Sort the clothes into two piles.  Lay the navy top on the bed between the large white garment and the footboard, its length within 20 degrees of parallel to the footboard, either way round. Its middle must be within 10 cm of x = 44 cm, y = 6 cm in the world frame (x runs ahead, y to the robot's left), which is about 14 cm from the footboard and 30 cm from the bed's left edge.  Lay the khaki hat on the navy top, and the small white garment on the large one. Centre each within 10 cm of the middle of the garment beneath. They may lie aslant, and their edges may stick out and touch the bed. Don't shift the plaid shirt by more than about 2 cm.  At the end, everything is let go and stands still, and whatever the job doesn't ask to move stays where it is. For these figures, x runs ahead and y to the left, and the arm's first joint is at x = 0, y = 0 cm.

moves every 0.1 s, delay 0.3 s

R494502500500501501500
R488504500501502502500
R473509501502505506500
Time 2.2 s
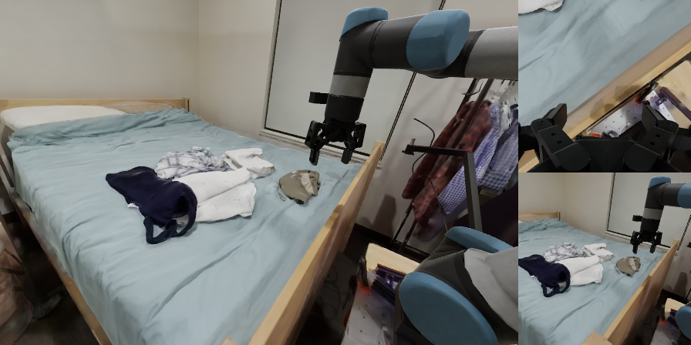C525 R549544367501600501596499528085

R463514501503508508500
R446520501503511511500
R437524500504513512500
R430528500504513514500
R431531500504514515500
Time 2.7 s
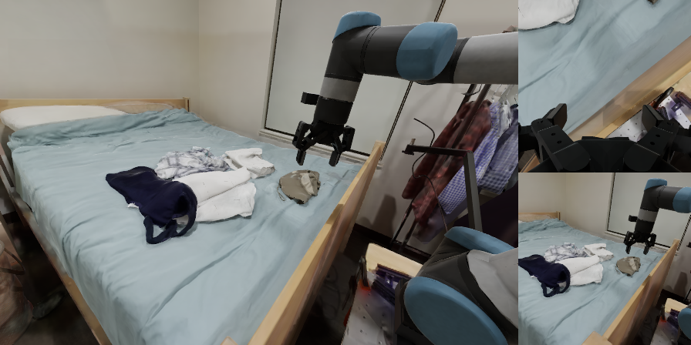C525 R536548368492600505598507519085

R433536500503513515500
R435539500503513515500
R438544500502512515500
R440547500502512515500
R443552499502511515500
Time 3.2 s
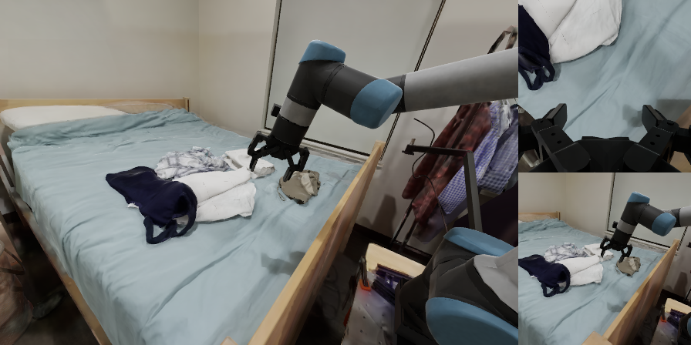C525 R505561370471594516596529500085

R444553499502510514500
R447554499501510514500
R447553500501510514500
R455546499501509513500
R461539499501507511500
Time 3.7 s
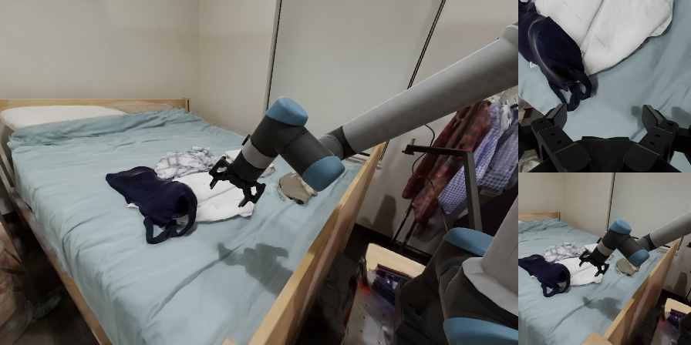C525 R479582371453584526584552486085

R475527499501505507500
R482520499500503504500
R492510499
R497505498
R500502498
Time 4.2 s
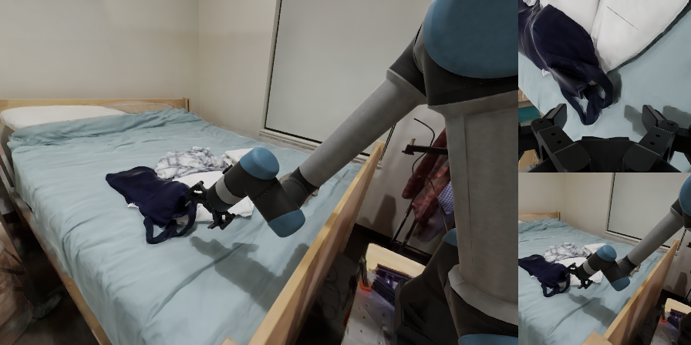C525 R463597372443575533573565478085

R500502498
R500502498
R501502498
R501502499
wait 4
R495502497499504500460
R489505495498507500460
R478509490496514500460
R472512487494518500466
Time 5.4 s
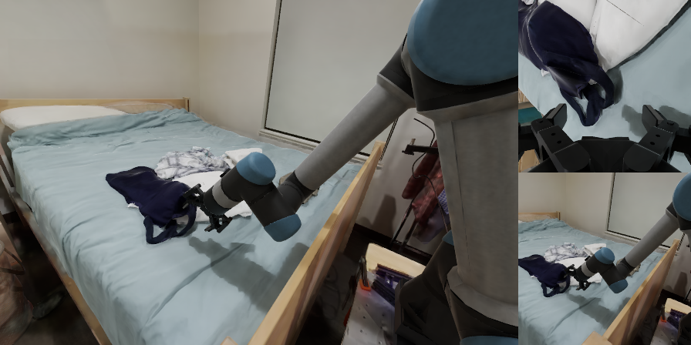C525 R462598371443575533573565477084

R466513484493521500480
R466513484493521500492
R470512488494518500500
R474512490495515500500
R483511497497509500500
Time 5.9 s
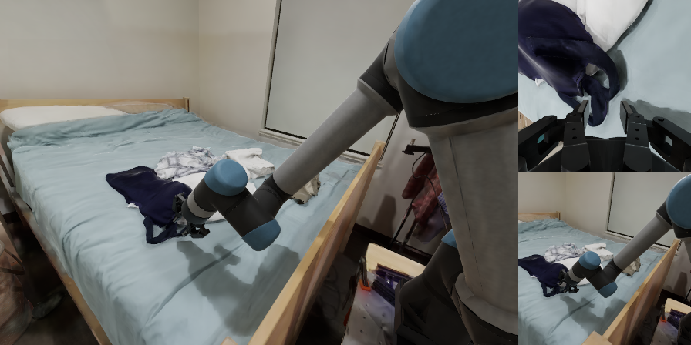C525 R450603366454579540564561453036

R487511500499505500500
R492510506
R492509507
R492506509
R491502510
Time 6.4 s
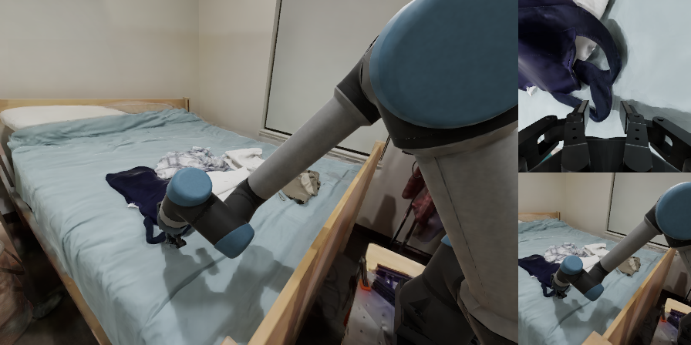C525 R442609364460581543556559442036

R490500511
R491500511
R494499507500500501464
R498499504500500501464
R500498502500500500465
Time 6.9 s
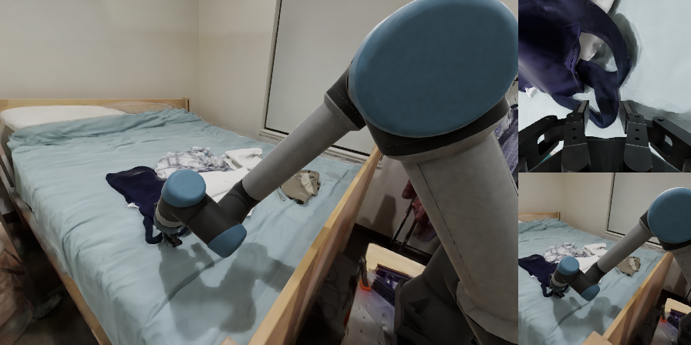C525 R438610368460581543556559442036

R500498502500500500479
R500497502500500500487
R500496502500500501487
R500489502500501500487
R500483502
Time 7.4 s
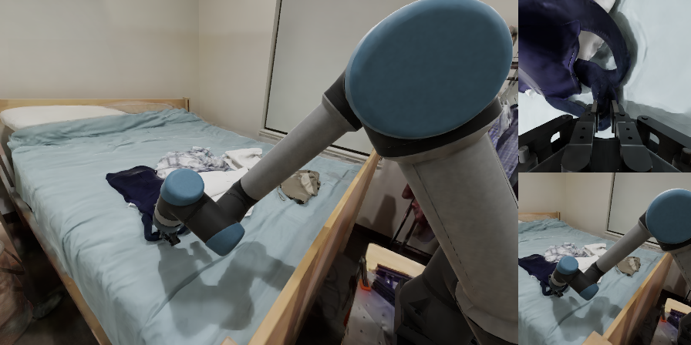C525 R438610368459581543556559442013

R500474502
R499471502
R498461501501498501490
R497454501
R497447500500496501490
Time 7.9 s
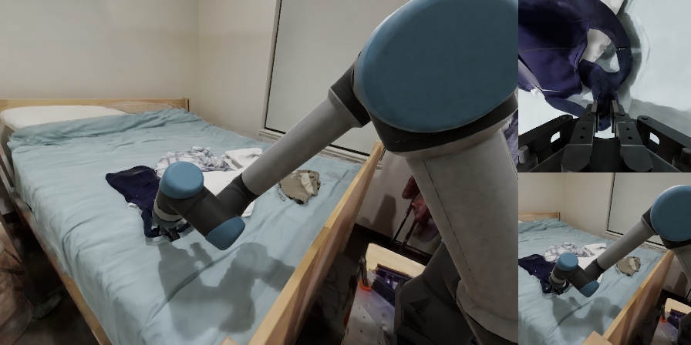C525 R439604368460581543556558442013

R497444500500497501490
R497455500500497501490
R497466501
R498483501
R499489501
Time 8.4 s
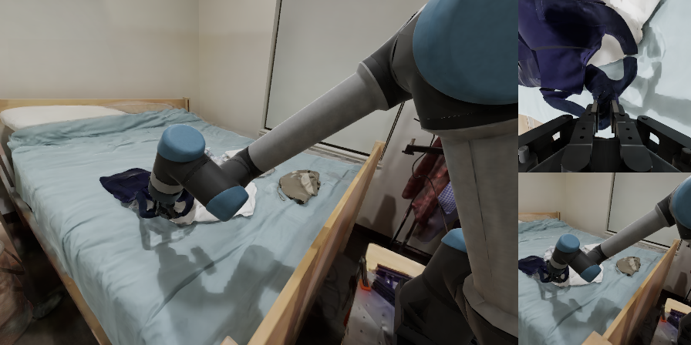C525 R438584367458581541559559445013

R499494501
R499495501
R499496501
R500498501
hold
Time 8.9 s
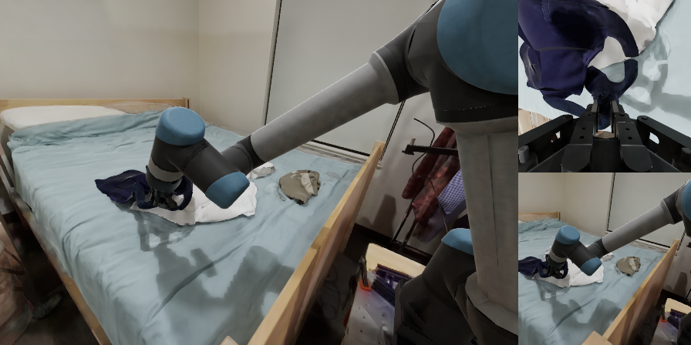C525 R437581367457581541559559445013

hold
hold
hold
hold
hold
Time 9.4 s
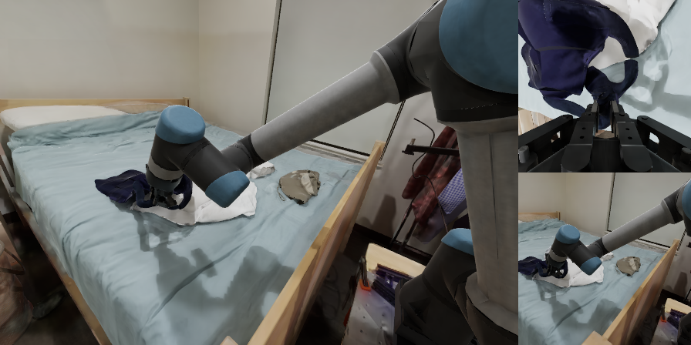C525 R437580367457581541559559445013

hold
hold
hold
hold
hold
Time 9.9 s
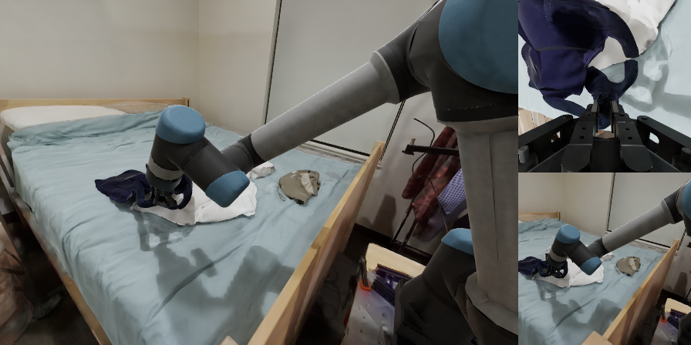C525 R437580367457581541559559445013

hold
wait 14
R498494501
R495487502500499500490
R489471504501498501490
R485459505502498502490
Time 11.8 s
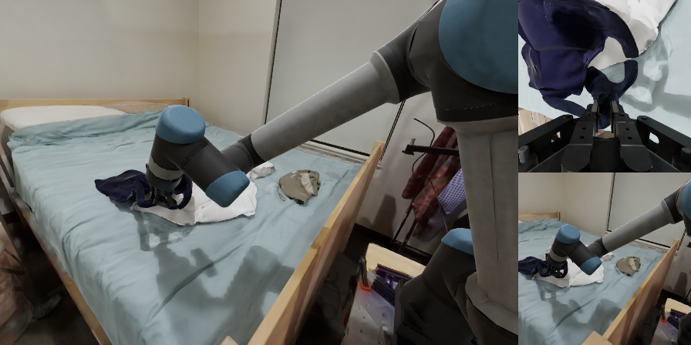C525 R437580367457581541559559445012

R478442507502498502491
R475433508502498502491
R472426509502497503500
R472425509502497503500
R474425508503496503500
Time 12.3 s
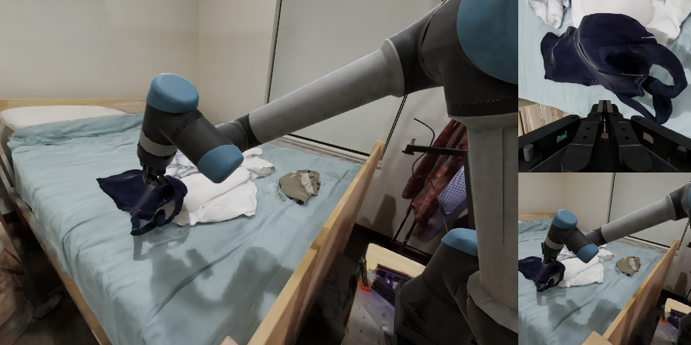C525 R430561370454579542559562448001

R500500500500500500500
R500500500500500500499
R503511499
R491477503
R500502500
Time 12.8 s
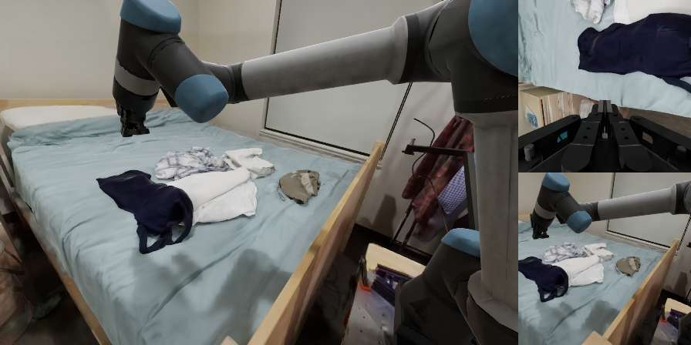C525 R425546372452577542559564450001

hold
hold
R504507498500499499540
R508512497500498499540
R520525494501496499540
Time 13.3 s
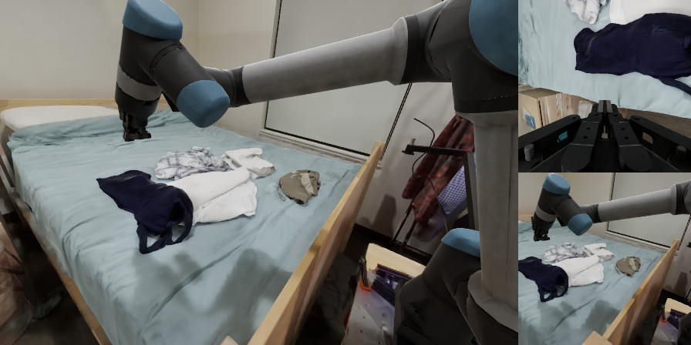C525 R423540372451576542558565451001

R529533492502494499540
R541546487503492498540
R547552485503490497540
R551558484503489497538
R551559485503489497527
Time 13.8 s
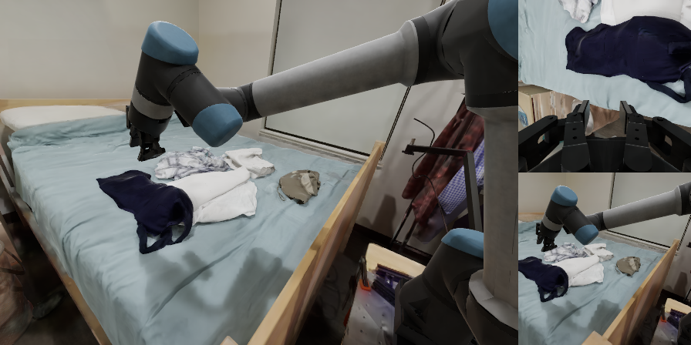C525 R432552369450577540563564456047

R545562487502490497516
R540565490502491497500
R527562495501493497500
R519558498501494497500
R510542500501496498500
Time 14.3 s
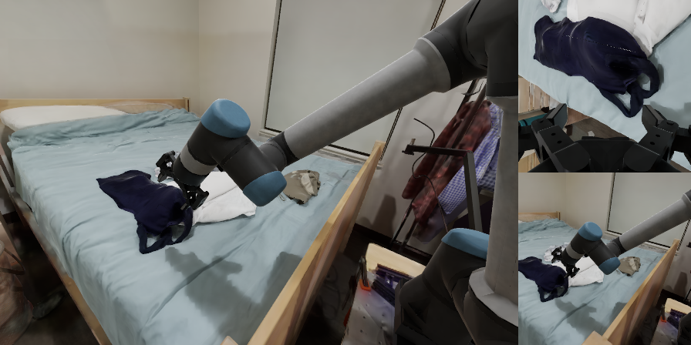C525 R453579363447578534572562470085

R508530499501497499500
R504513499
R502507500
hold
hold
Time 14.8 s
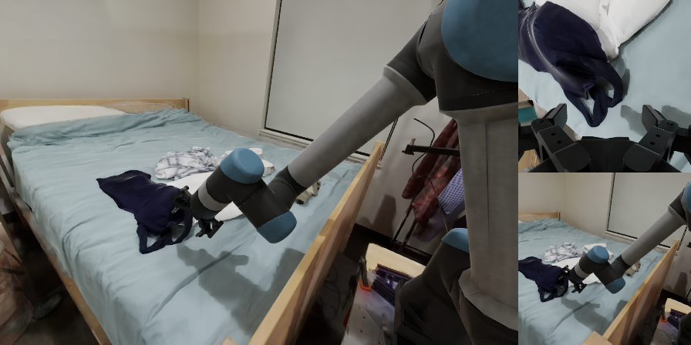C525 R458597362447578532575561475085

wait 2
R496504497499503500460
R491507494498507501460
R481512488496514502460
R474516485495518502466
R469518482495520503480
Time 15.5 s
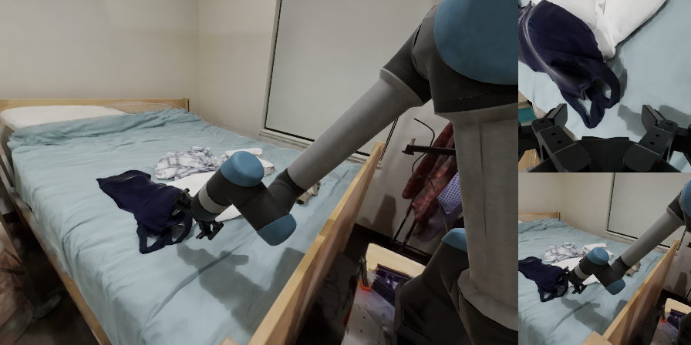C525 R457598362448579533574561472070

R469519481495520503492
R475516485496516502500
R481514491497511501500
R488512498498505500500
R490513501
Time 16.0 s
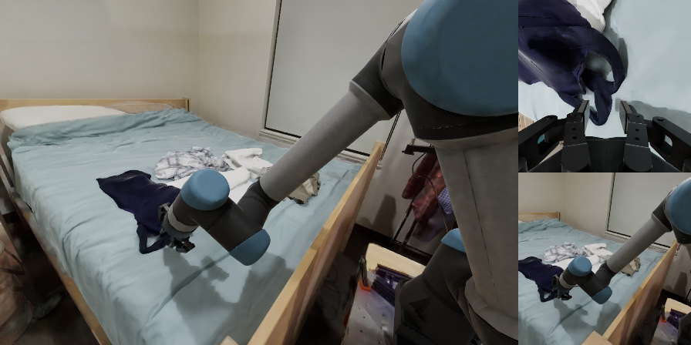C525 R445606355456579541560561448036

R491511504
R491509506
R490504508
R490502509
R500500500
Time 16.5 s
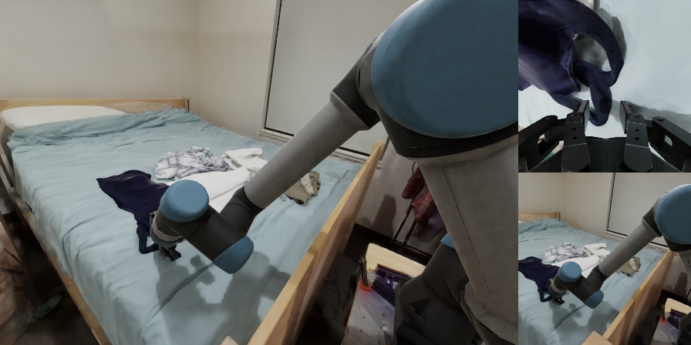C525 R441611356458580542557560444036

R500500500
R508498494
R498498501
hold
hold
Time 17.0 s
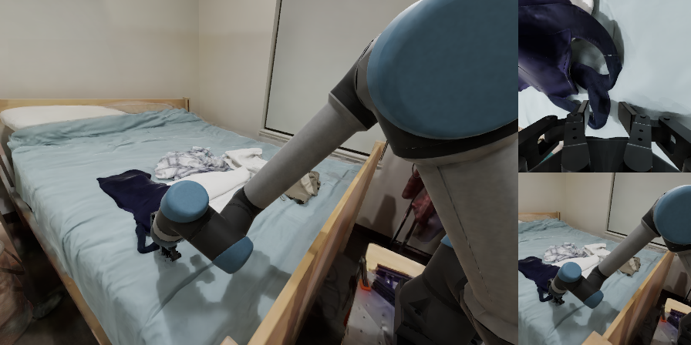C525 R441610357457580542557560444036

hold
hold
hold
hold
hold
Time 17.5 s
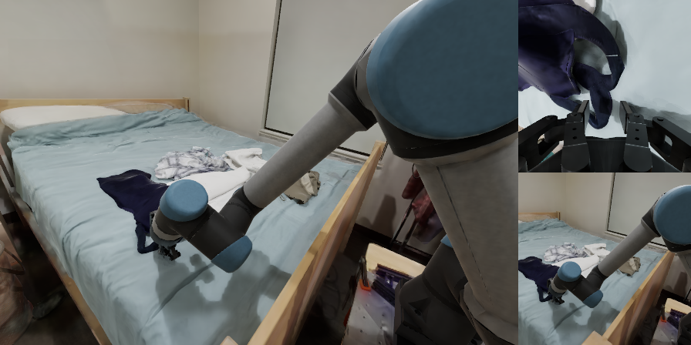C525 R441611357458580542557560444036

R500498499
R500496499501500501500
R496496502
R493497504
R490499506
R491501506
R493502506
R495503504
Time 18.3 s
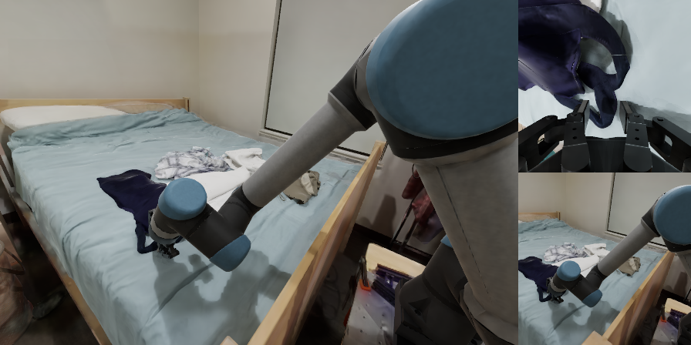C525 R439609358457579543557561445036

R498503502500500500490
R500504500500500500490
R501503499500500500486
R501503499500501500495
R500503499500501500494
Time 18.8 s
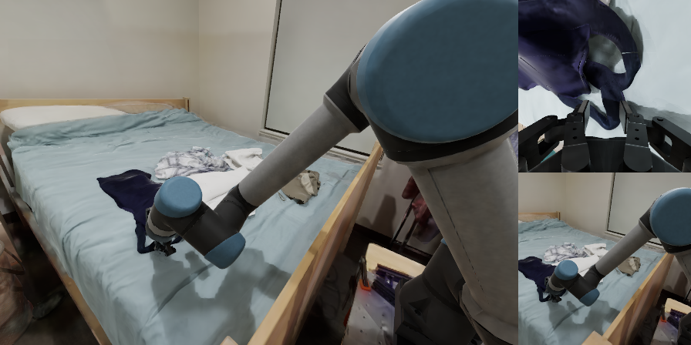C525 R437610359457579543557561445027

R500503499
R500502499
hold
hold
hold
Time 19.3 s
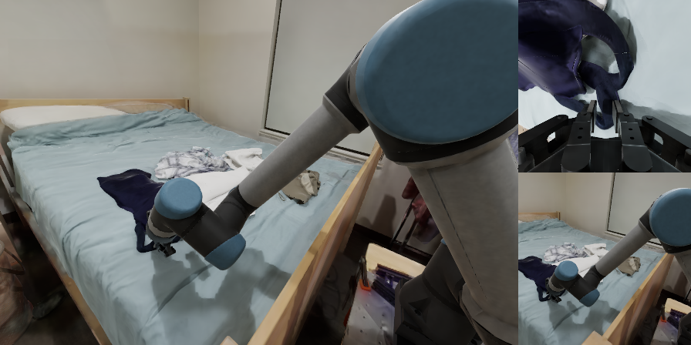C525 R438610359457579543556561444020

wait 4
R500500500500500500480
R500500500500500500480
R500500500500500500481
R500500500500500500487
R500500500500500500487
R500500500500500500487
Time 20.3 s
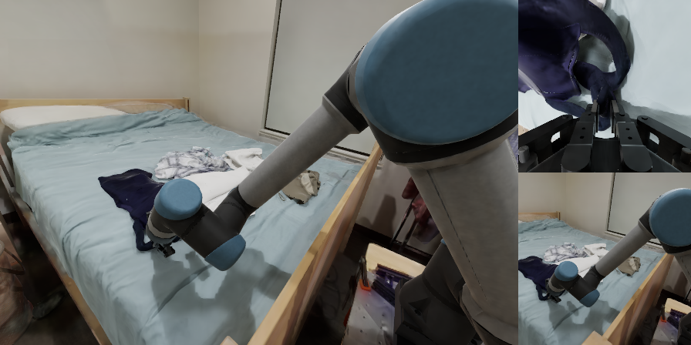C525 R438610359457579543556561444013

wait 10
R500500500500500500514
R500500500500500500506
R500500500500500500506
hold
hold
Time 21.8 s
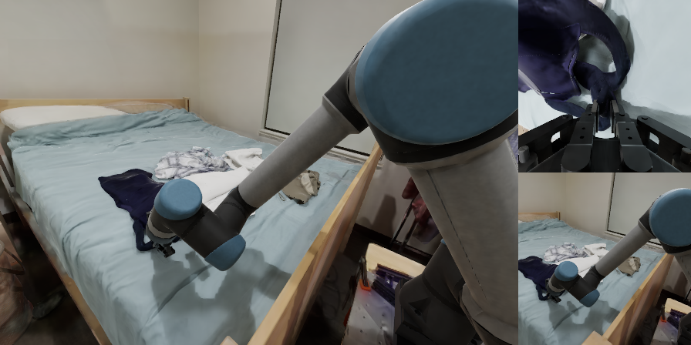C525 R438611359457579543556561444020

hold
hold
hold
hold
hold
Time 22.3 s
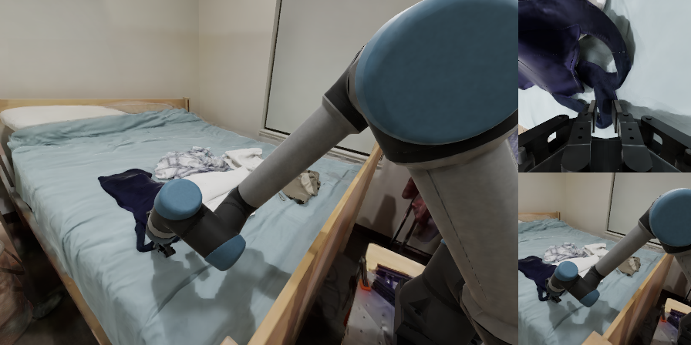C525 R438611359457579543556561444019

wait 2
R500501500498499498500
R500501500497499496500
R500501501496499496500
R499500501496500496500
R500500502497500498500
hold
R501499502
hold
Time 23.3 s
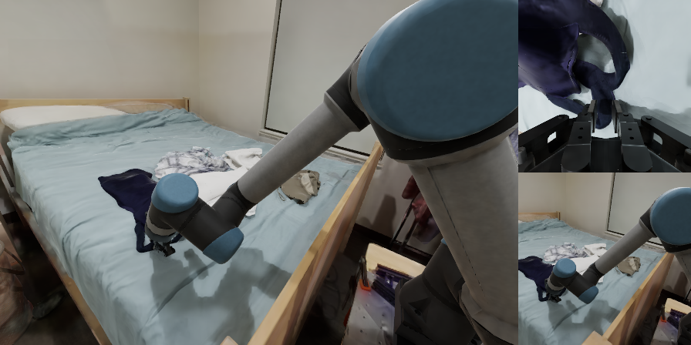C525 R437611358461584538560555442019

hold
hold
hold
hold
hold
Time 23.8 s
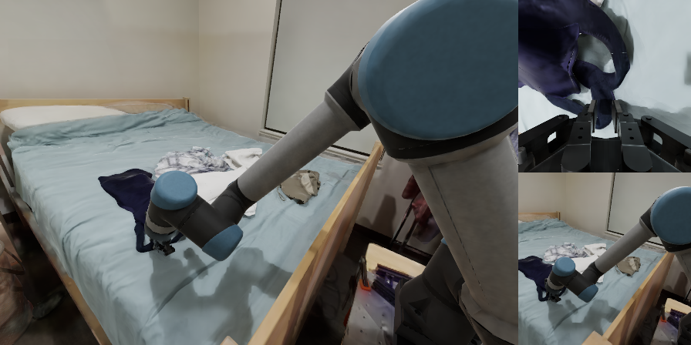C525 R438611359461584538560554442019

R500500500500500500481
R500500500500500500481
R500500500500500500482
R500501500500500500488
R500501500500500500488
R500501500500500500488
hold
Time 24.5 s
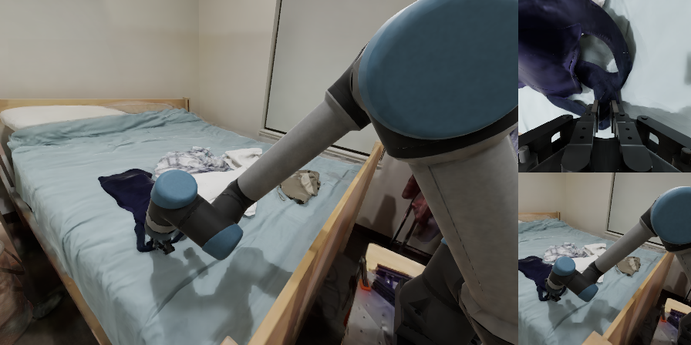C525 R437611359461584538560555442012

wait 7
R501501500500500500514
R501501500500500500507
R500501500500500500507
hold
hold
hold
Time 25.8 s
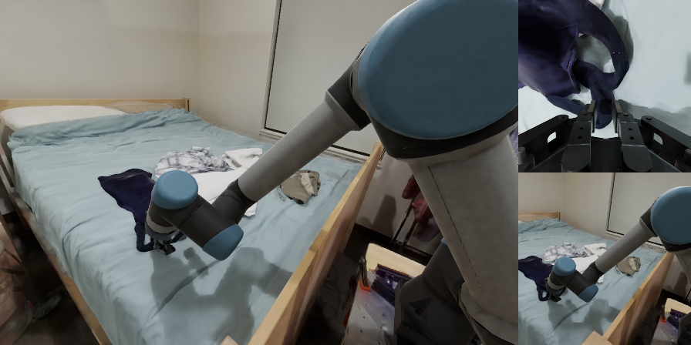C525 R438611359461584538560555442020

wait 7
R499500501
R498500502
R497500502
R498500501
hold
hold
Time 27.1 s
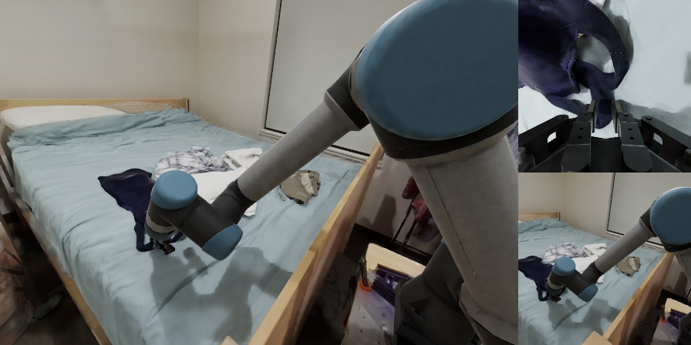C525 R437611359461584538560555442019

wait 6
R500500500500500500481
R500500500500500500481
R500500500500500500482
R501502500500500499488
R501502500500500499488
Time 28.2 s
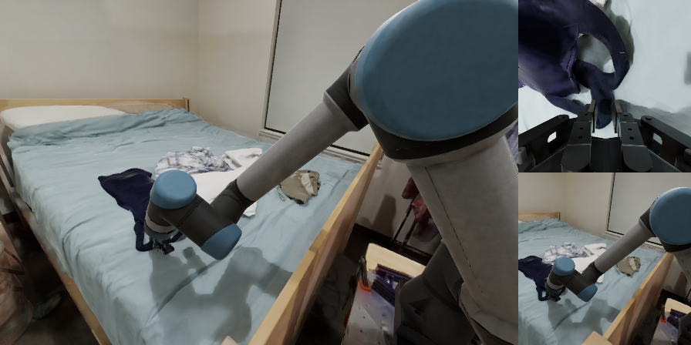C525 R437611360461584538560555442012

R501501500500500499488
R501501500
R501502499
R501501499
R501501500
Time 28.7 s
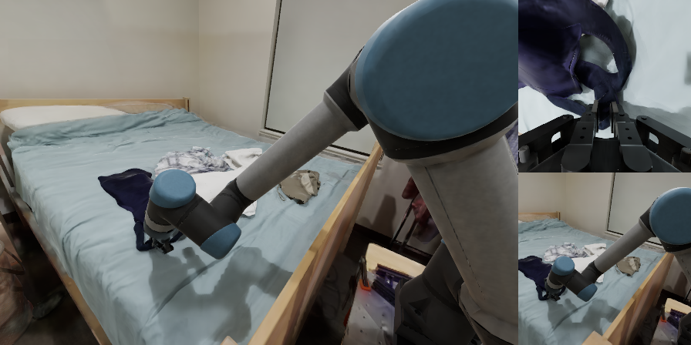C525 R436611360461584538560555442012

R501502500
R501501499
R501501499
R501502499
R501502500
R501501499
R501501499
R501502499
R501502499
R501501499
R501501499
R502502499
R501501499
R501495499
R501489499
R501480499
R500475500
R498467501499500500490
R496463501
R493456502498500499490
R492453502498499498490
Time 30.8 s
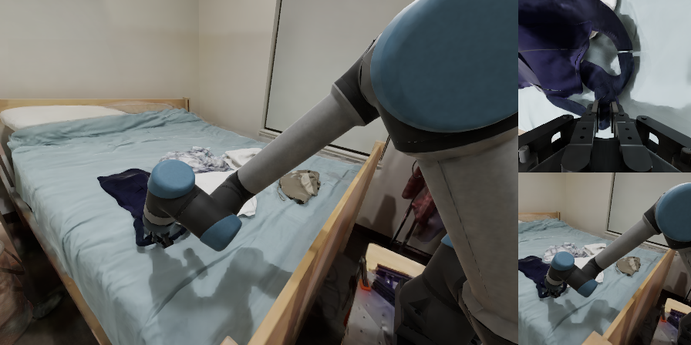C525 R437604360462584538561553441012

R491451503497499497490
R492452503497499498490
R494461503
R495469502499500499490
R497483501
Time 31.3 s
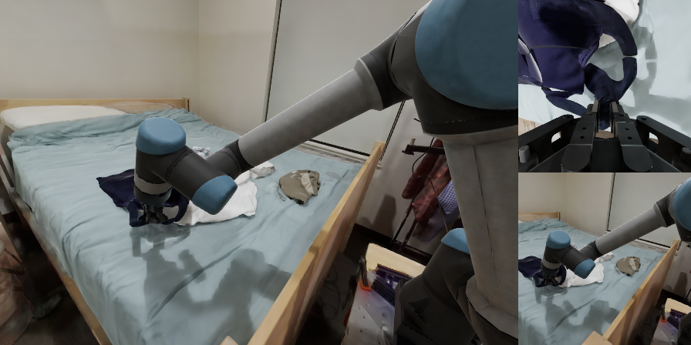C525 R434585361466588533564548440012

R498489500
R500495500
R500495500
R500495499
R500495499
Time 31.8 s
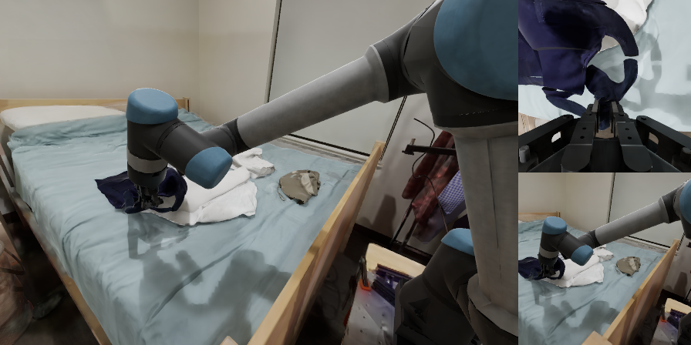C525 R433580361467589533564546439012

R500497499
hold
hold
hold
hold
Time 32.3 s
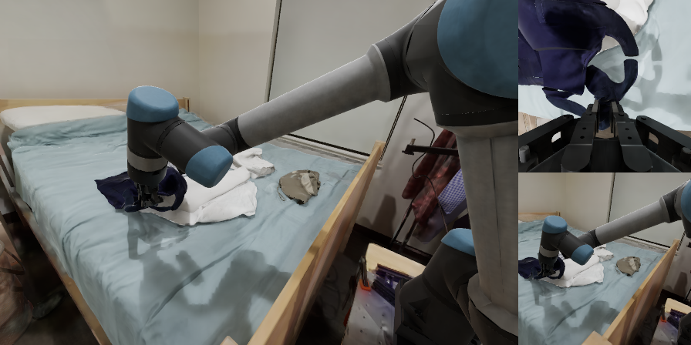C525 R433579361467588533564547439012

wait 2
R499495500499500499490
R498490501498500498490
R495480502495499496490
R494474503493499494490
R493469504492499493490
R493469505493499493490
R494475505495499494490
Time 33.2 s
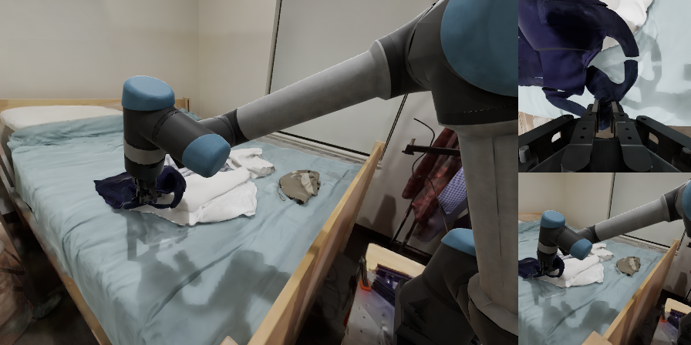C525 R432574361470591528567541438012

R495482504496499496490
R498493503498500498490
R499498503
R500502503
R500502503
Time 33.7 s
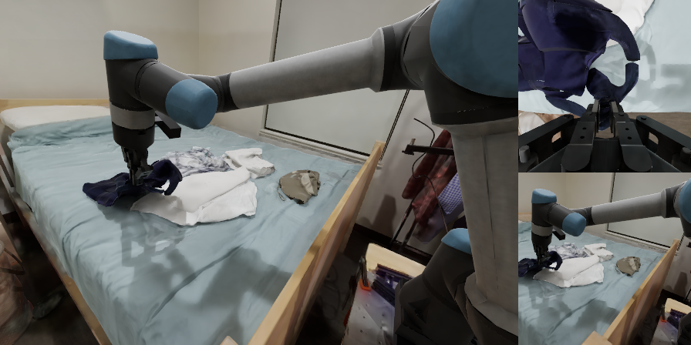C525 R429563362477595521570531436011

R500502503
R500502502
hold
hold
hold
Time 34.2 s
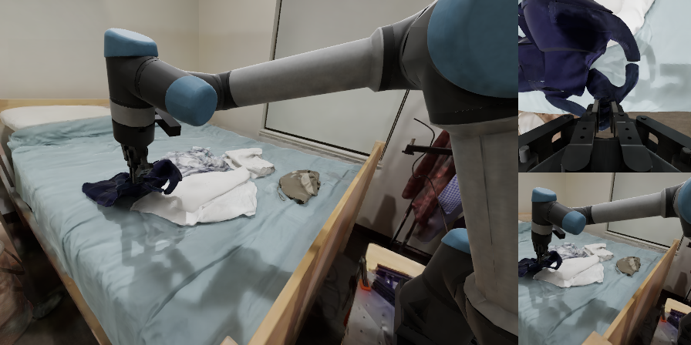C525 R429563362477595521570531436011

hold
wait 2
R498494499498500498490
R496489499497500497490
R491477498495500494490
R488470497494499493490
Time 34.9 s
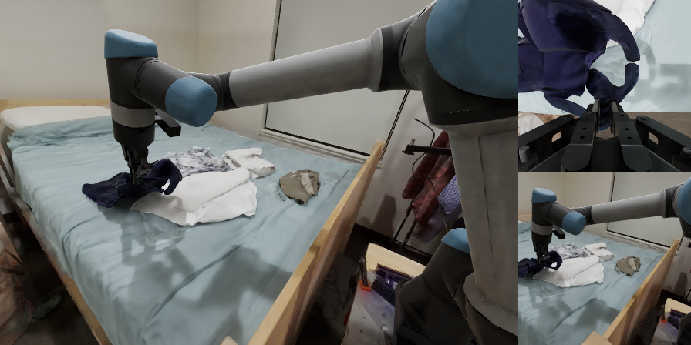C525 R429563362478595520570530436011

R485462496493499492490
R485461495493499492490
R485460495495499494490
R486461494496498496490
R487462492499497499490
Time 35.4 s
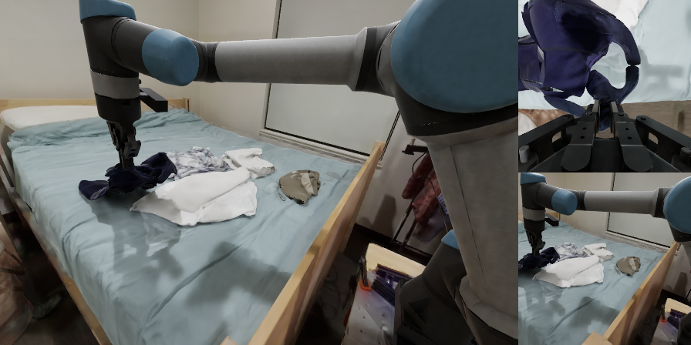C525 R424550361488599511574516434011

R487463491
R489471492
R492479494500498500490
R496491495
R498497496
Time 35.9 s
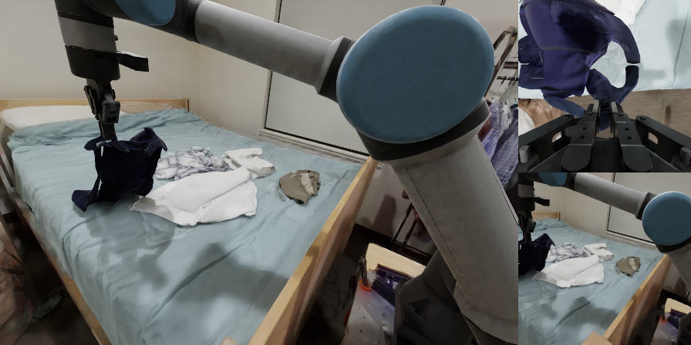C525 R419533359491599508576512436011

R499501496
R499500497
R499500497
R500500497
R500500498
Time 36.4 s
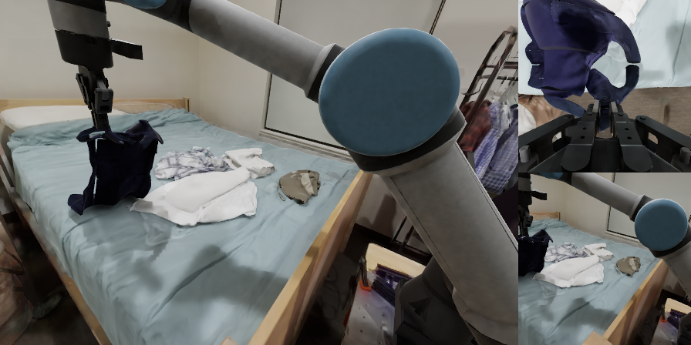C525 R418530359491599508577512437010

hold
hold
hold
hold
R501496498
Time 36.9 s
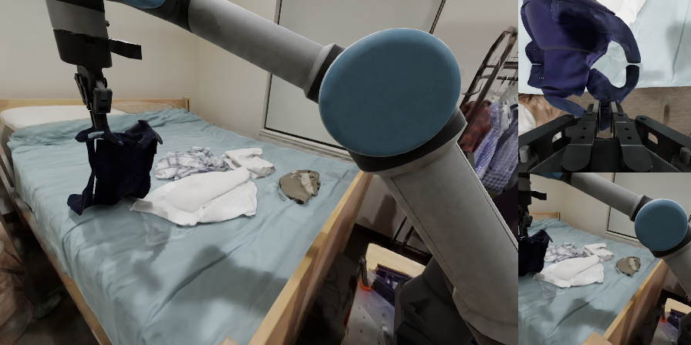C525 R417530358491599508577512437010

R502492497501500501490
R504483493502499502490
R505476492502499503490
R507465487503499504490
R508459486503499505490
R512453483504497505490
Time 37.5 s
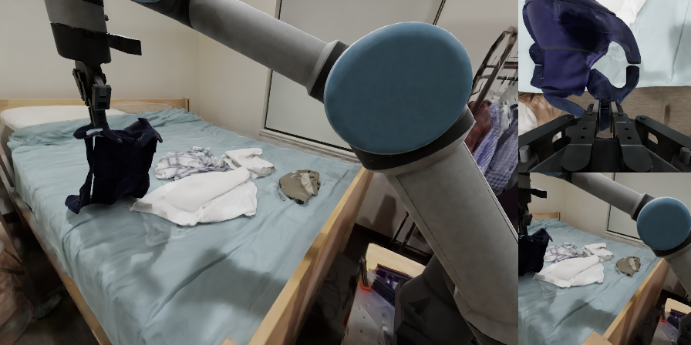C525 R418526356489599509577514438010

R515451483504495505490
R520452482503493504490
R523453482502492504490
R528457482501489502490
R531458481501487501490
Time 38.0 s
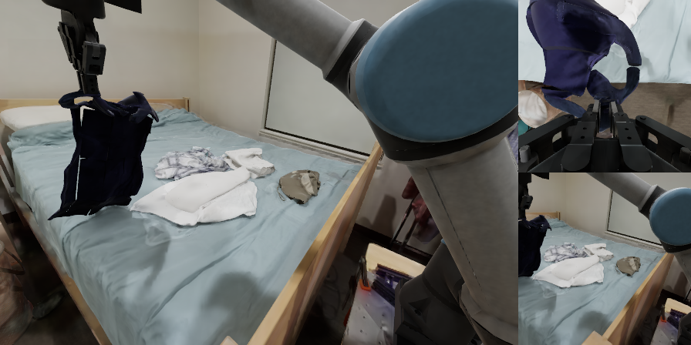C525 R425505348481597513580523444010

R534462482501485500490
R535465483500484500490
R537471486500482500490
R537475489500481499490
R538482493500480498490
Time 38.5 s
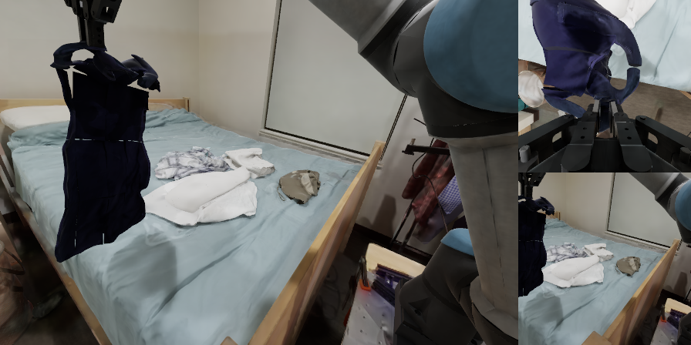C525 R437490341478597511588524460010

R536485495500479498490
R538490497500477497490
R538492498500477497490
R539496499500477496490
R539497500500477497490
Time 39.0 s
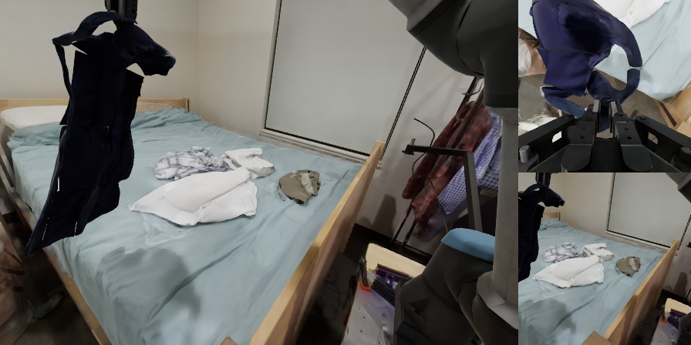C525 R454482336479598503598521494010

R539498500501476497490
R540499500501476497490
R540500500501476496490
R541501500501476496490
R541502500502476497490
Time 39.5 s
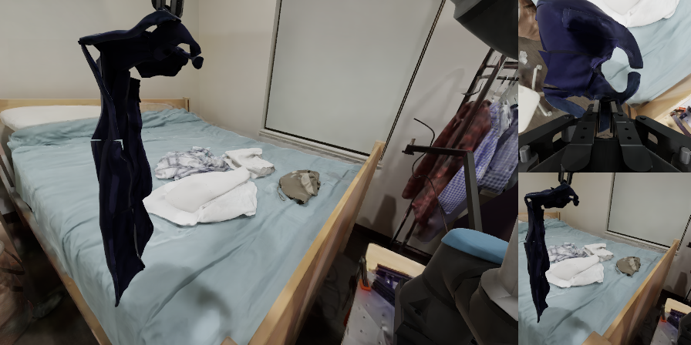C525 R469481335484599497595516527010

R542503500502476497490
R541504500502477497490
R540504501502477496490
R534504501502481497490
R530503501502483498490
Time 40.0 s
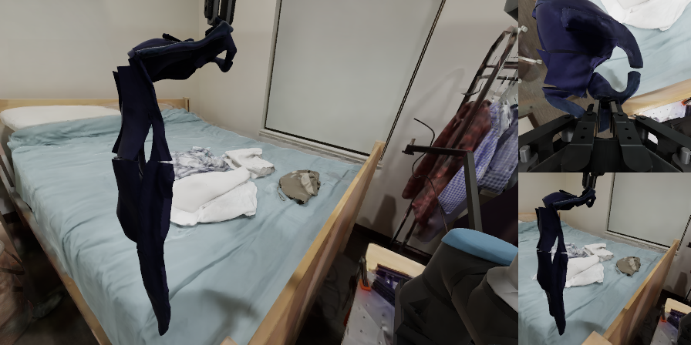C525 R487482334491599495579510561010

R521503501501489499490
R516502501501492499490
R507501502501497499490
R504500502
hold
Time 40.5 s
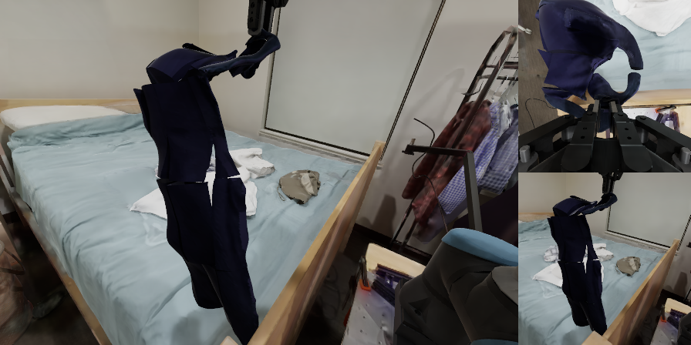C525 R499484334495600495562506578010

hold
hold
hold
hold
hold
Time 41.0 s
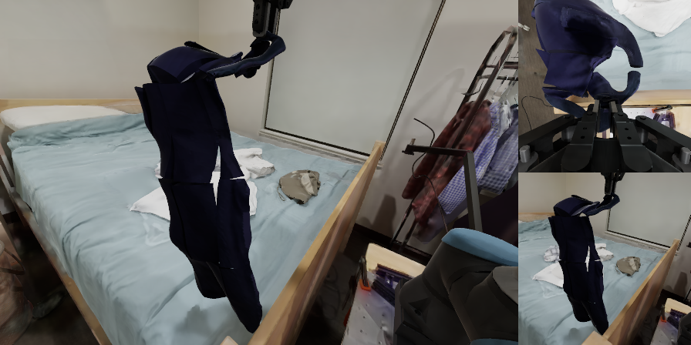C525 R500484334496600496561506579010

hold
hold
hold
hold
hold
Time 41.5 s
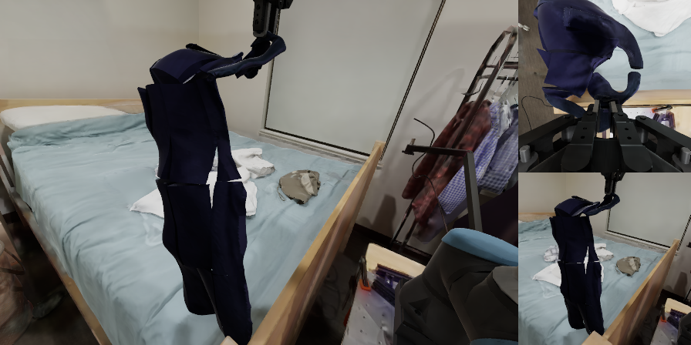C525 R500484334496600496562506579010

hold
hold
hold
hold
hold
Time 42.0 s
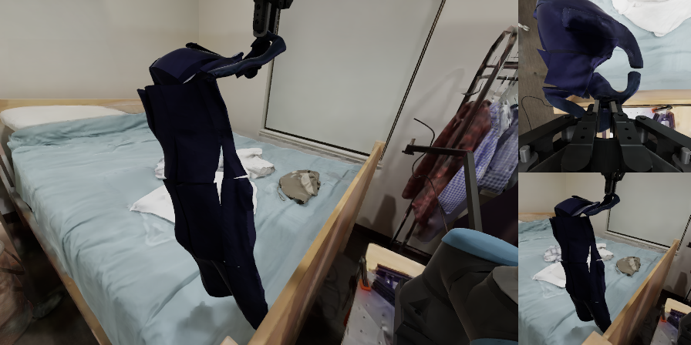C525 R500484334496600496562505579010

hold
hold
hold
hold
hold
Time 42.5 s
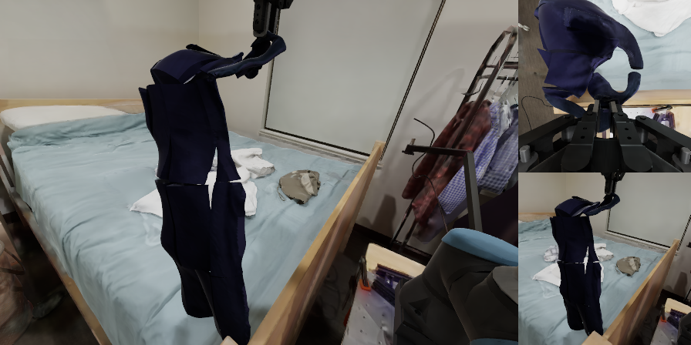C525 R500484334496600496562505579010

hold
hold
hold
hold
hold
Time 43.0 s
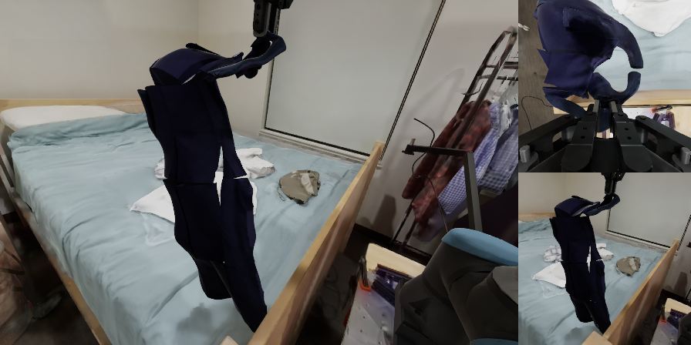C525 R500484334496600496562505579010

hold
hold
hold
hold
hold
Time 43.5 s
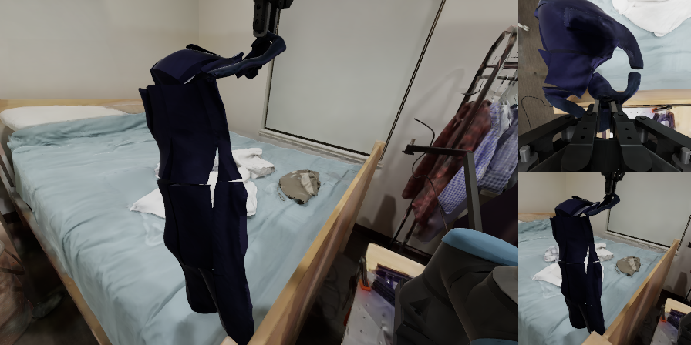C525 R500484334496600496562505579010

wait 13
R495501500
R491502501500499500490
R480505503499497500490
R472506505499496500490
R469510509499495500490
R472512512500495500490
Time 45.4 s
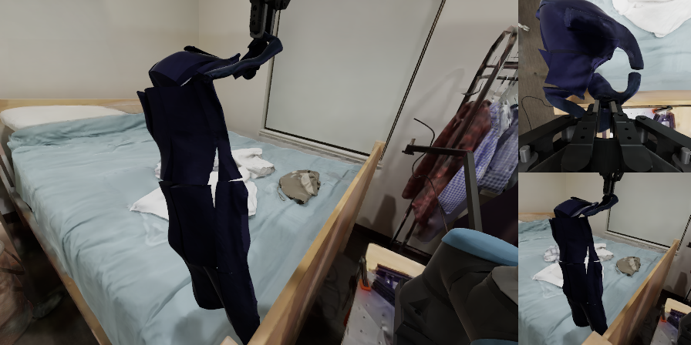C525 R498485335496600496561506579010

R487518521500496500490
R498521528500497500490
R513526535
R518527537500498500490
R523530538500498501490
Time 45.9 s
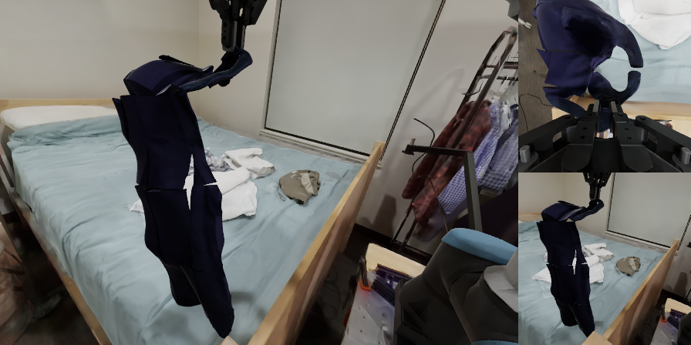C525 R490491342497600495556506583010

R524530537
R527535535499499501490
R530538535498499501490
R533543534498499502490
R534545534498500502491
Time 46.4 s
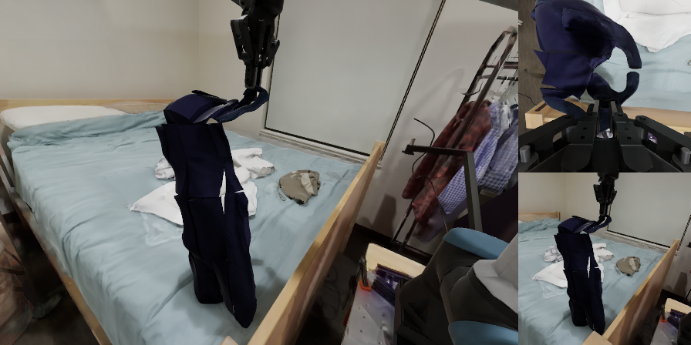C525 R500505358497600495554506584010

R535546533498500502491
R535546533497500502491
R535546533497500502491
R534546532497500502491
R534547532497500502491
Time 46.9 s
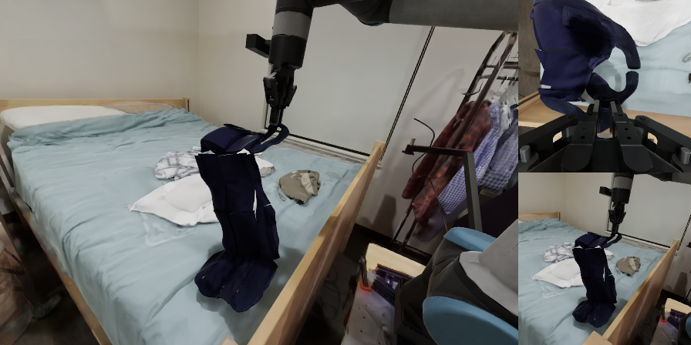C525 R515525374495599491553511584010

R533547532497500503491
R533548532496500503491
R533548531496500503491
R533550530495500503491
R533551530495500503491
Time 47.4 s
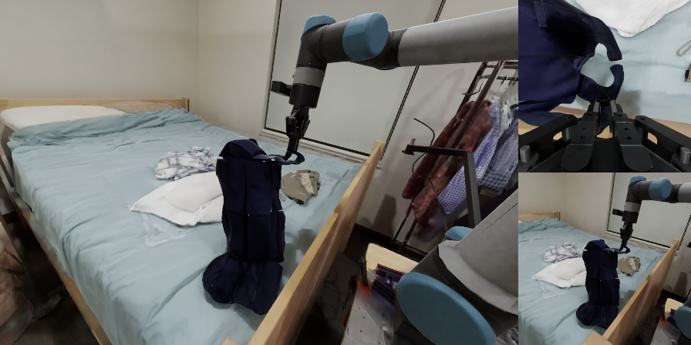C525 R532548389491598485552518583009

R532551530494500504491
R532551530495500504491
R530550528494500504491
R528550526494500503491
R525548522493500504491
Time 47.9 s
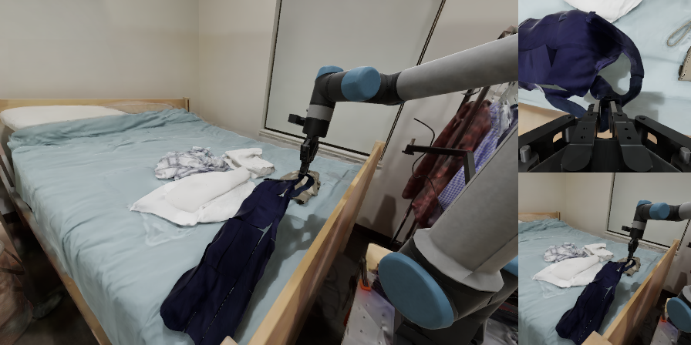C525 R546568401486597478551526582009

R523547520493500504491
R521545518492500505491
R520545517492500505491
R516540514493500505491
R513535511494500504491
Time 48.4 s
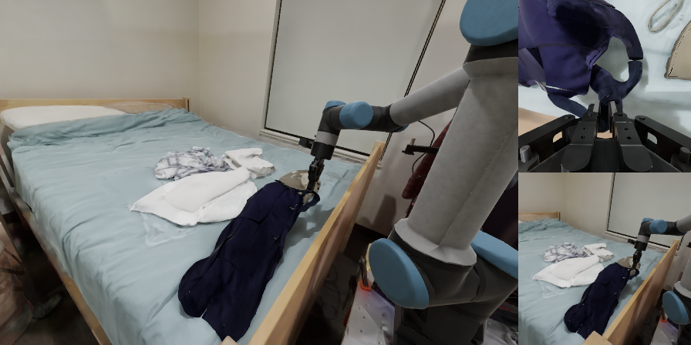C525 R559591412480592467549539578009

R508529507495500503491
R507527506495501503491
R504522504496501503491
R503517504496500502491
R501509502
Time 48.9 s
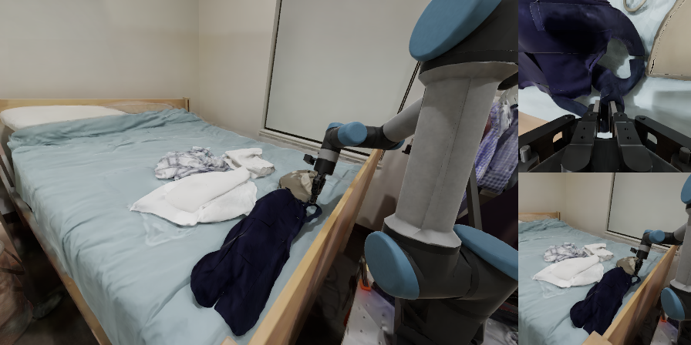C525 R563604415475588460547547575009

R500504502
hold
hold
hold
hold
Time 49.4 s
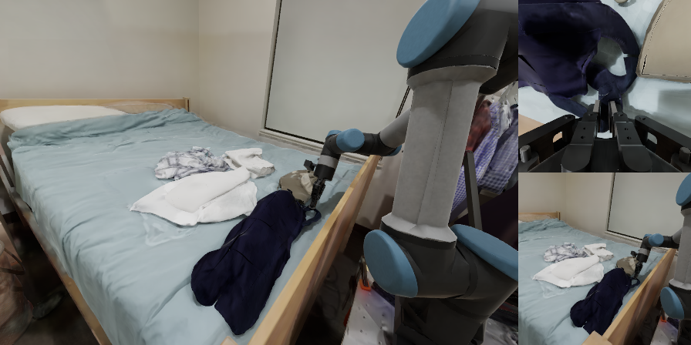C525 R564608416474586457546551573009

R500501501500500501536
R500501501500500501536
R500500501500500500536
R500500500500500500526
R500500500500500500515
hold
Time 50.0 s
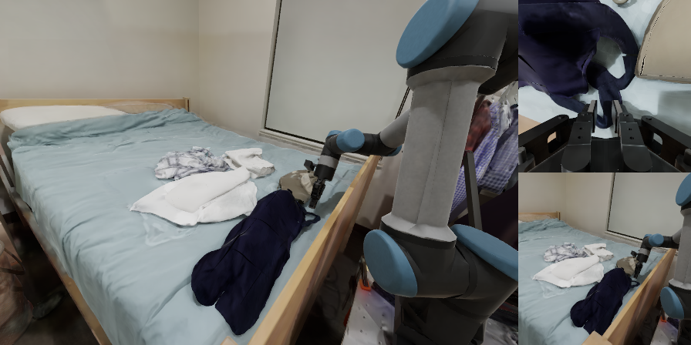C525 R564608416473586457546551573036

hold
hold
hold
hold
hold
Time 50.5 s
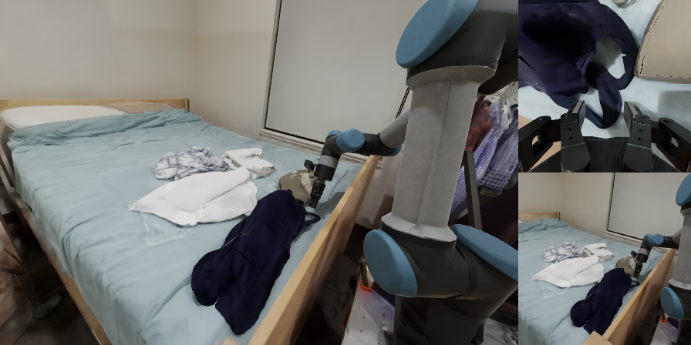C525 R564608416473586457546551573045

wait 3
R500499499
R501493502500500500515
R503488505500500500515
R507474512500501500514
R510465517
R510460525502509499525
R508463530502515498525
R505470535503526496525
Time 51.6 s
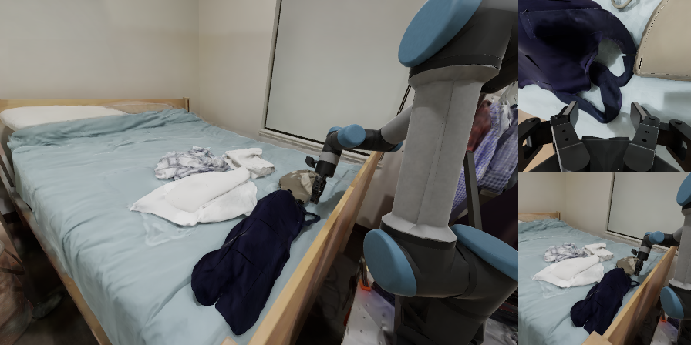C525 R566601419473586457546551572060

R503476537503530496513
R501481537504534495500
R501481537504534496500
R501480537504534496500
R502481538504533496500
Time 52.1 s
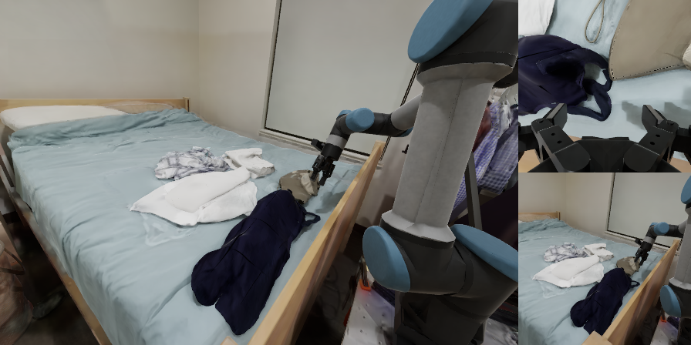C525 R568589434464589471572546553085

R503488544500532498500
R504495550498532500500
R505504552495527503500
R505508549494523504500
R504509538495515504500
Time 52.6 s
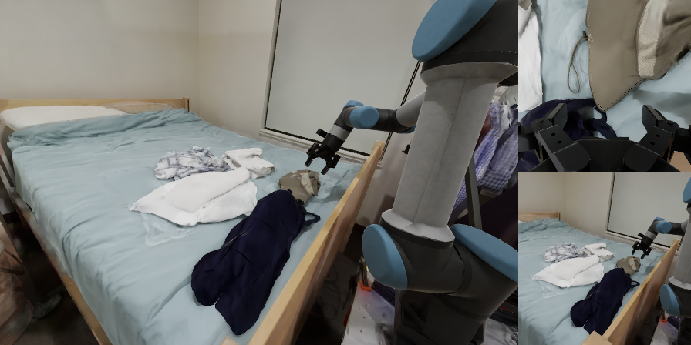C525 R569583452460591493591541511085

R503506527496511503500
R502503513499505501500
R502501506
hold
hold
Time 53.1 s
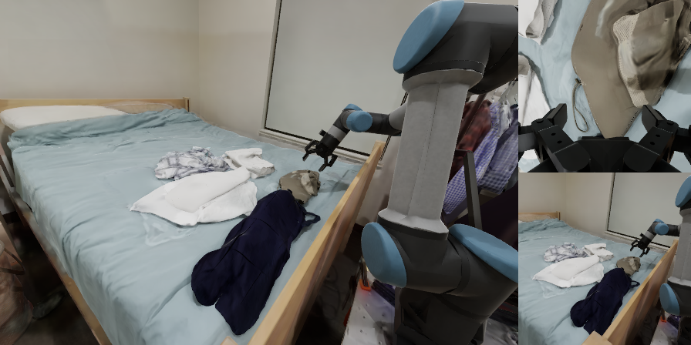C525 R570586467455589497588545486085

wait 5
R505504502499500500500
R509510503498499500500
R517520506497499500500
R522527507496498501500
R523531508496499501500
R521532507496498501500
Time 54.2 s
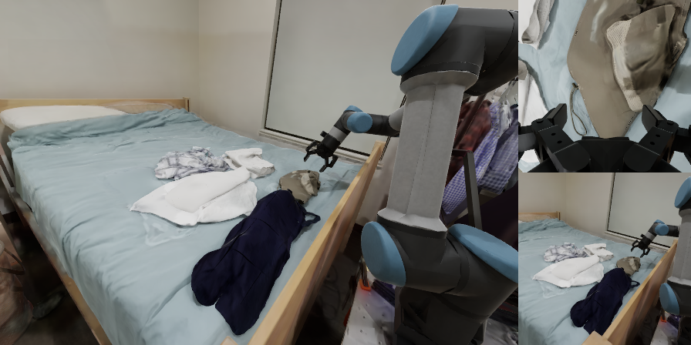C525 R573589468455589496588544486085

R512530505
R505529504
R498527502
R495528501
R495522499
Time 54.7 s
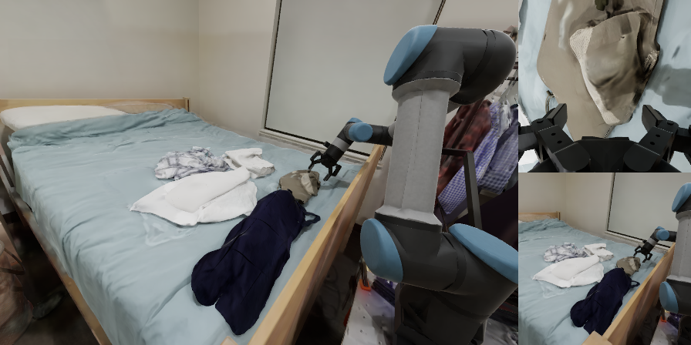C525 R580603471454588491588545485085

R495517499
R496512499
R495512499
R496508498499500500467
R497505498499500500467
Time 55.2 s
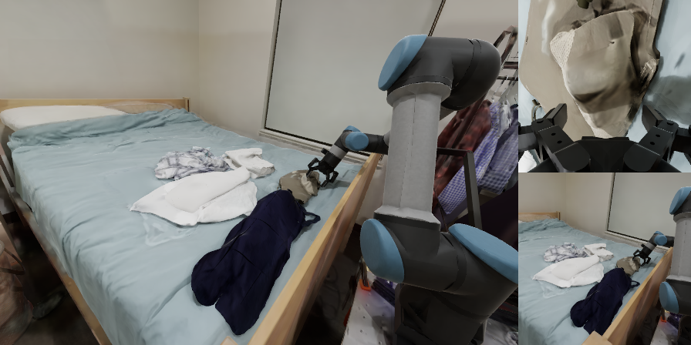C525 R579610472454588491588545485085

R498502498499500500468
R498501499499499500482
R498501498499499500491
R498501498499499500492
R498495500499500500483
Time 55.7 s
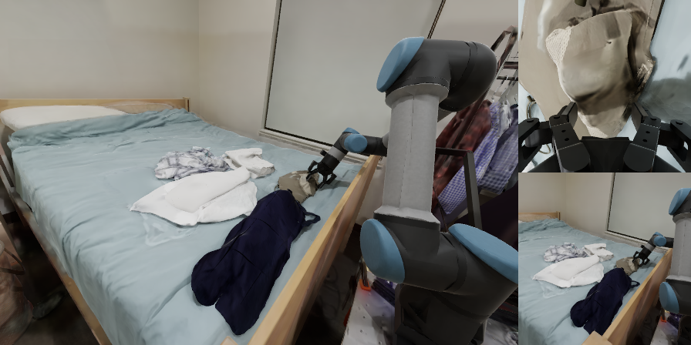C525 R579611472454588491588545485060

R498489503499500500484
R496478504499500500486
R494471503500499500494
R489456498
R484446493
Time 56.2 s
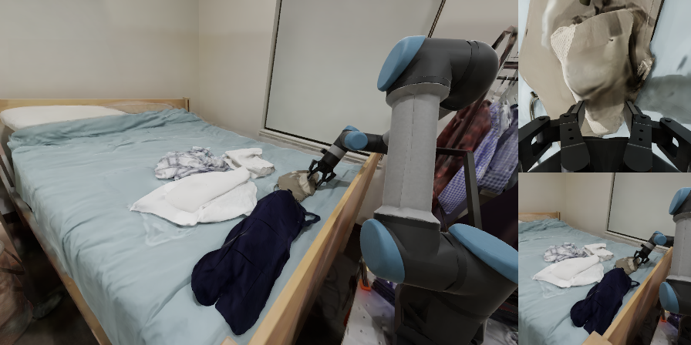C525 R579607473454588490588545484040

R482442490
R482445490
R486459493
R489470495
R494486498
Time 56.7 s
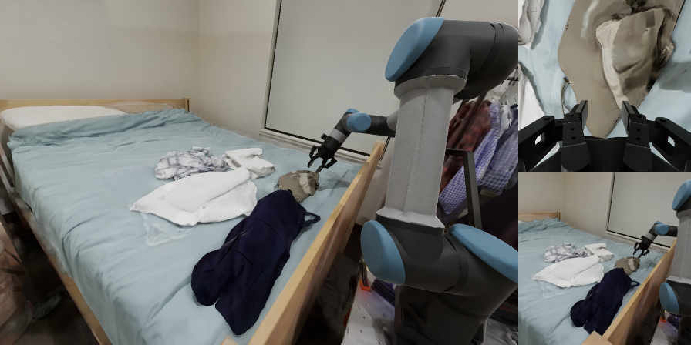C525 R574586470454588490588545485040

R497493499
R498499500
R498499500
R498499500
R498499500
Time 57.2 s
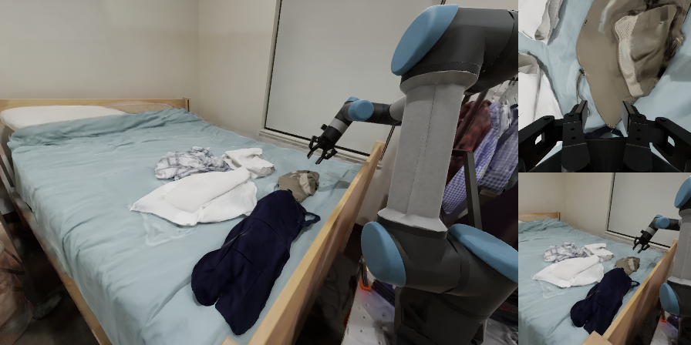C525 R571578469454588490588545485040

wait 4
R502506501500501500540
R505513502501502499540
R512528505501503499540
R517538506502504499533
R519546507502505499522
R518546506502506499511
R512541505501504499500
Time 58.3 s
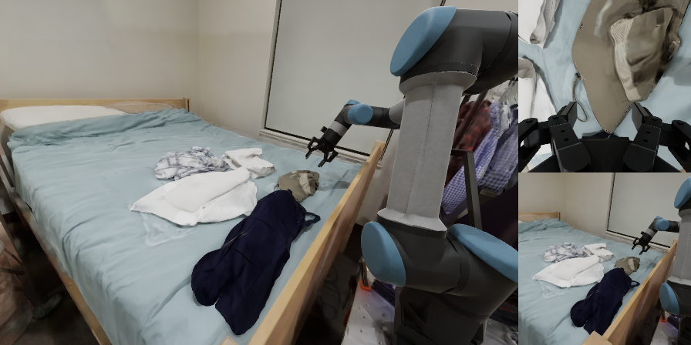C525 R574586471454589493588544484074

R507535503
R501531502
R498531500500501500500
R497527500
R496523499
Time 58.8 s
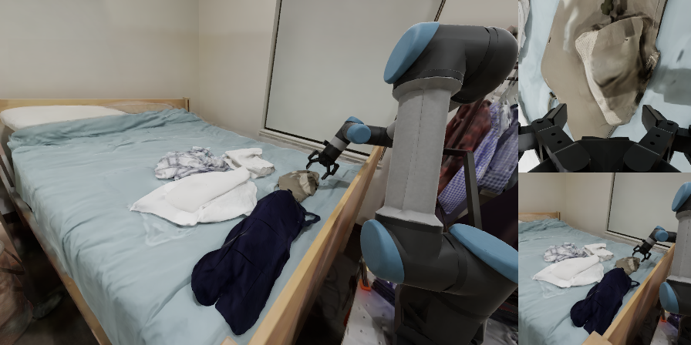C525 R578601473455589498588544481085

R497517499
R498514498
R499511498
R498511499
R498509498
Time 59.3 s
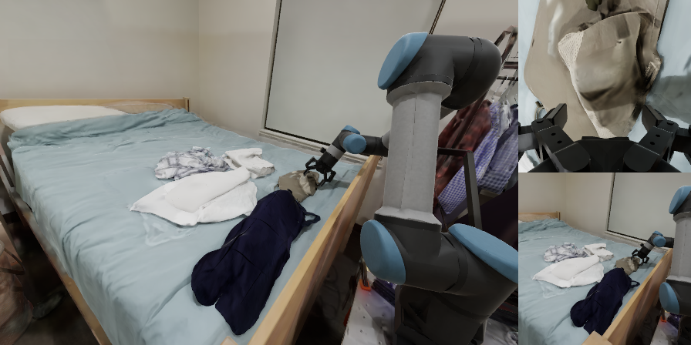C525 R577610474455589499588544480085

R499506498
R500504498
R500503499
R500503499
R500503499
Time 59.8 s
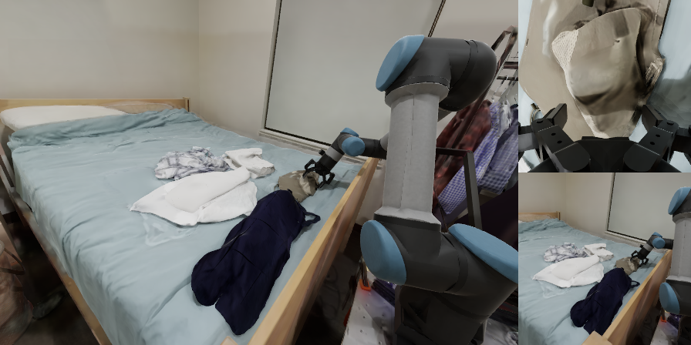C525 R576612473455589498588544480085

R500502499
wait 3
R503502499
R505503499
R504502499
R502501500
hold
hold
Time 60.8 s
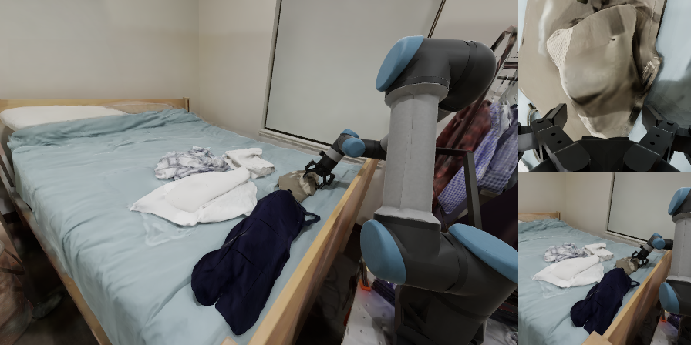C525 R577613473455589498588544480085

hold
R501501500
R501502500
R501502500
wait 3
R501500500500500500485
R501500500500500500485
R501500500500500500472
R500500500500500500484
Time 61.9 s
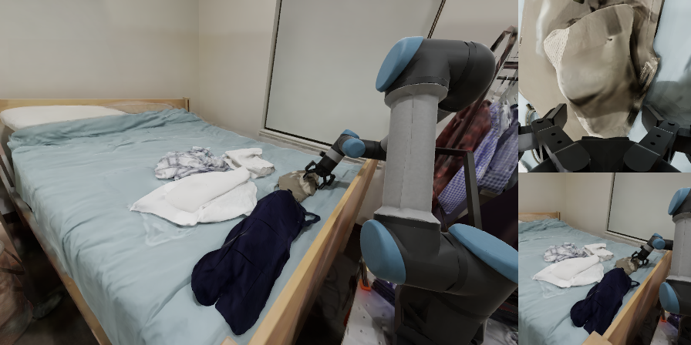C525 R577613473455589498588544480078

R500498498500500500486
R500499499500500500488
R500500500500500500488
R500500500500500500488
hold
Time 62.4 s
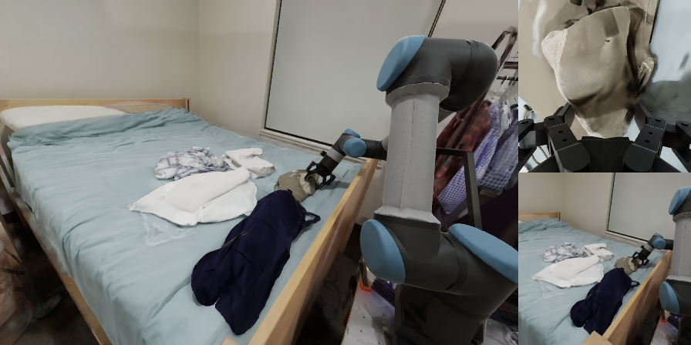C525 R578613473455589499588544480068

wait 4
R500498500
R500496501
R500494501
R500491502
R500488503
R501485505
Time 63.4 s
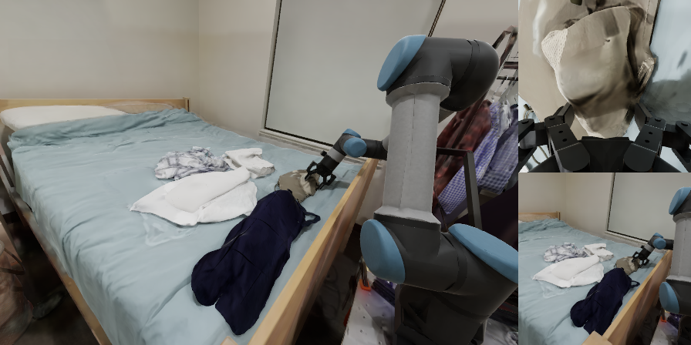C525 R578612473455589498588544480068

R501484505
R500488504
R500493502
R500497501
R500498501
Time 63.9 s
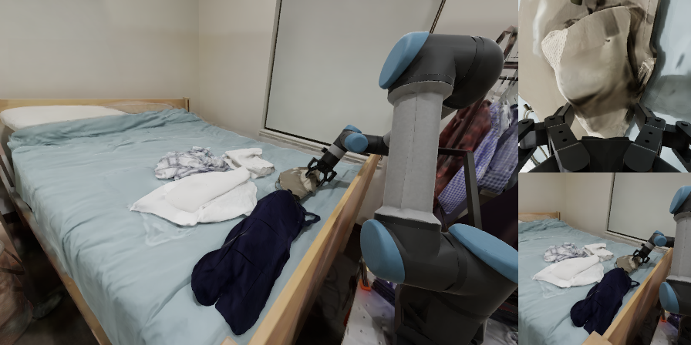C525 R578607474455589498588544479068

R500498501
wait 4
R500494501
R500488502
R500473504
R500463505
R499451505
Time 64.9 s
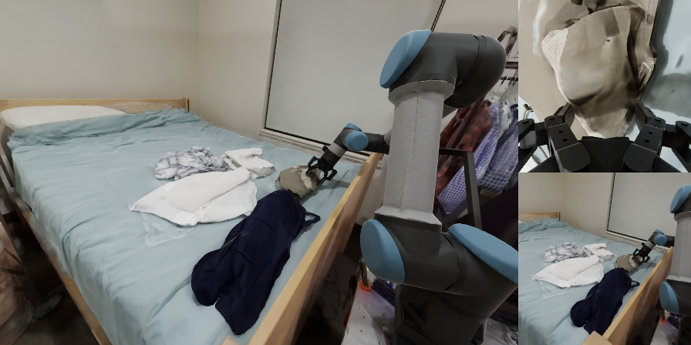C525 R578605474455589498588544480068

R498446504
R495449496
R492455489501501500490
R484469471501503499490
R478477459502504499490
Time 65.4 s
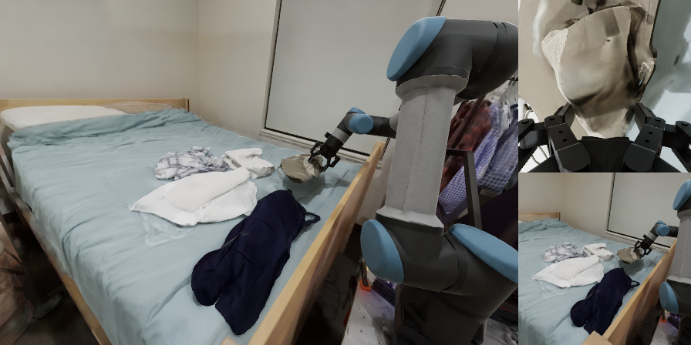C525 R578583475455589499588544480068

R471489442502505499490
R469494437503505499490
R466498432502506499490
R467498432502506499490
R467498432502506499490
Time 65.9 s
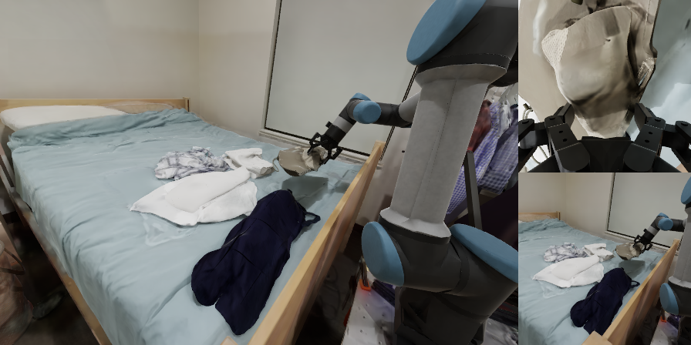C525 R567575454457590505587543475068

R467498432503505499490
R467499432503505499490
R467501432502505499490
R467503434501504499490
R467505435501503499490
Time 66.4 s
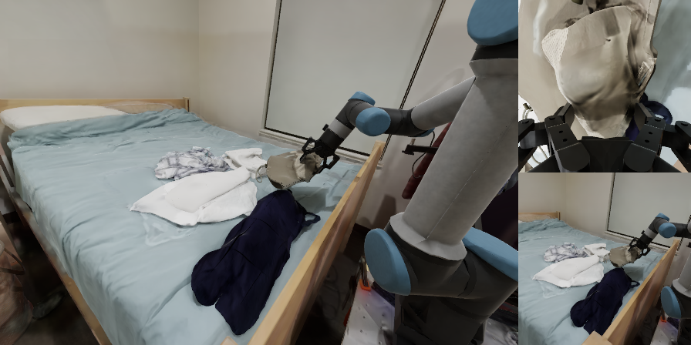C525 R554574427459590512585543470068

R467507437
R467509438
R466510439
R466511438
R467512440
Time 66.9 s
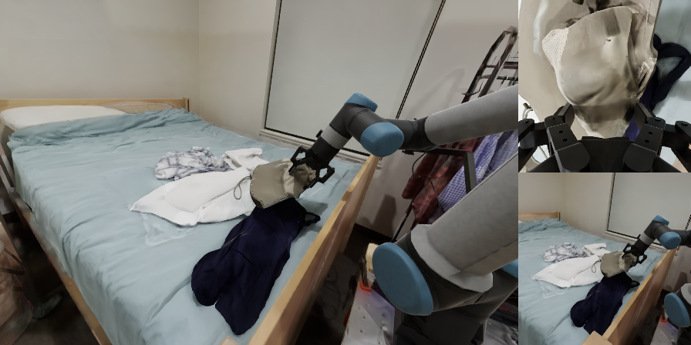C525 R539575399460591515584542467068

R469512441
R476518454
R482523465
R490531481
R493534487
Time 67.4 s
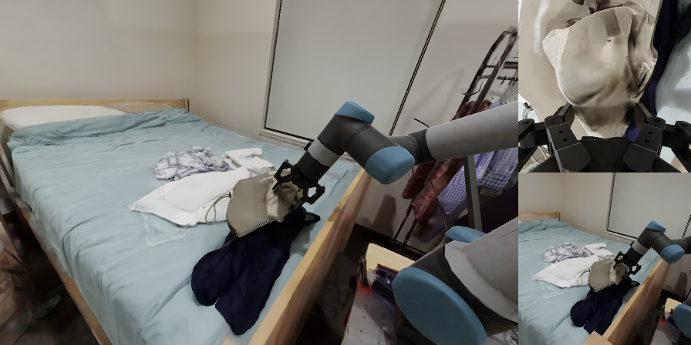C525 R525580373460590516584543467068

R497530494
R499524495
R500517497
R501516498
R501510499
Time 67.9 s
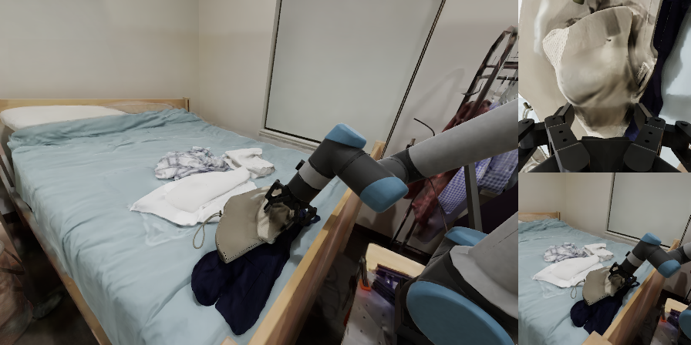C525 R521591368460590516584543467068

R501506498
R501503498
R501503498
R501503498
R501503498
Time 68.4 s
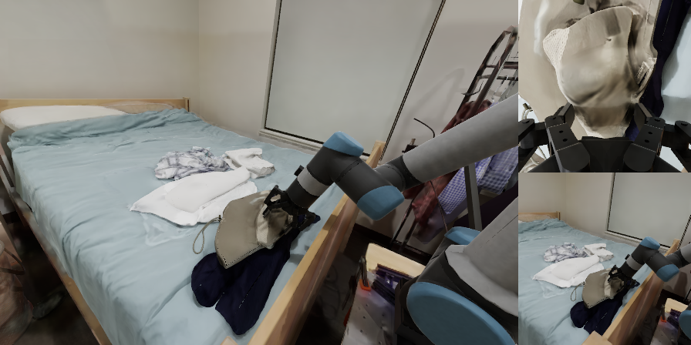C525 R521595368460590516584543467067

R501503499
R501502499
hold
hold
hold
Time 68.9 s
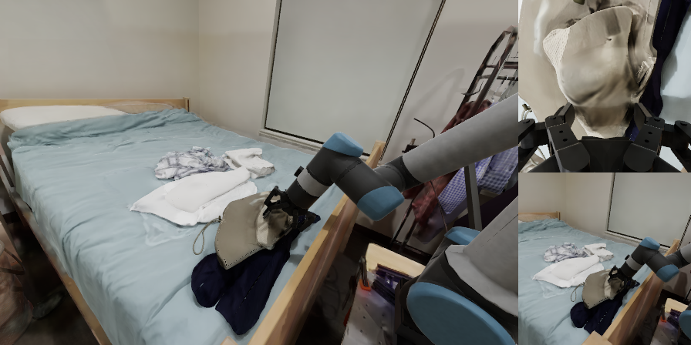C525 R521595368460591515584542467067

hold
hold
R500500500500500500519
R500500500500500500519
R500500500500500500519
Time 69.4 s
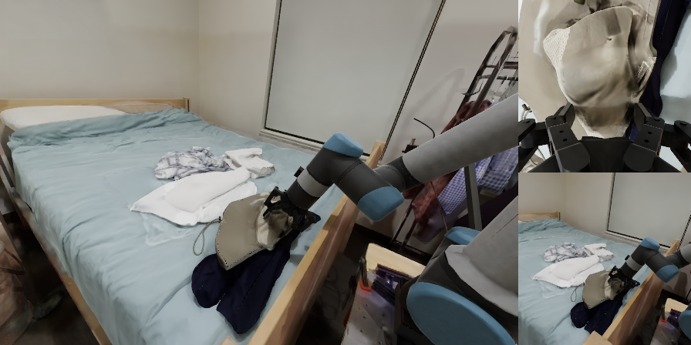C525 R522595367460591515584542467066

R500500500500500500510
hold
hold
hold
hold
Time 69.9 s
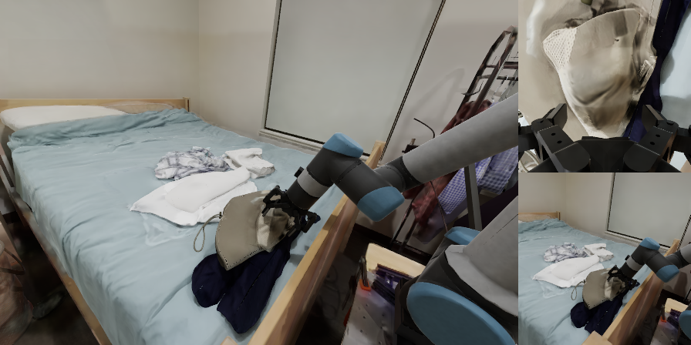C525 R522596367461591515584542467085

hold
hold
hold
hold
R500499500
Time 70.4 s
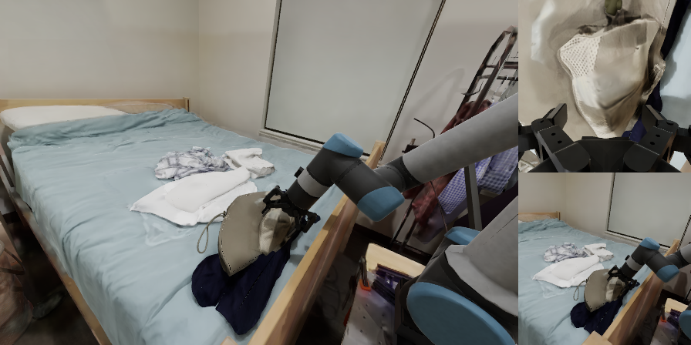C525 R522596367461591515584542467085

R500492500
R500485500
R499469501
R499458501
R498451507501501501500
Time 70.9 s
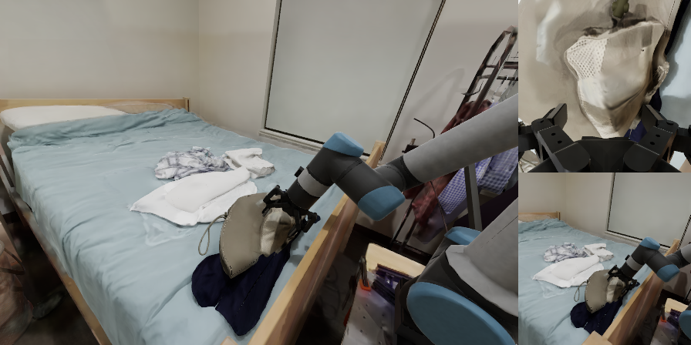C525 R522593367461591515585542467085

R498453512501502501500
R494464534502505503500
R492472551503508505500
R489482570504510506500
R488484576504511506500
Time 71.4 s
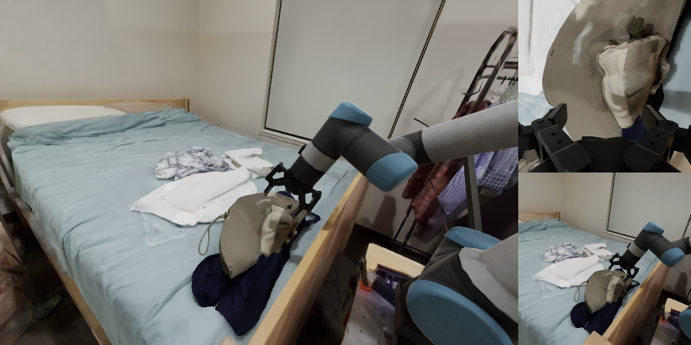C525 R521574374460590517582544464085

R488487580504511507500
R488487581504512507500
R491490580505511507500
R493493580504510507500
R500501579504507508500
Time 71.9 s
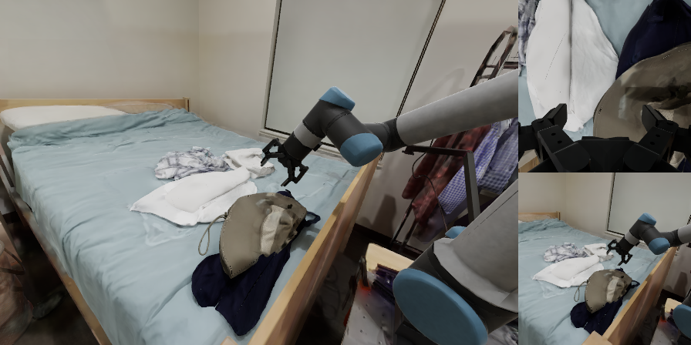C525 R516569404455585529572553455085

R503506579504505508500
R508513578504503508500
R511517578504502508500
R514520577504501508500
R515521577504501508500
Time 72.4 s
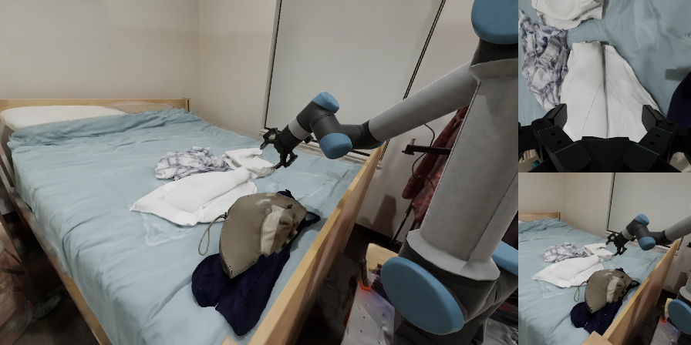C525 R516570442449576539559565452085

R515521577504501509500
R515522578504501509500
R515522577504501509500
R515521576504500508500
R513518566503500507500
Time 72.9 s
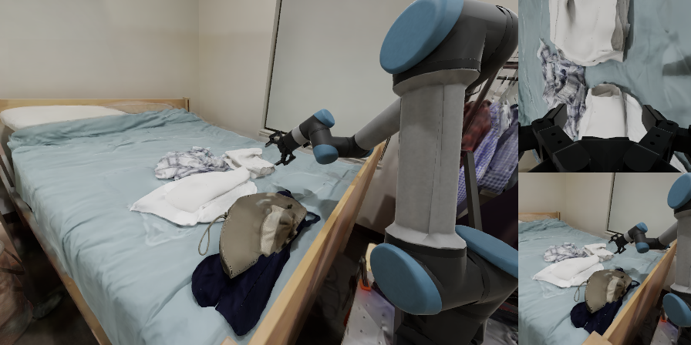C525 R522579473441567544550574455085

R511516557503500506500
R508511539502501504500
R506508528501501503500
R504503513
R502501507
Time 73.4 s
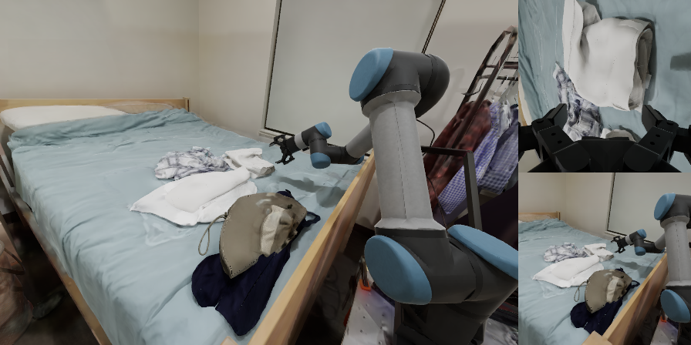C525 R527587501434559547542581459085

hold
hold
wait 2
R500507501501501499481
R500514502502502499481
R498528503504505497482
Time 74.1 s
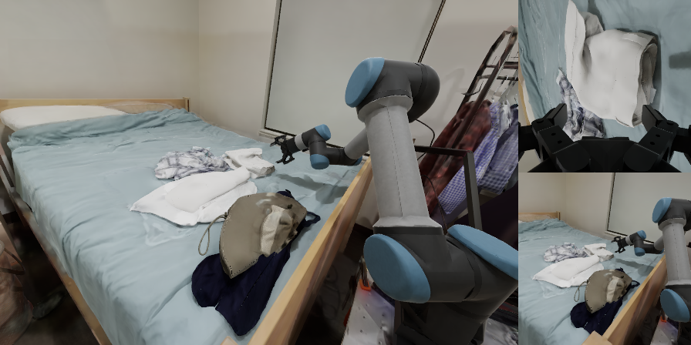C525 R528588504434558548541581458085

R496536504504507496500
R493535504503506496500
R492527505502504498500
R490519507
R489516508501501499500
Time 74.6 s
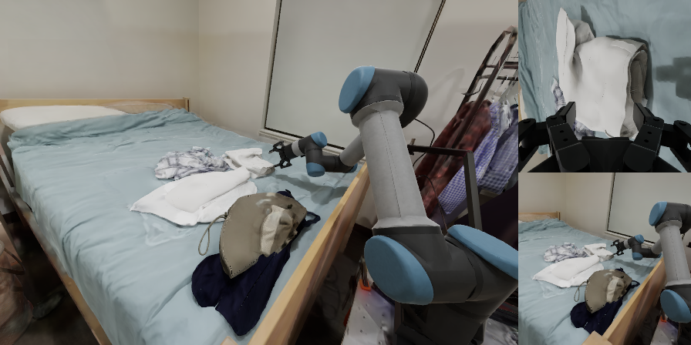C525 R527600506441558556542581459066

R488513509
R487512509
R487511509
R488510508
R492505505500500500460
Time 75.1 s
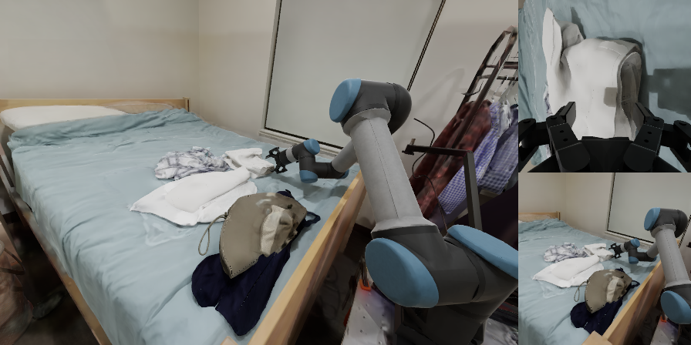C525 R524606510442558557542581459066

R496501502500500500460
R498498499500500500460
R498497499500500500460
R498496499500500500463
R498495499500500500476
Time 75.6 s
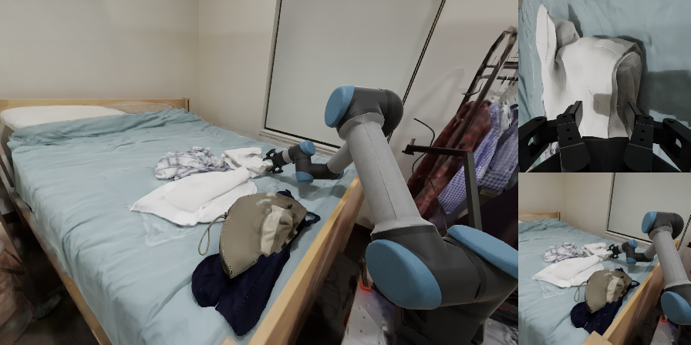C525 R521608512442558557542581459031

R498494499501500500487
R498494499501500500489
R498490499501500500490
R498485499500500500490
R498477499
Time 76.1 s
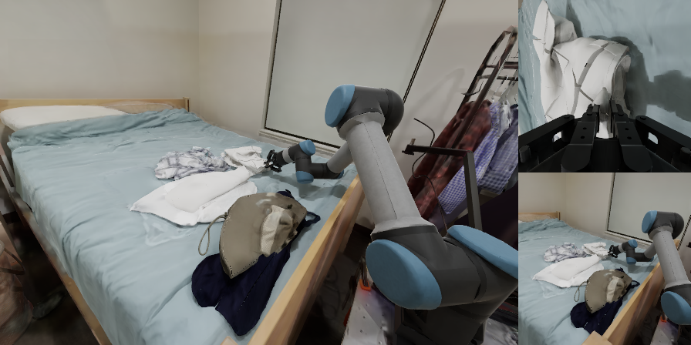C525 R521608512442558557542581459010

R498473498
R498467498
R498464498500499499490
R498451497499499499490
R499441496498499498490
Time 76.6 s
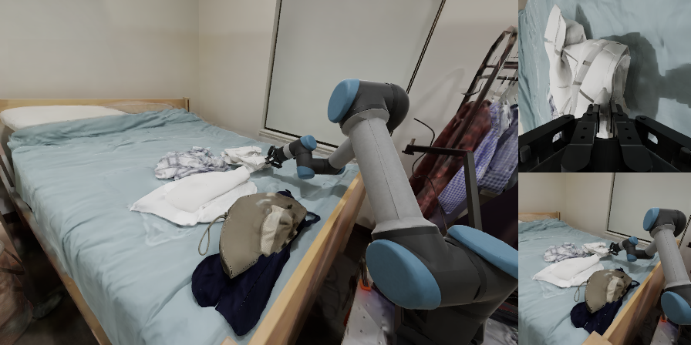C525 R521599512443559557542581459010

R499430496498500498490
R499429497499500497490
R499435497
R499444497500500498490
R498460497
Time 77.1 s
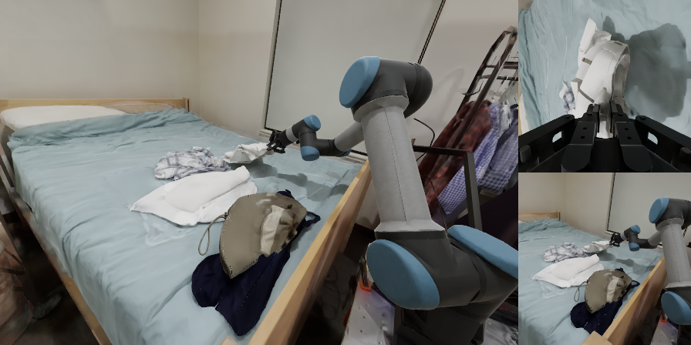C525 R522576511444562555544578456010

R498470498
R498484499
R498490499
R498494499
R498494499
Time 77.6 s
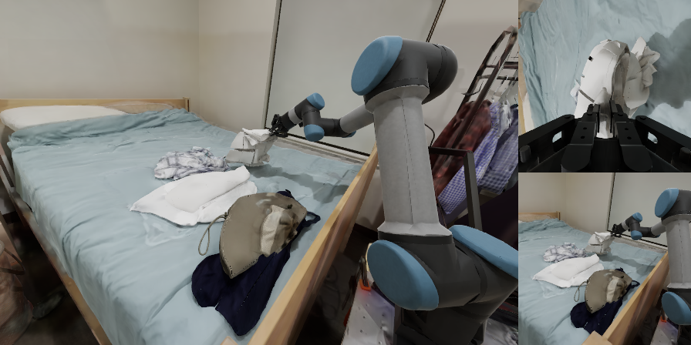C525 R522560511446564554545577455010

R498494499
R498496500
R499497500
hold
hold
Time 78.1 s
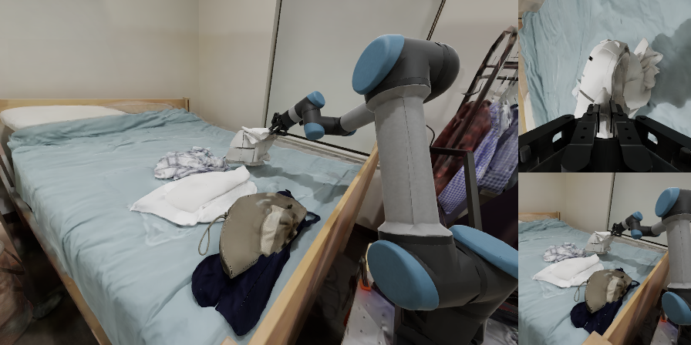C525 R522559510445563555545577456010

hold
hold
hold
R499495499499501500490
R499489499498502499490
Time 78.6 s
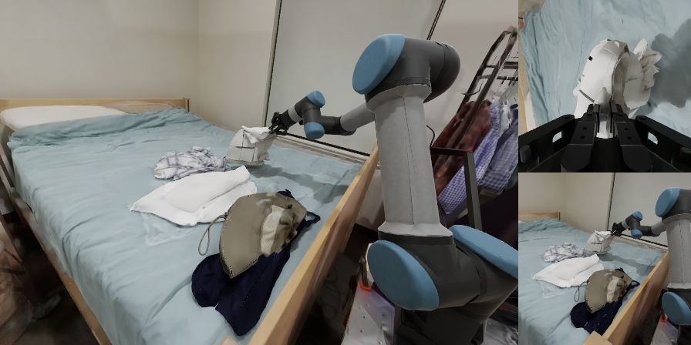C525 R521559511445563555545577456010

R498475497498505499490
R498464496498507498490
R494450492498511498490
R491442490497513498490
R478444480497518498490
R469450472497521498490
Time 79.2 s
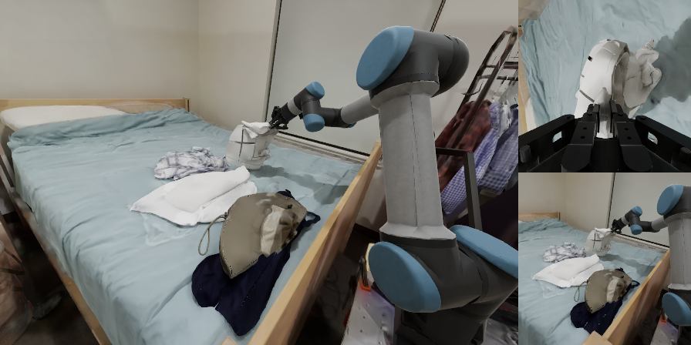C525 R521548509451566557543575450010

R455462460498524499490
R450468456498525499490
R445479451499524500490
R447485451499523499490
R450497452500519500490
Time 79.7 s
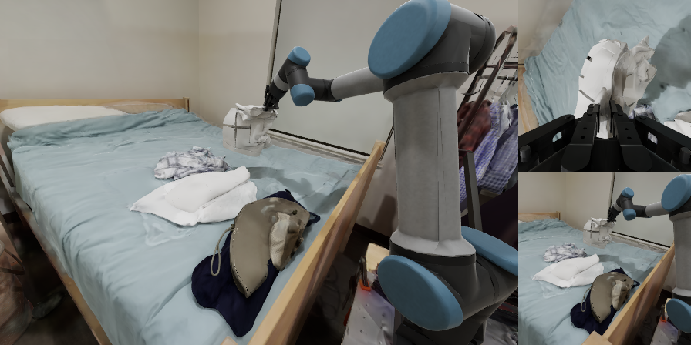C525 R506527496473570566526572435010

R453503454499517500490
R456512454500514500490
R457516453500513500490
R459522452501511499490
R460524452500511500490
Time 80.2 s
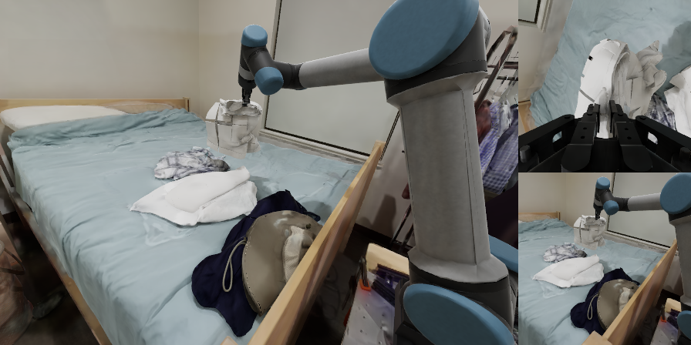C525 R484524474494570571506571430010

R466528451500509499490
R470530450500507500490
R479535448500504499490
R484539447
R491544446
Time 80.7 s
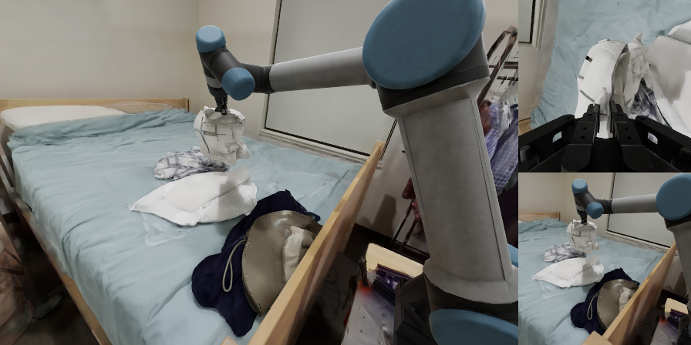C525 R467534452505570571496572430010

R493544447
R494545448
R495545449
R495547450
R496550451
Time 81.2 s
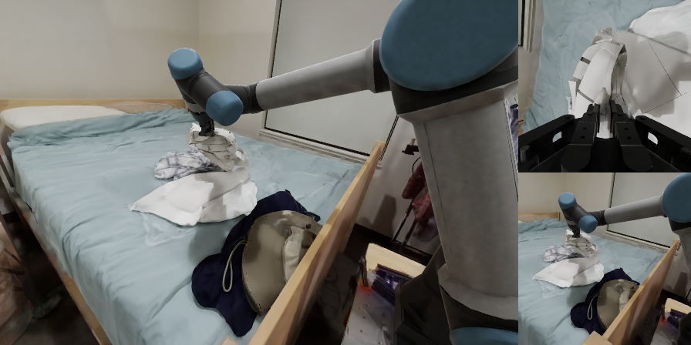C525 R461551428507570571495571430010

R497550455
R498549459
R498547465
R498547469
R499544474
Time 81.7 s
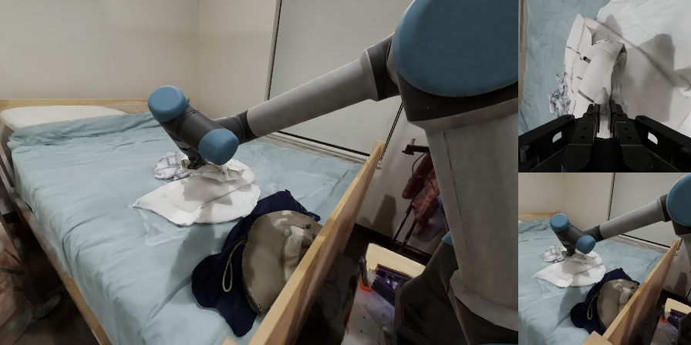C525 R459571407506570571495572430010

R500542476
R500533483
R501525488
R501514495
R502509497
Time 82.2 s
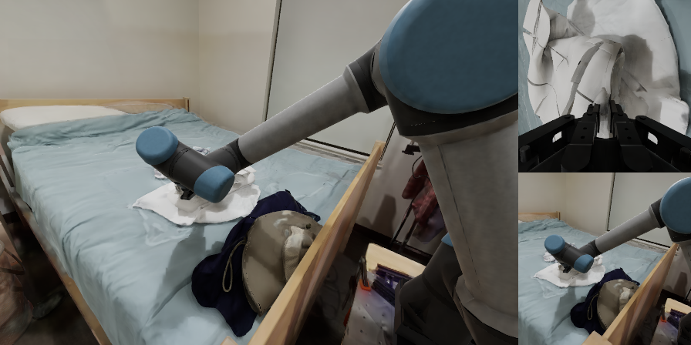C525 R458588395506570571494572430010

R502506499
R502505499
R501505499
R501505499
R501504500
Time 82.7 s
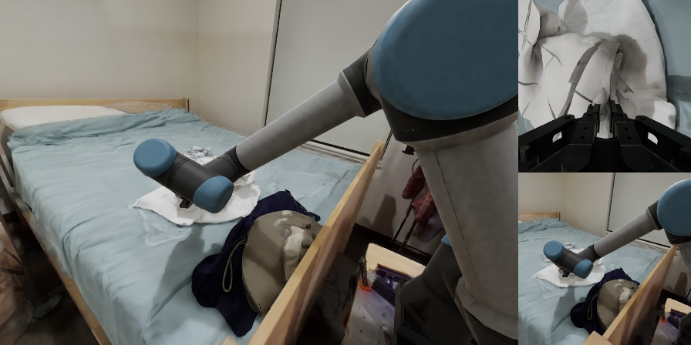C525 R458590394506570571495572430010

R501502500
hold
hold
hold
hold
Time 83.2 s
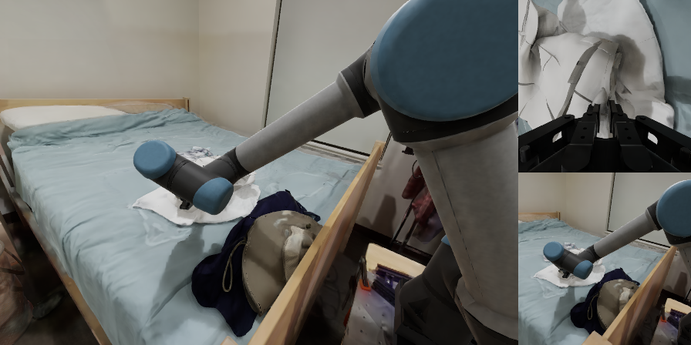C525 R458591394507570571495571430010

R500500500500500500540
R500500500500500500540
R500500500500500500540
R500500500500500500531
R500500500500500500519
R500500500500500500508
hold
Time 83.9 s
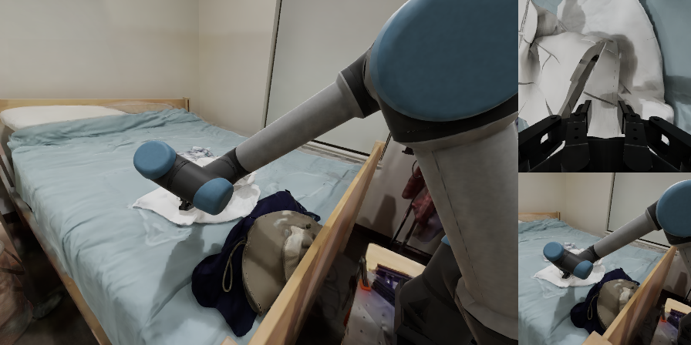C525 R458591394507570571495571430042

hold
hold
hold
hold
hold
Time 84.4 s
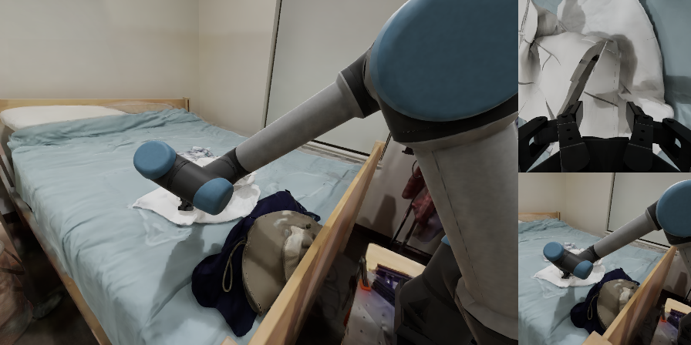C525 R458591394507570571495571430050

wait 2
R500499500
R500495496
R499491492
R498481483
R497475477
R497466475501500501535
R497463477501500501535
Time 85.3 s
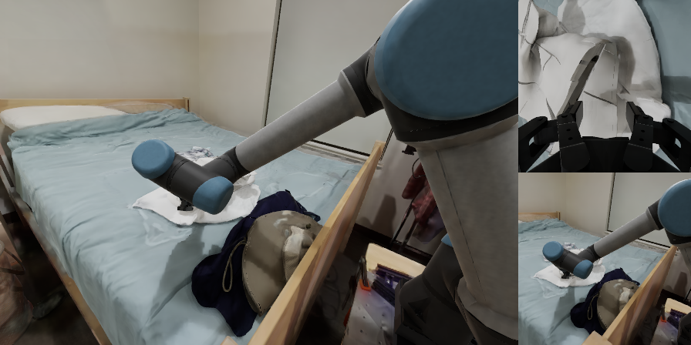C525 R458590391507570571495571430050

R498451480500500501534
R498442481500499501523
R503442484496494499512
R508450485493490498500
R517465486487482495500
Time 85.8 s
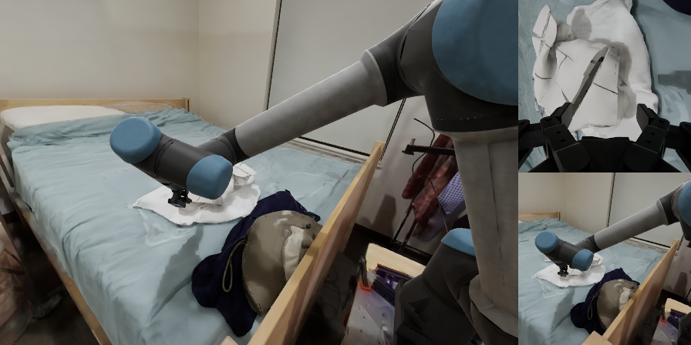C525 R458573381507570571496571430084

R522476487484478493500
R526483489481475491500
R526484489481475491500
R527484489481475492500
R527485489482475492500
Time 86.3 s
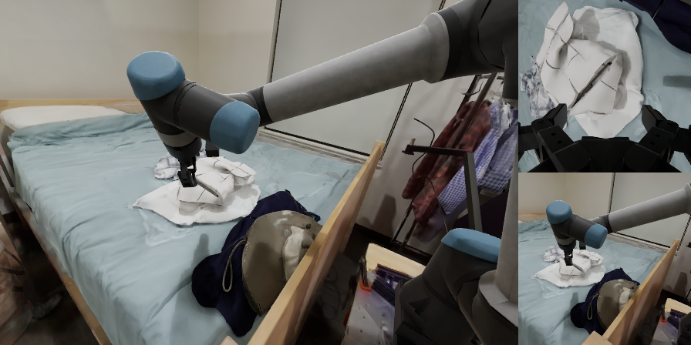C525 R466558374496584554525553419085

R527484490482475492500
R528485489482475491500
R528485489482475492500
R526484489482476492500
R522485492485479494500
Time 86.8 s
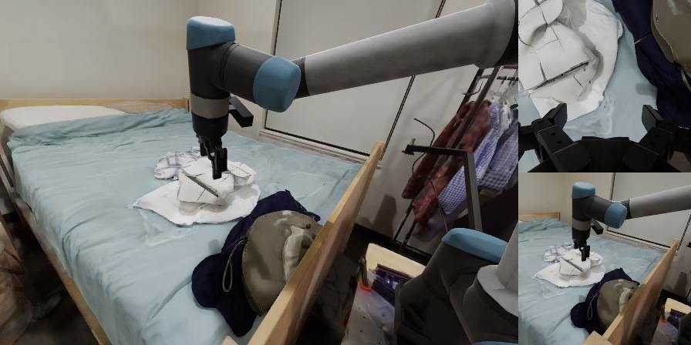C525 R476554369493596528559526424085

R519486493487482494500
R513490496491488497500
R509491497494492498500
R503494500498497500500
R501494501
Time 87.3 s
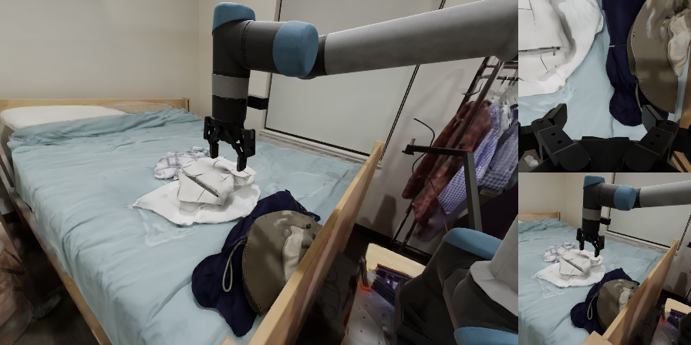C525 R486550365500600503582502443085

R499495502
R500496501
R500496501
R500497501
hold
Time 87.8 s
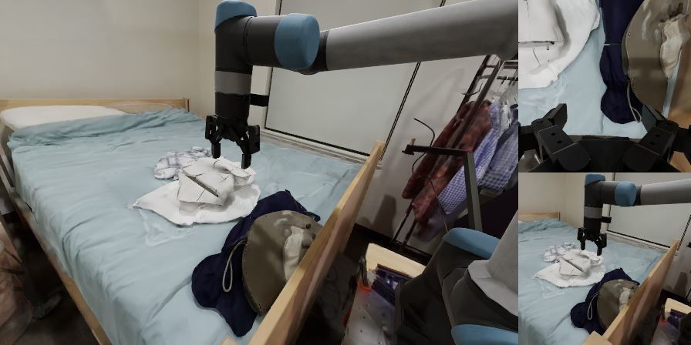C525 R487549364500600501584501445085

hold
hold
hold
hold
hold
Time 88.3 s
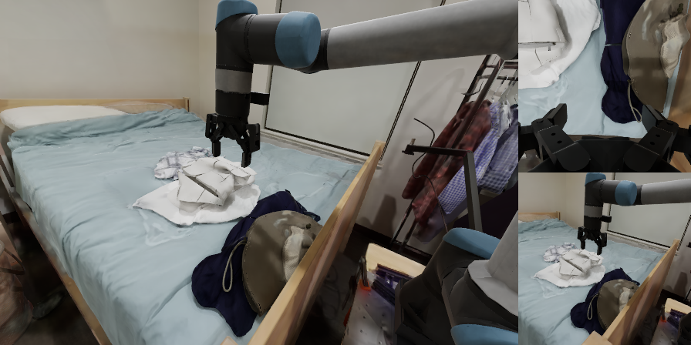C525 R487548365499600501584501445085

hold
hold
hold
hold
hold
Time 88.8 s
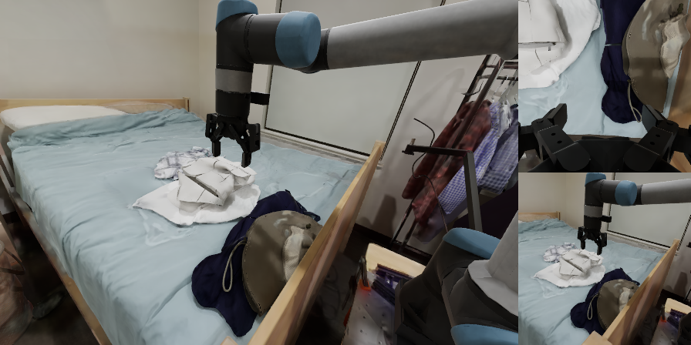C525 R487548365499600501584501445085

hold
hold
hold
hold
hold
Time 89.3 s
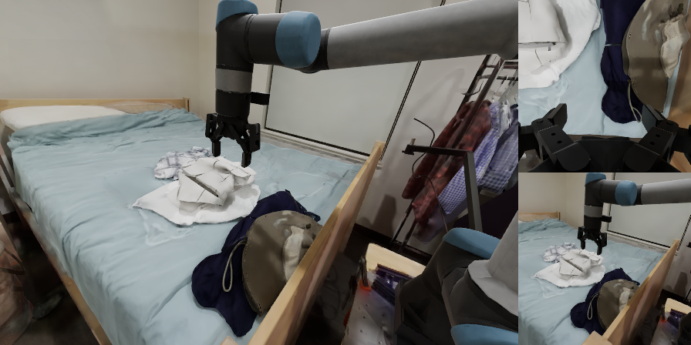C525 R487548365499600501584501445085

done
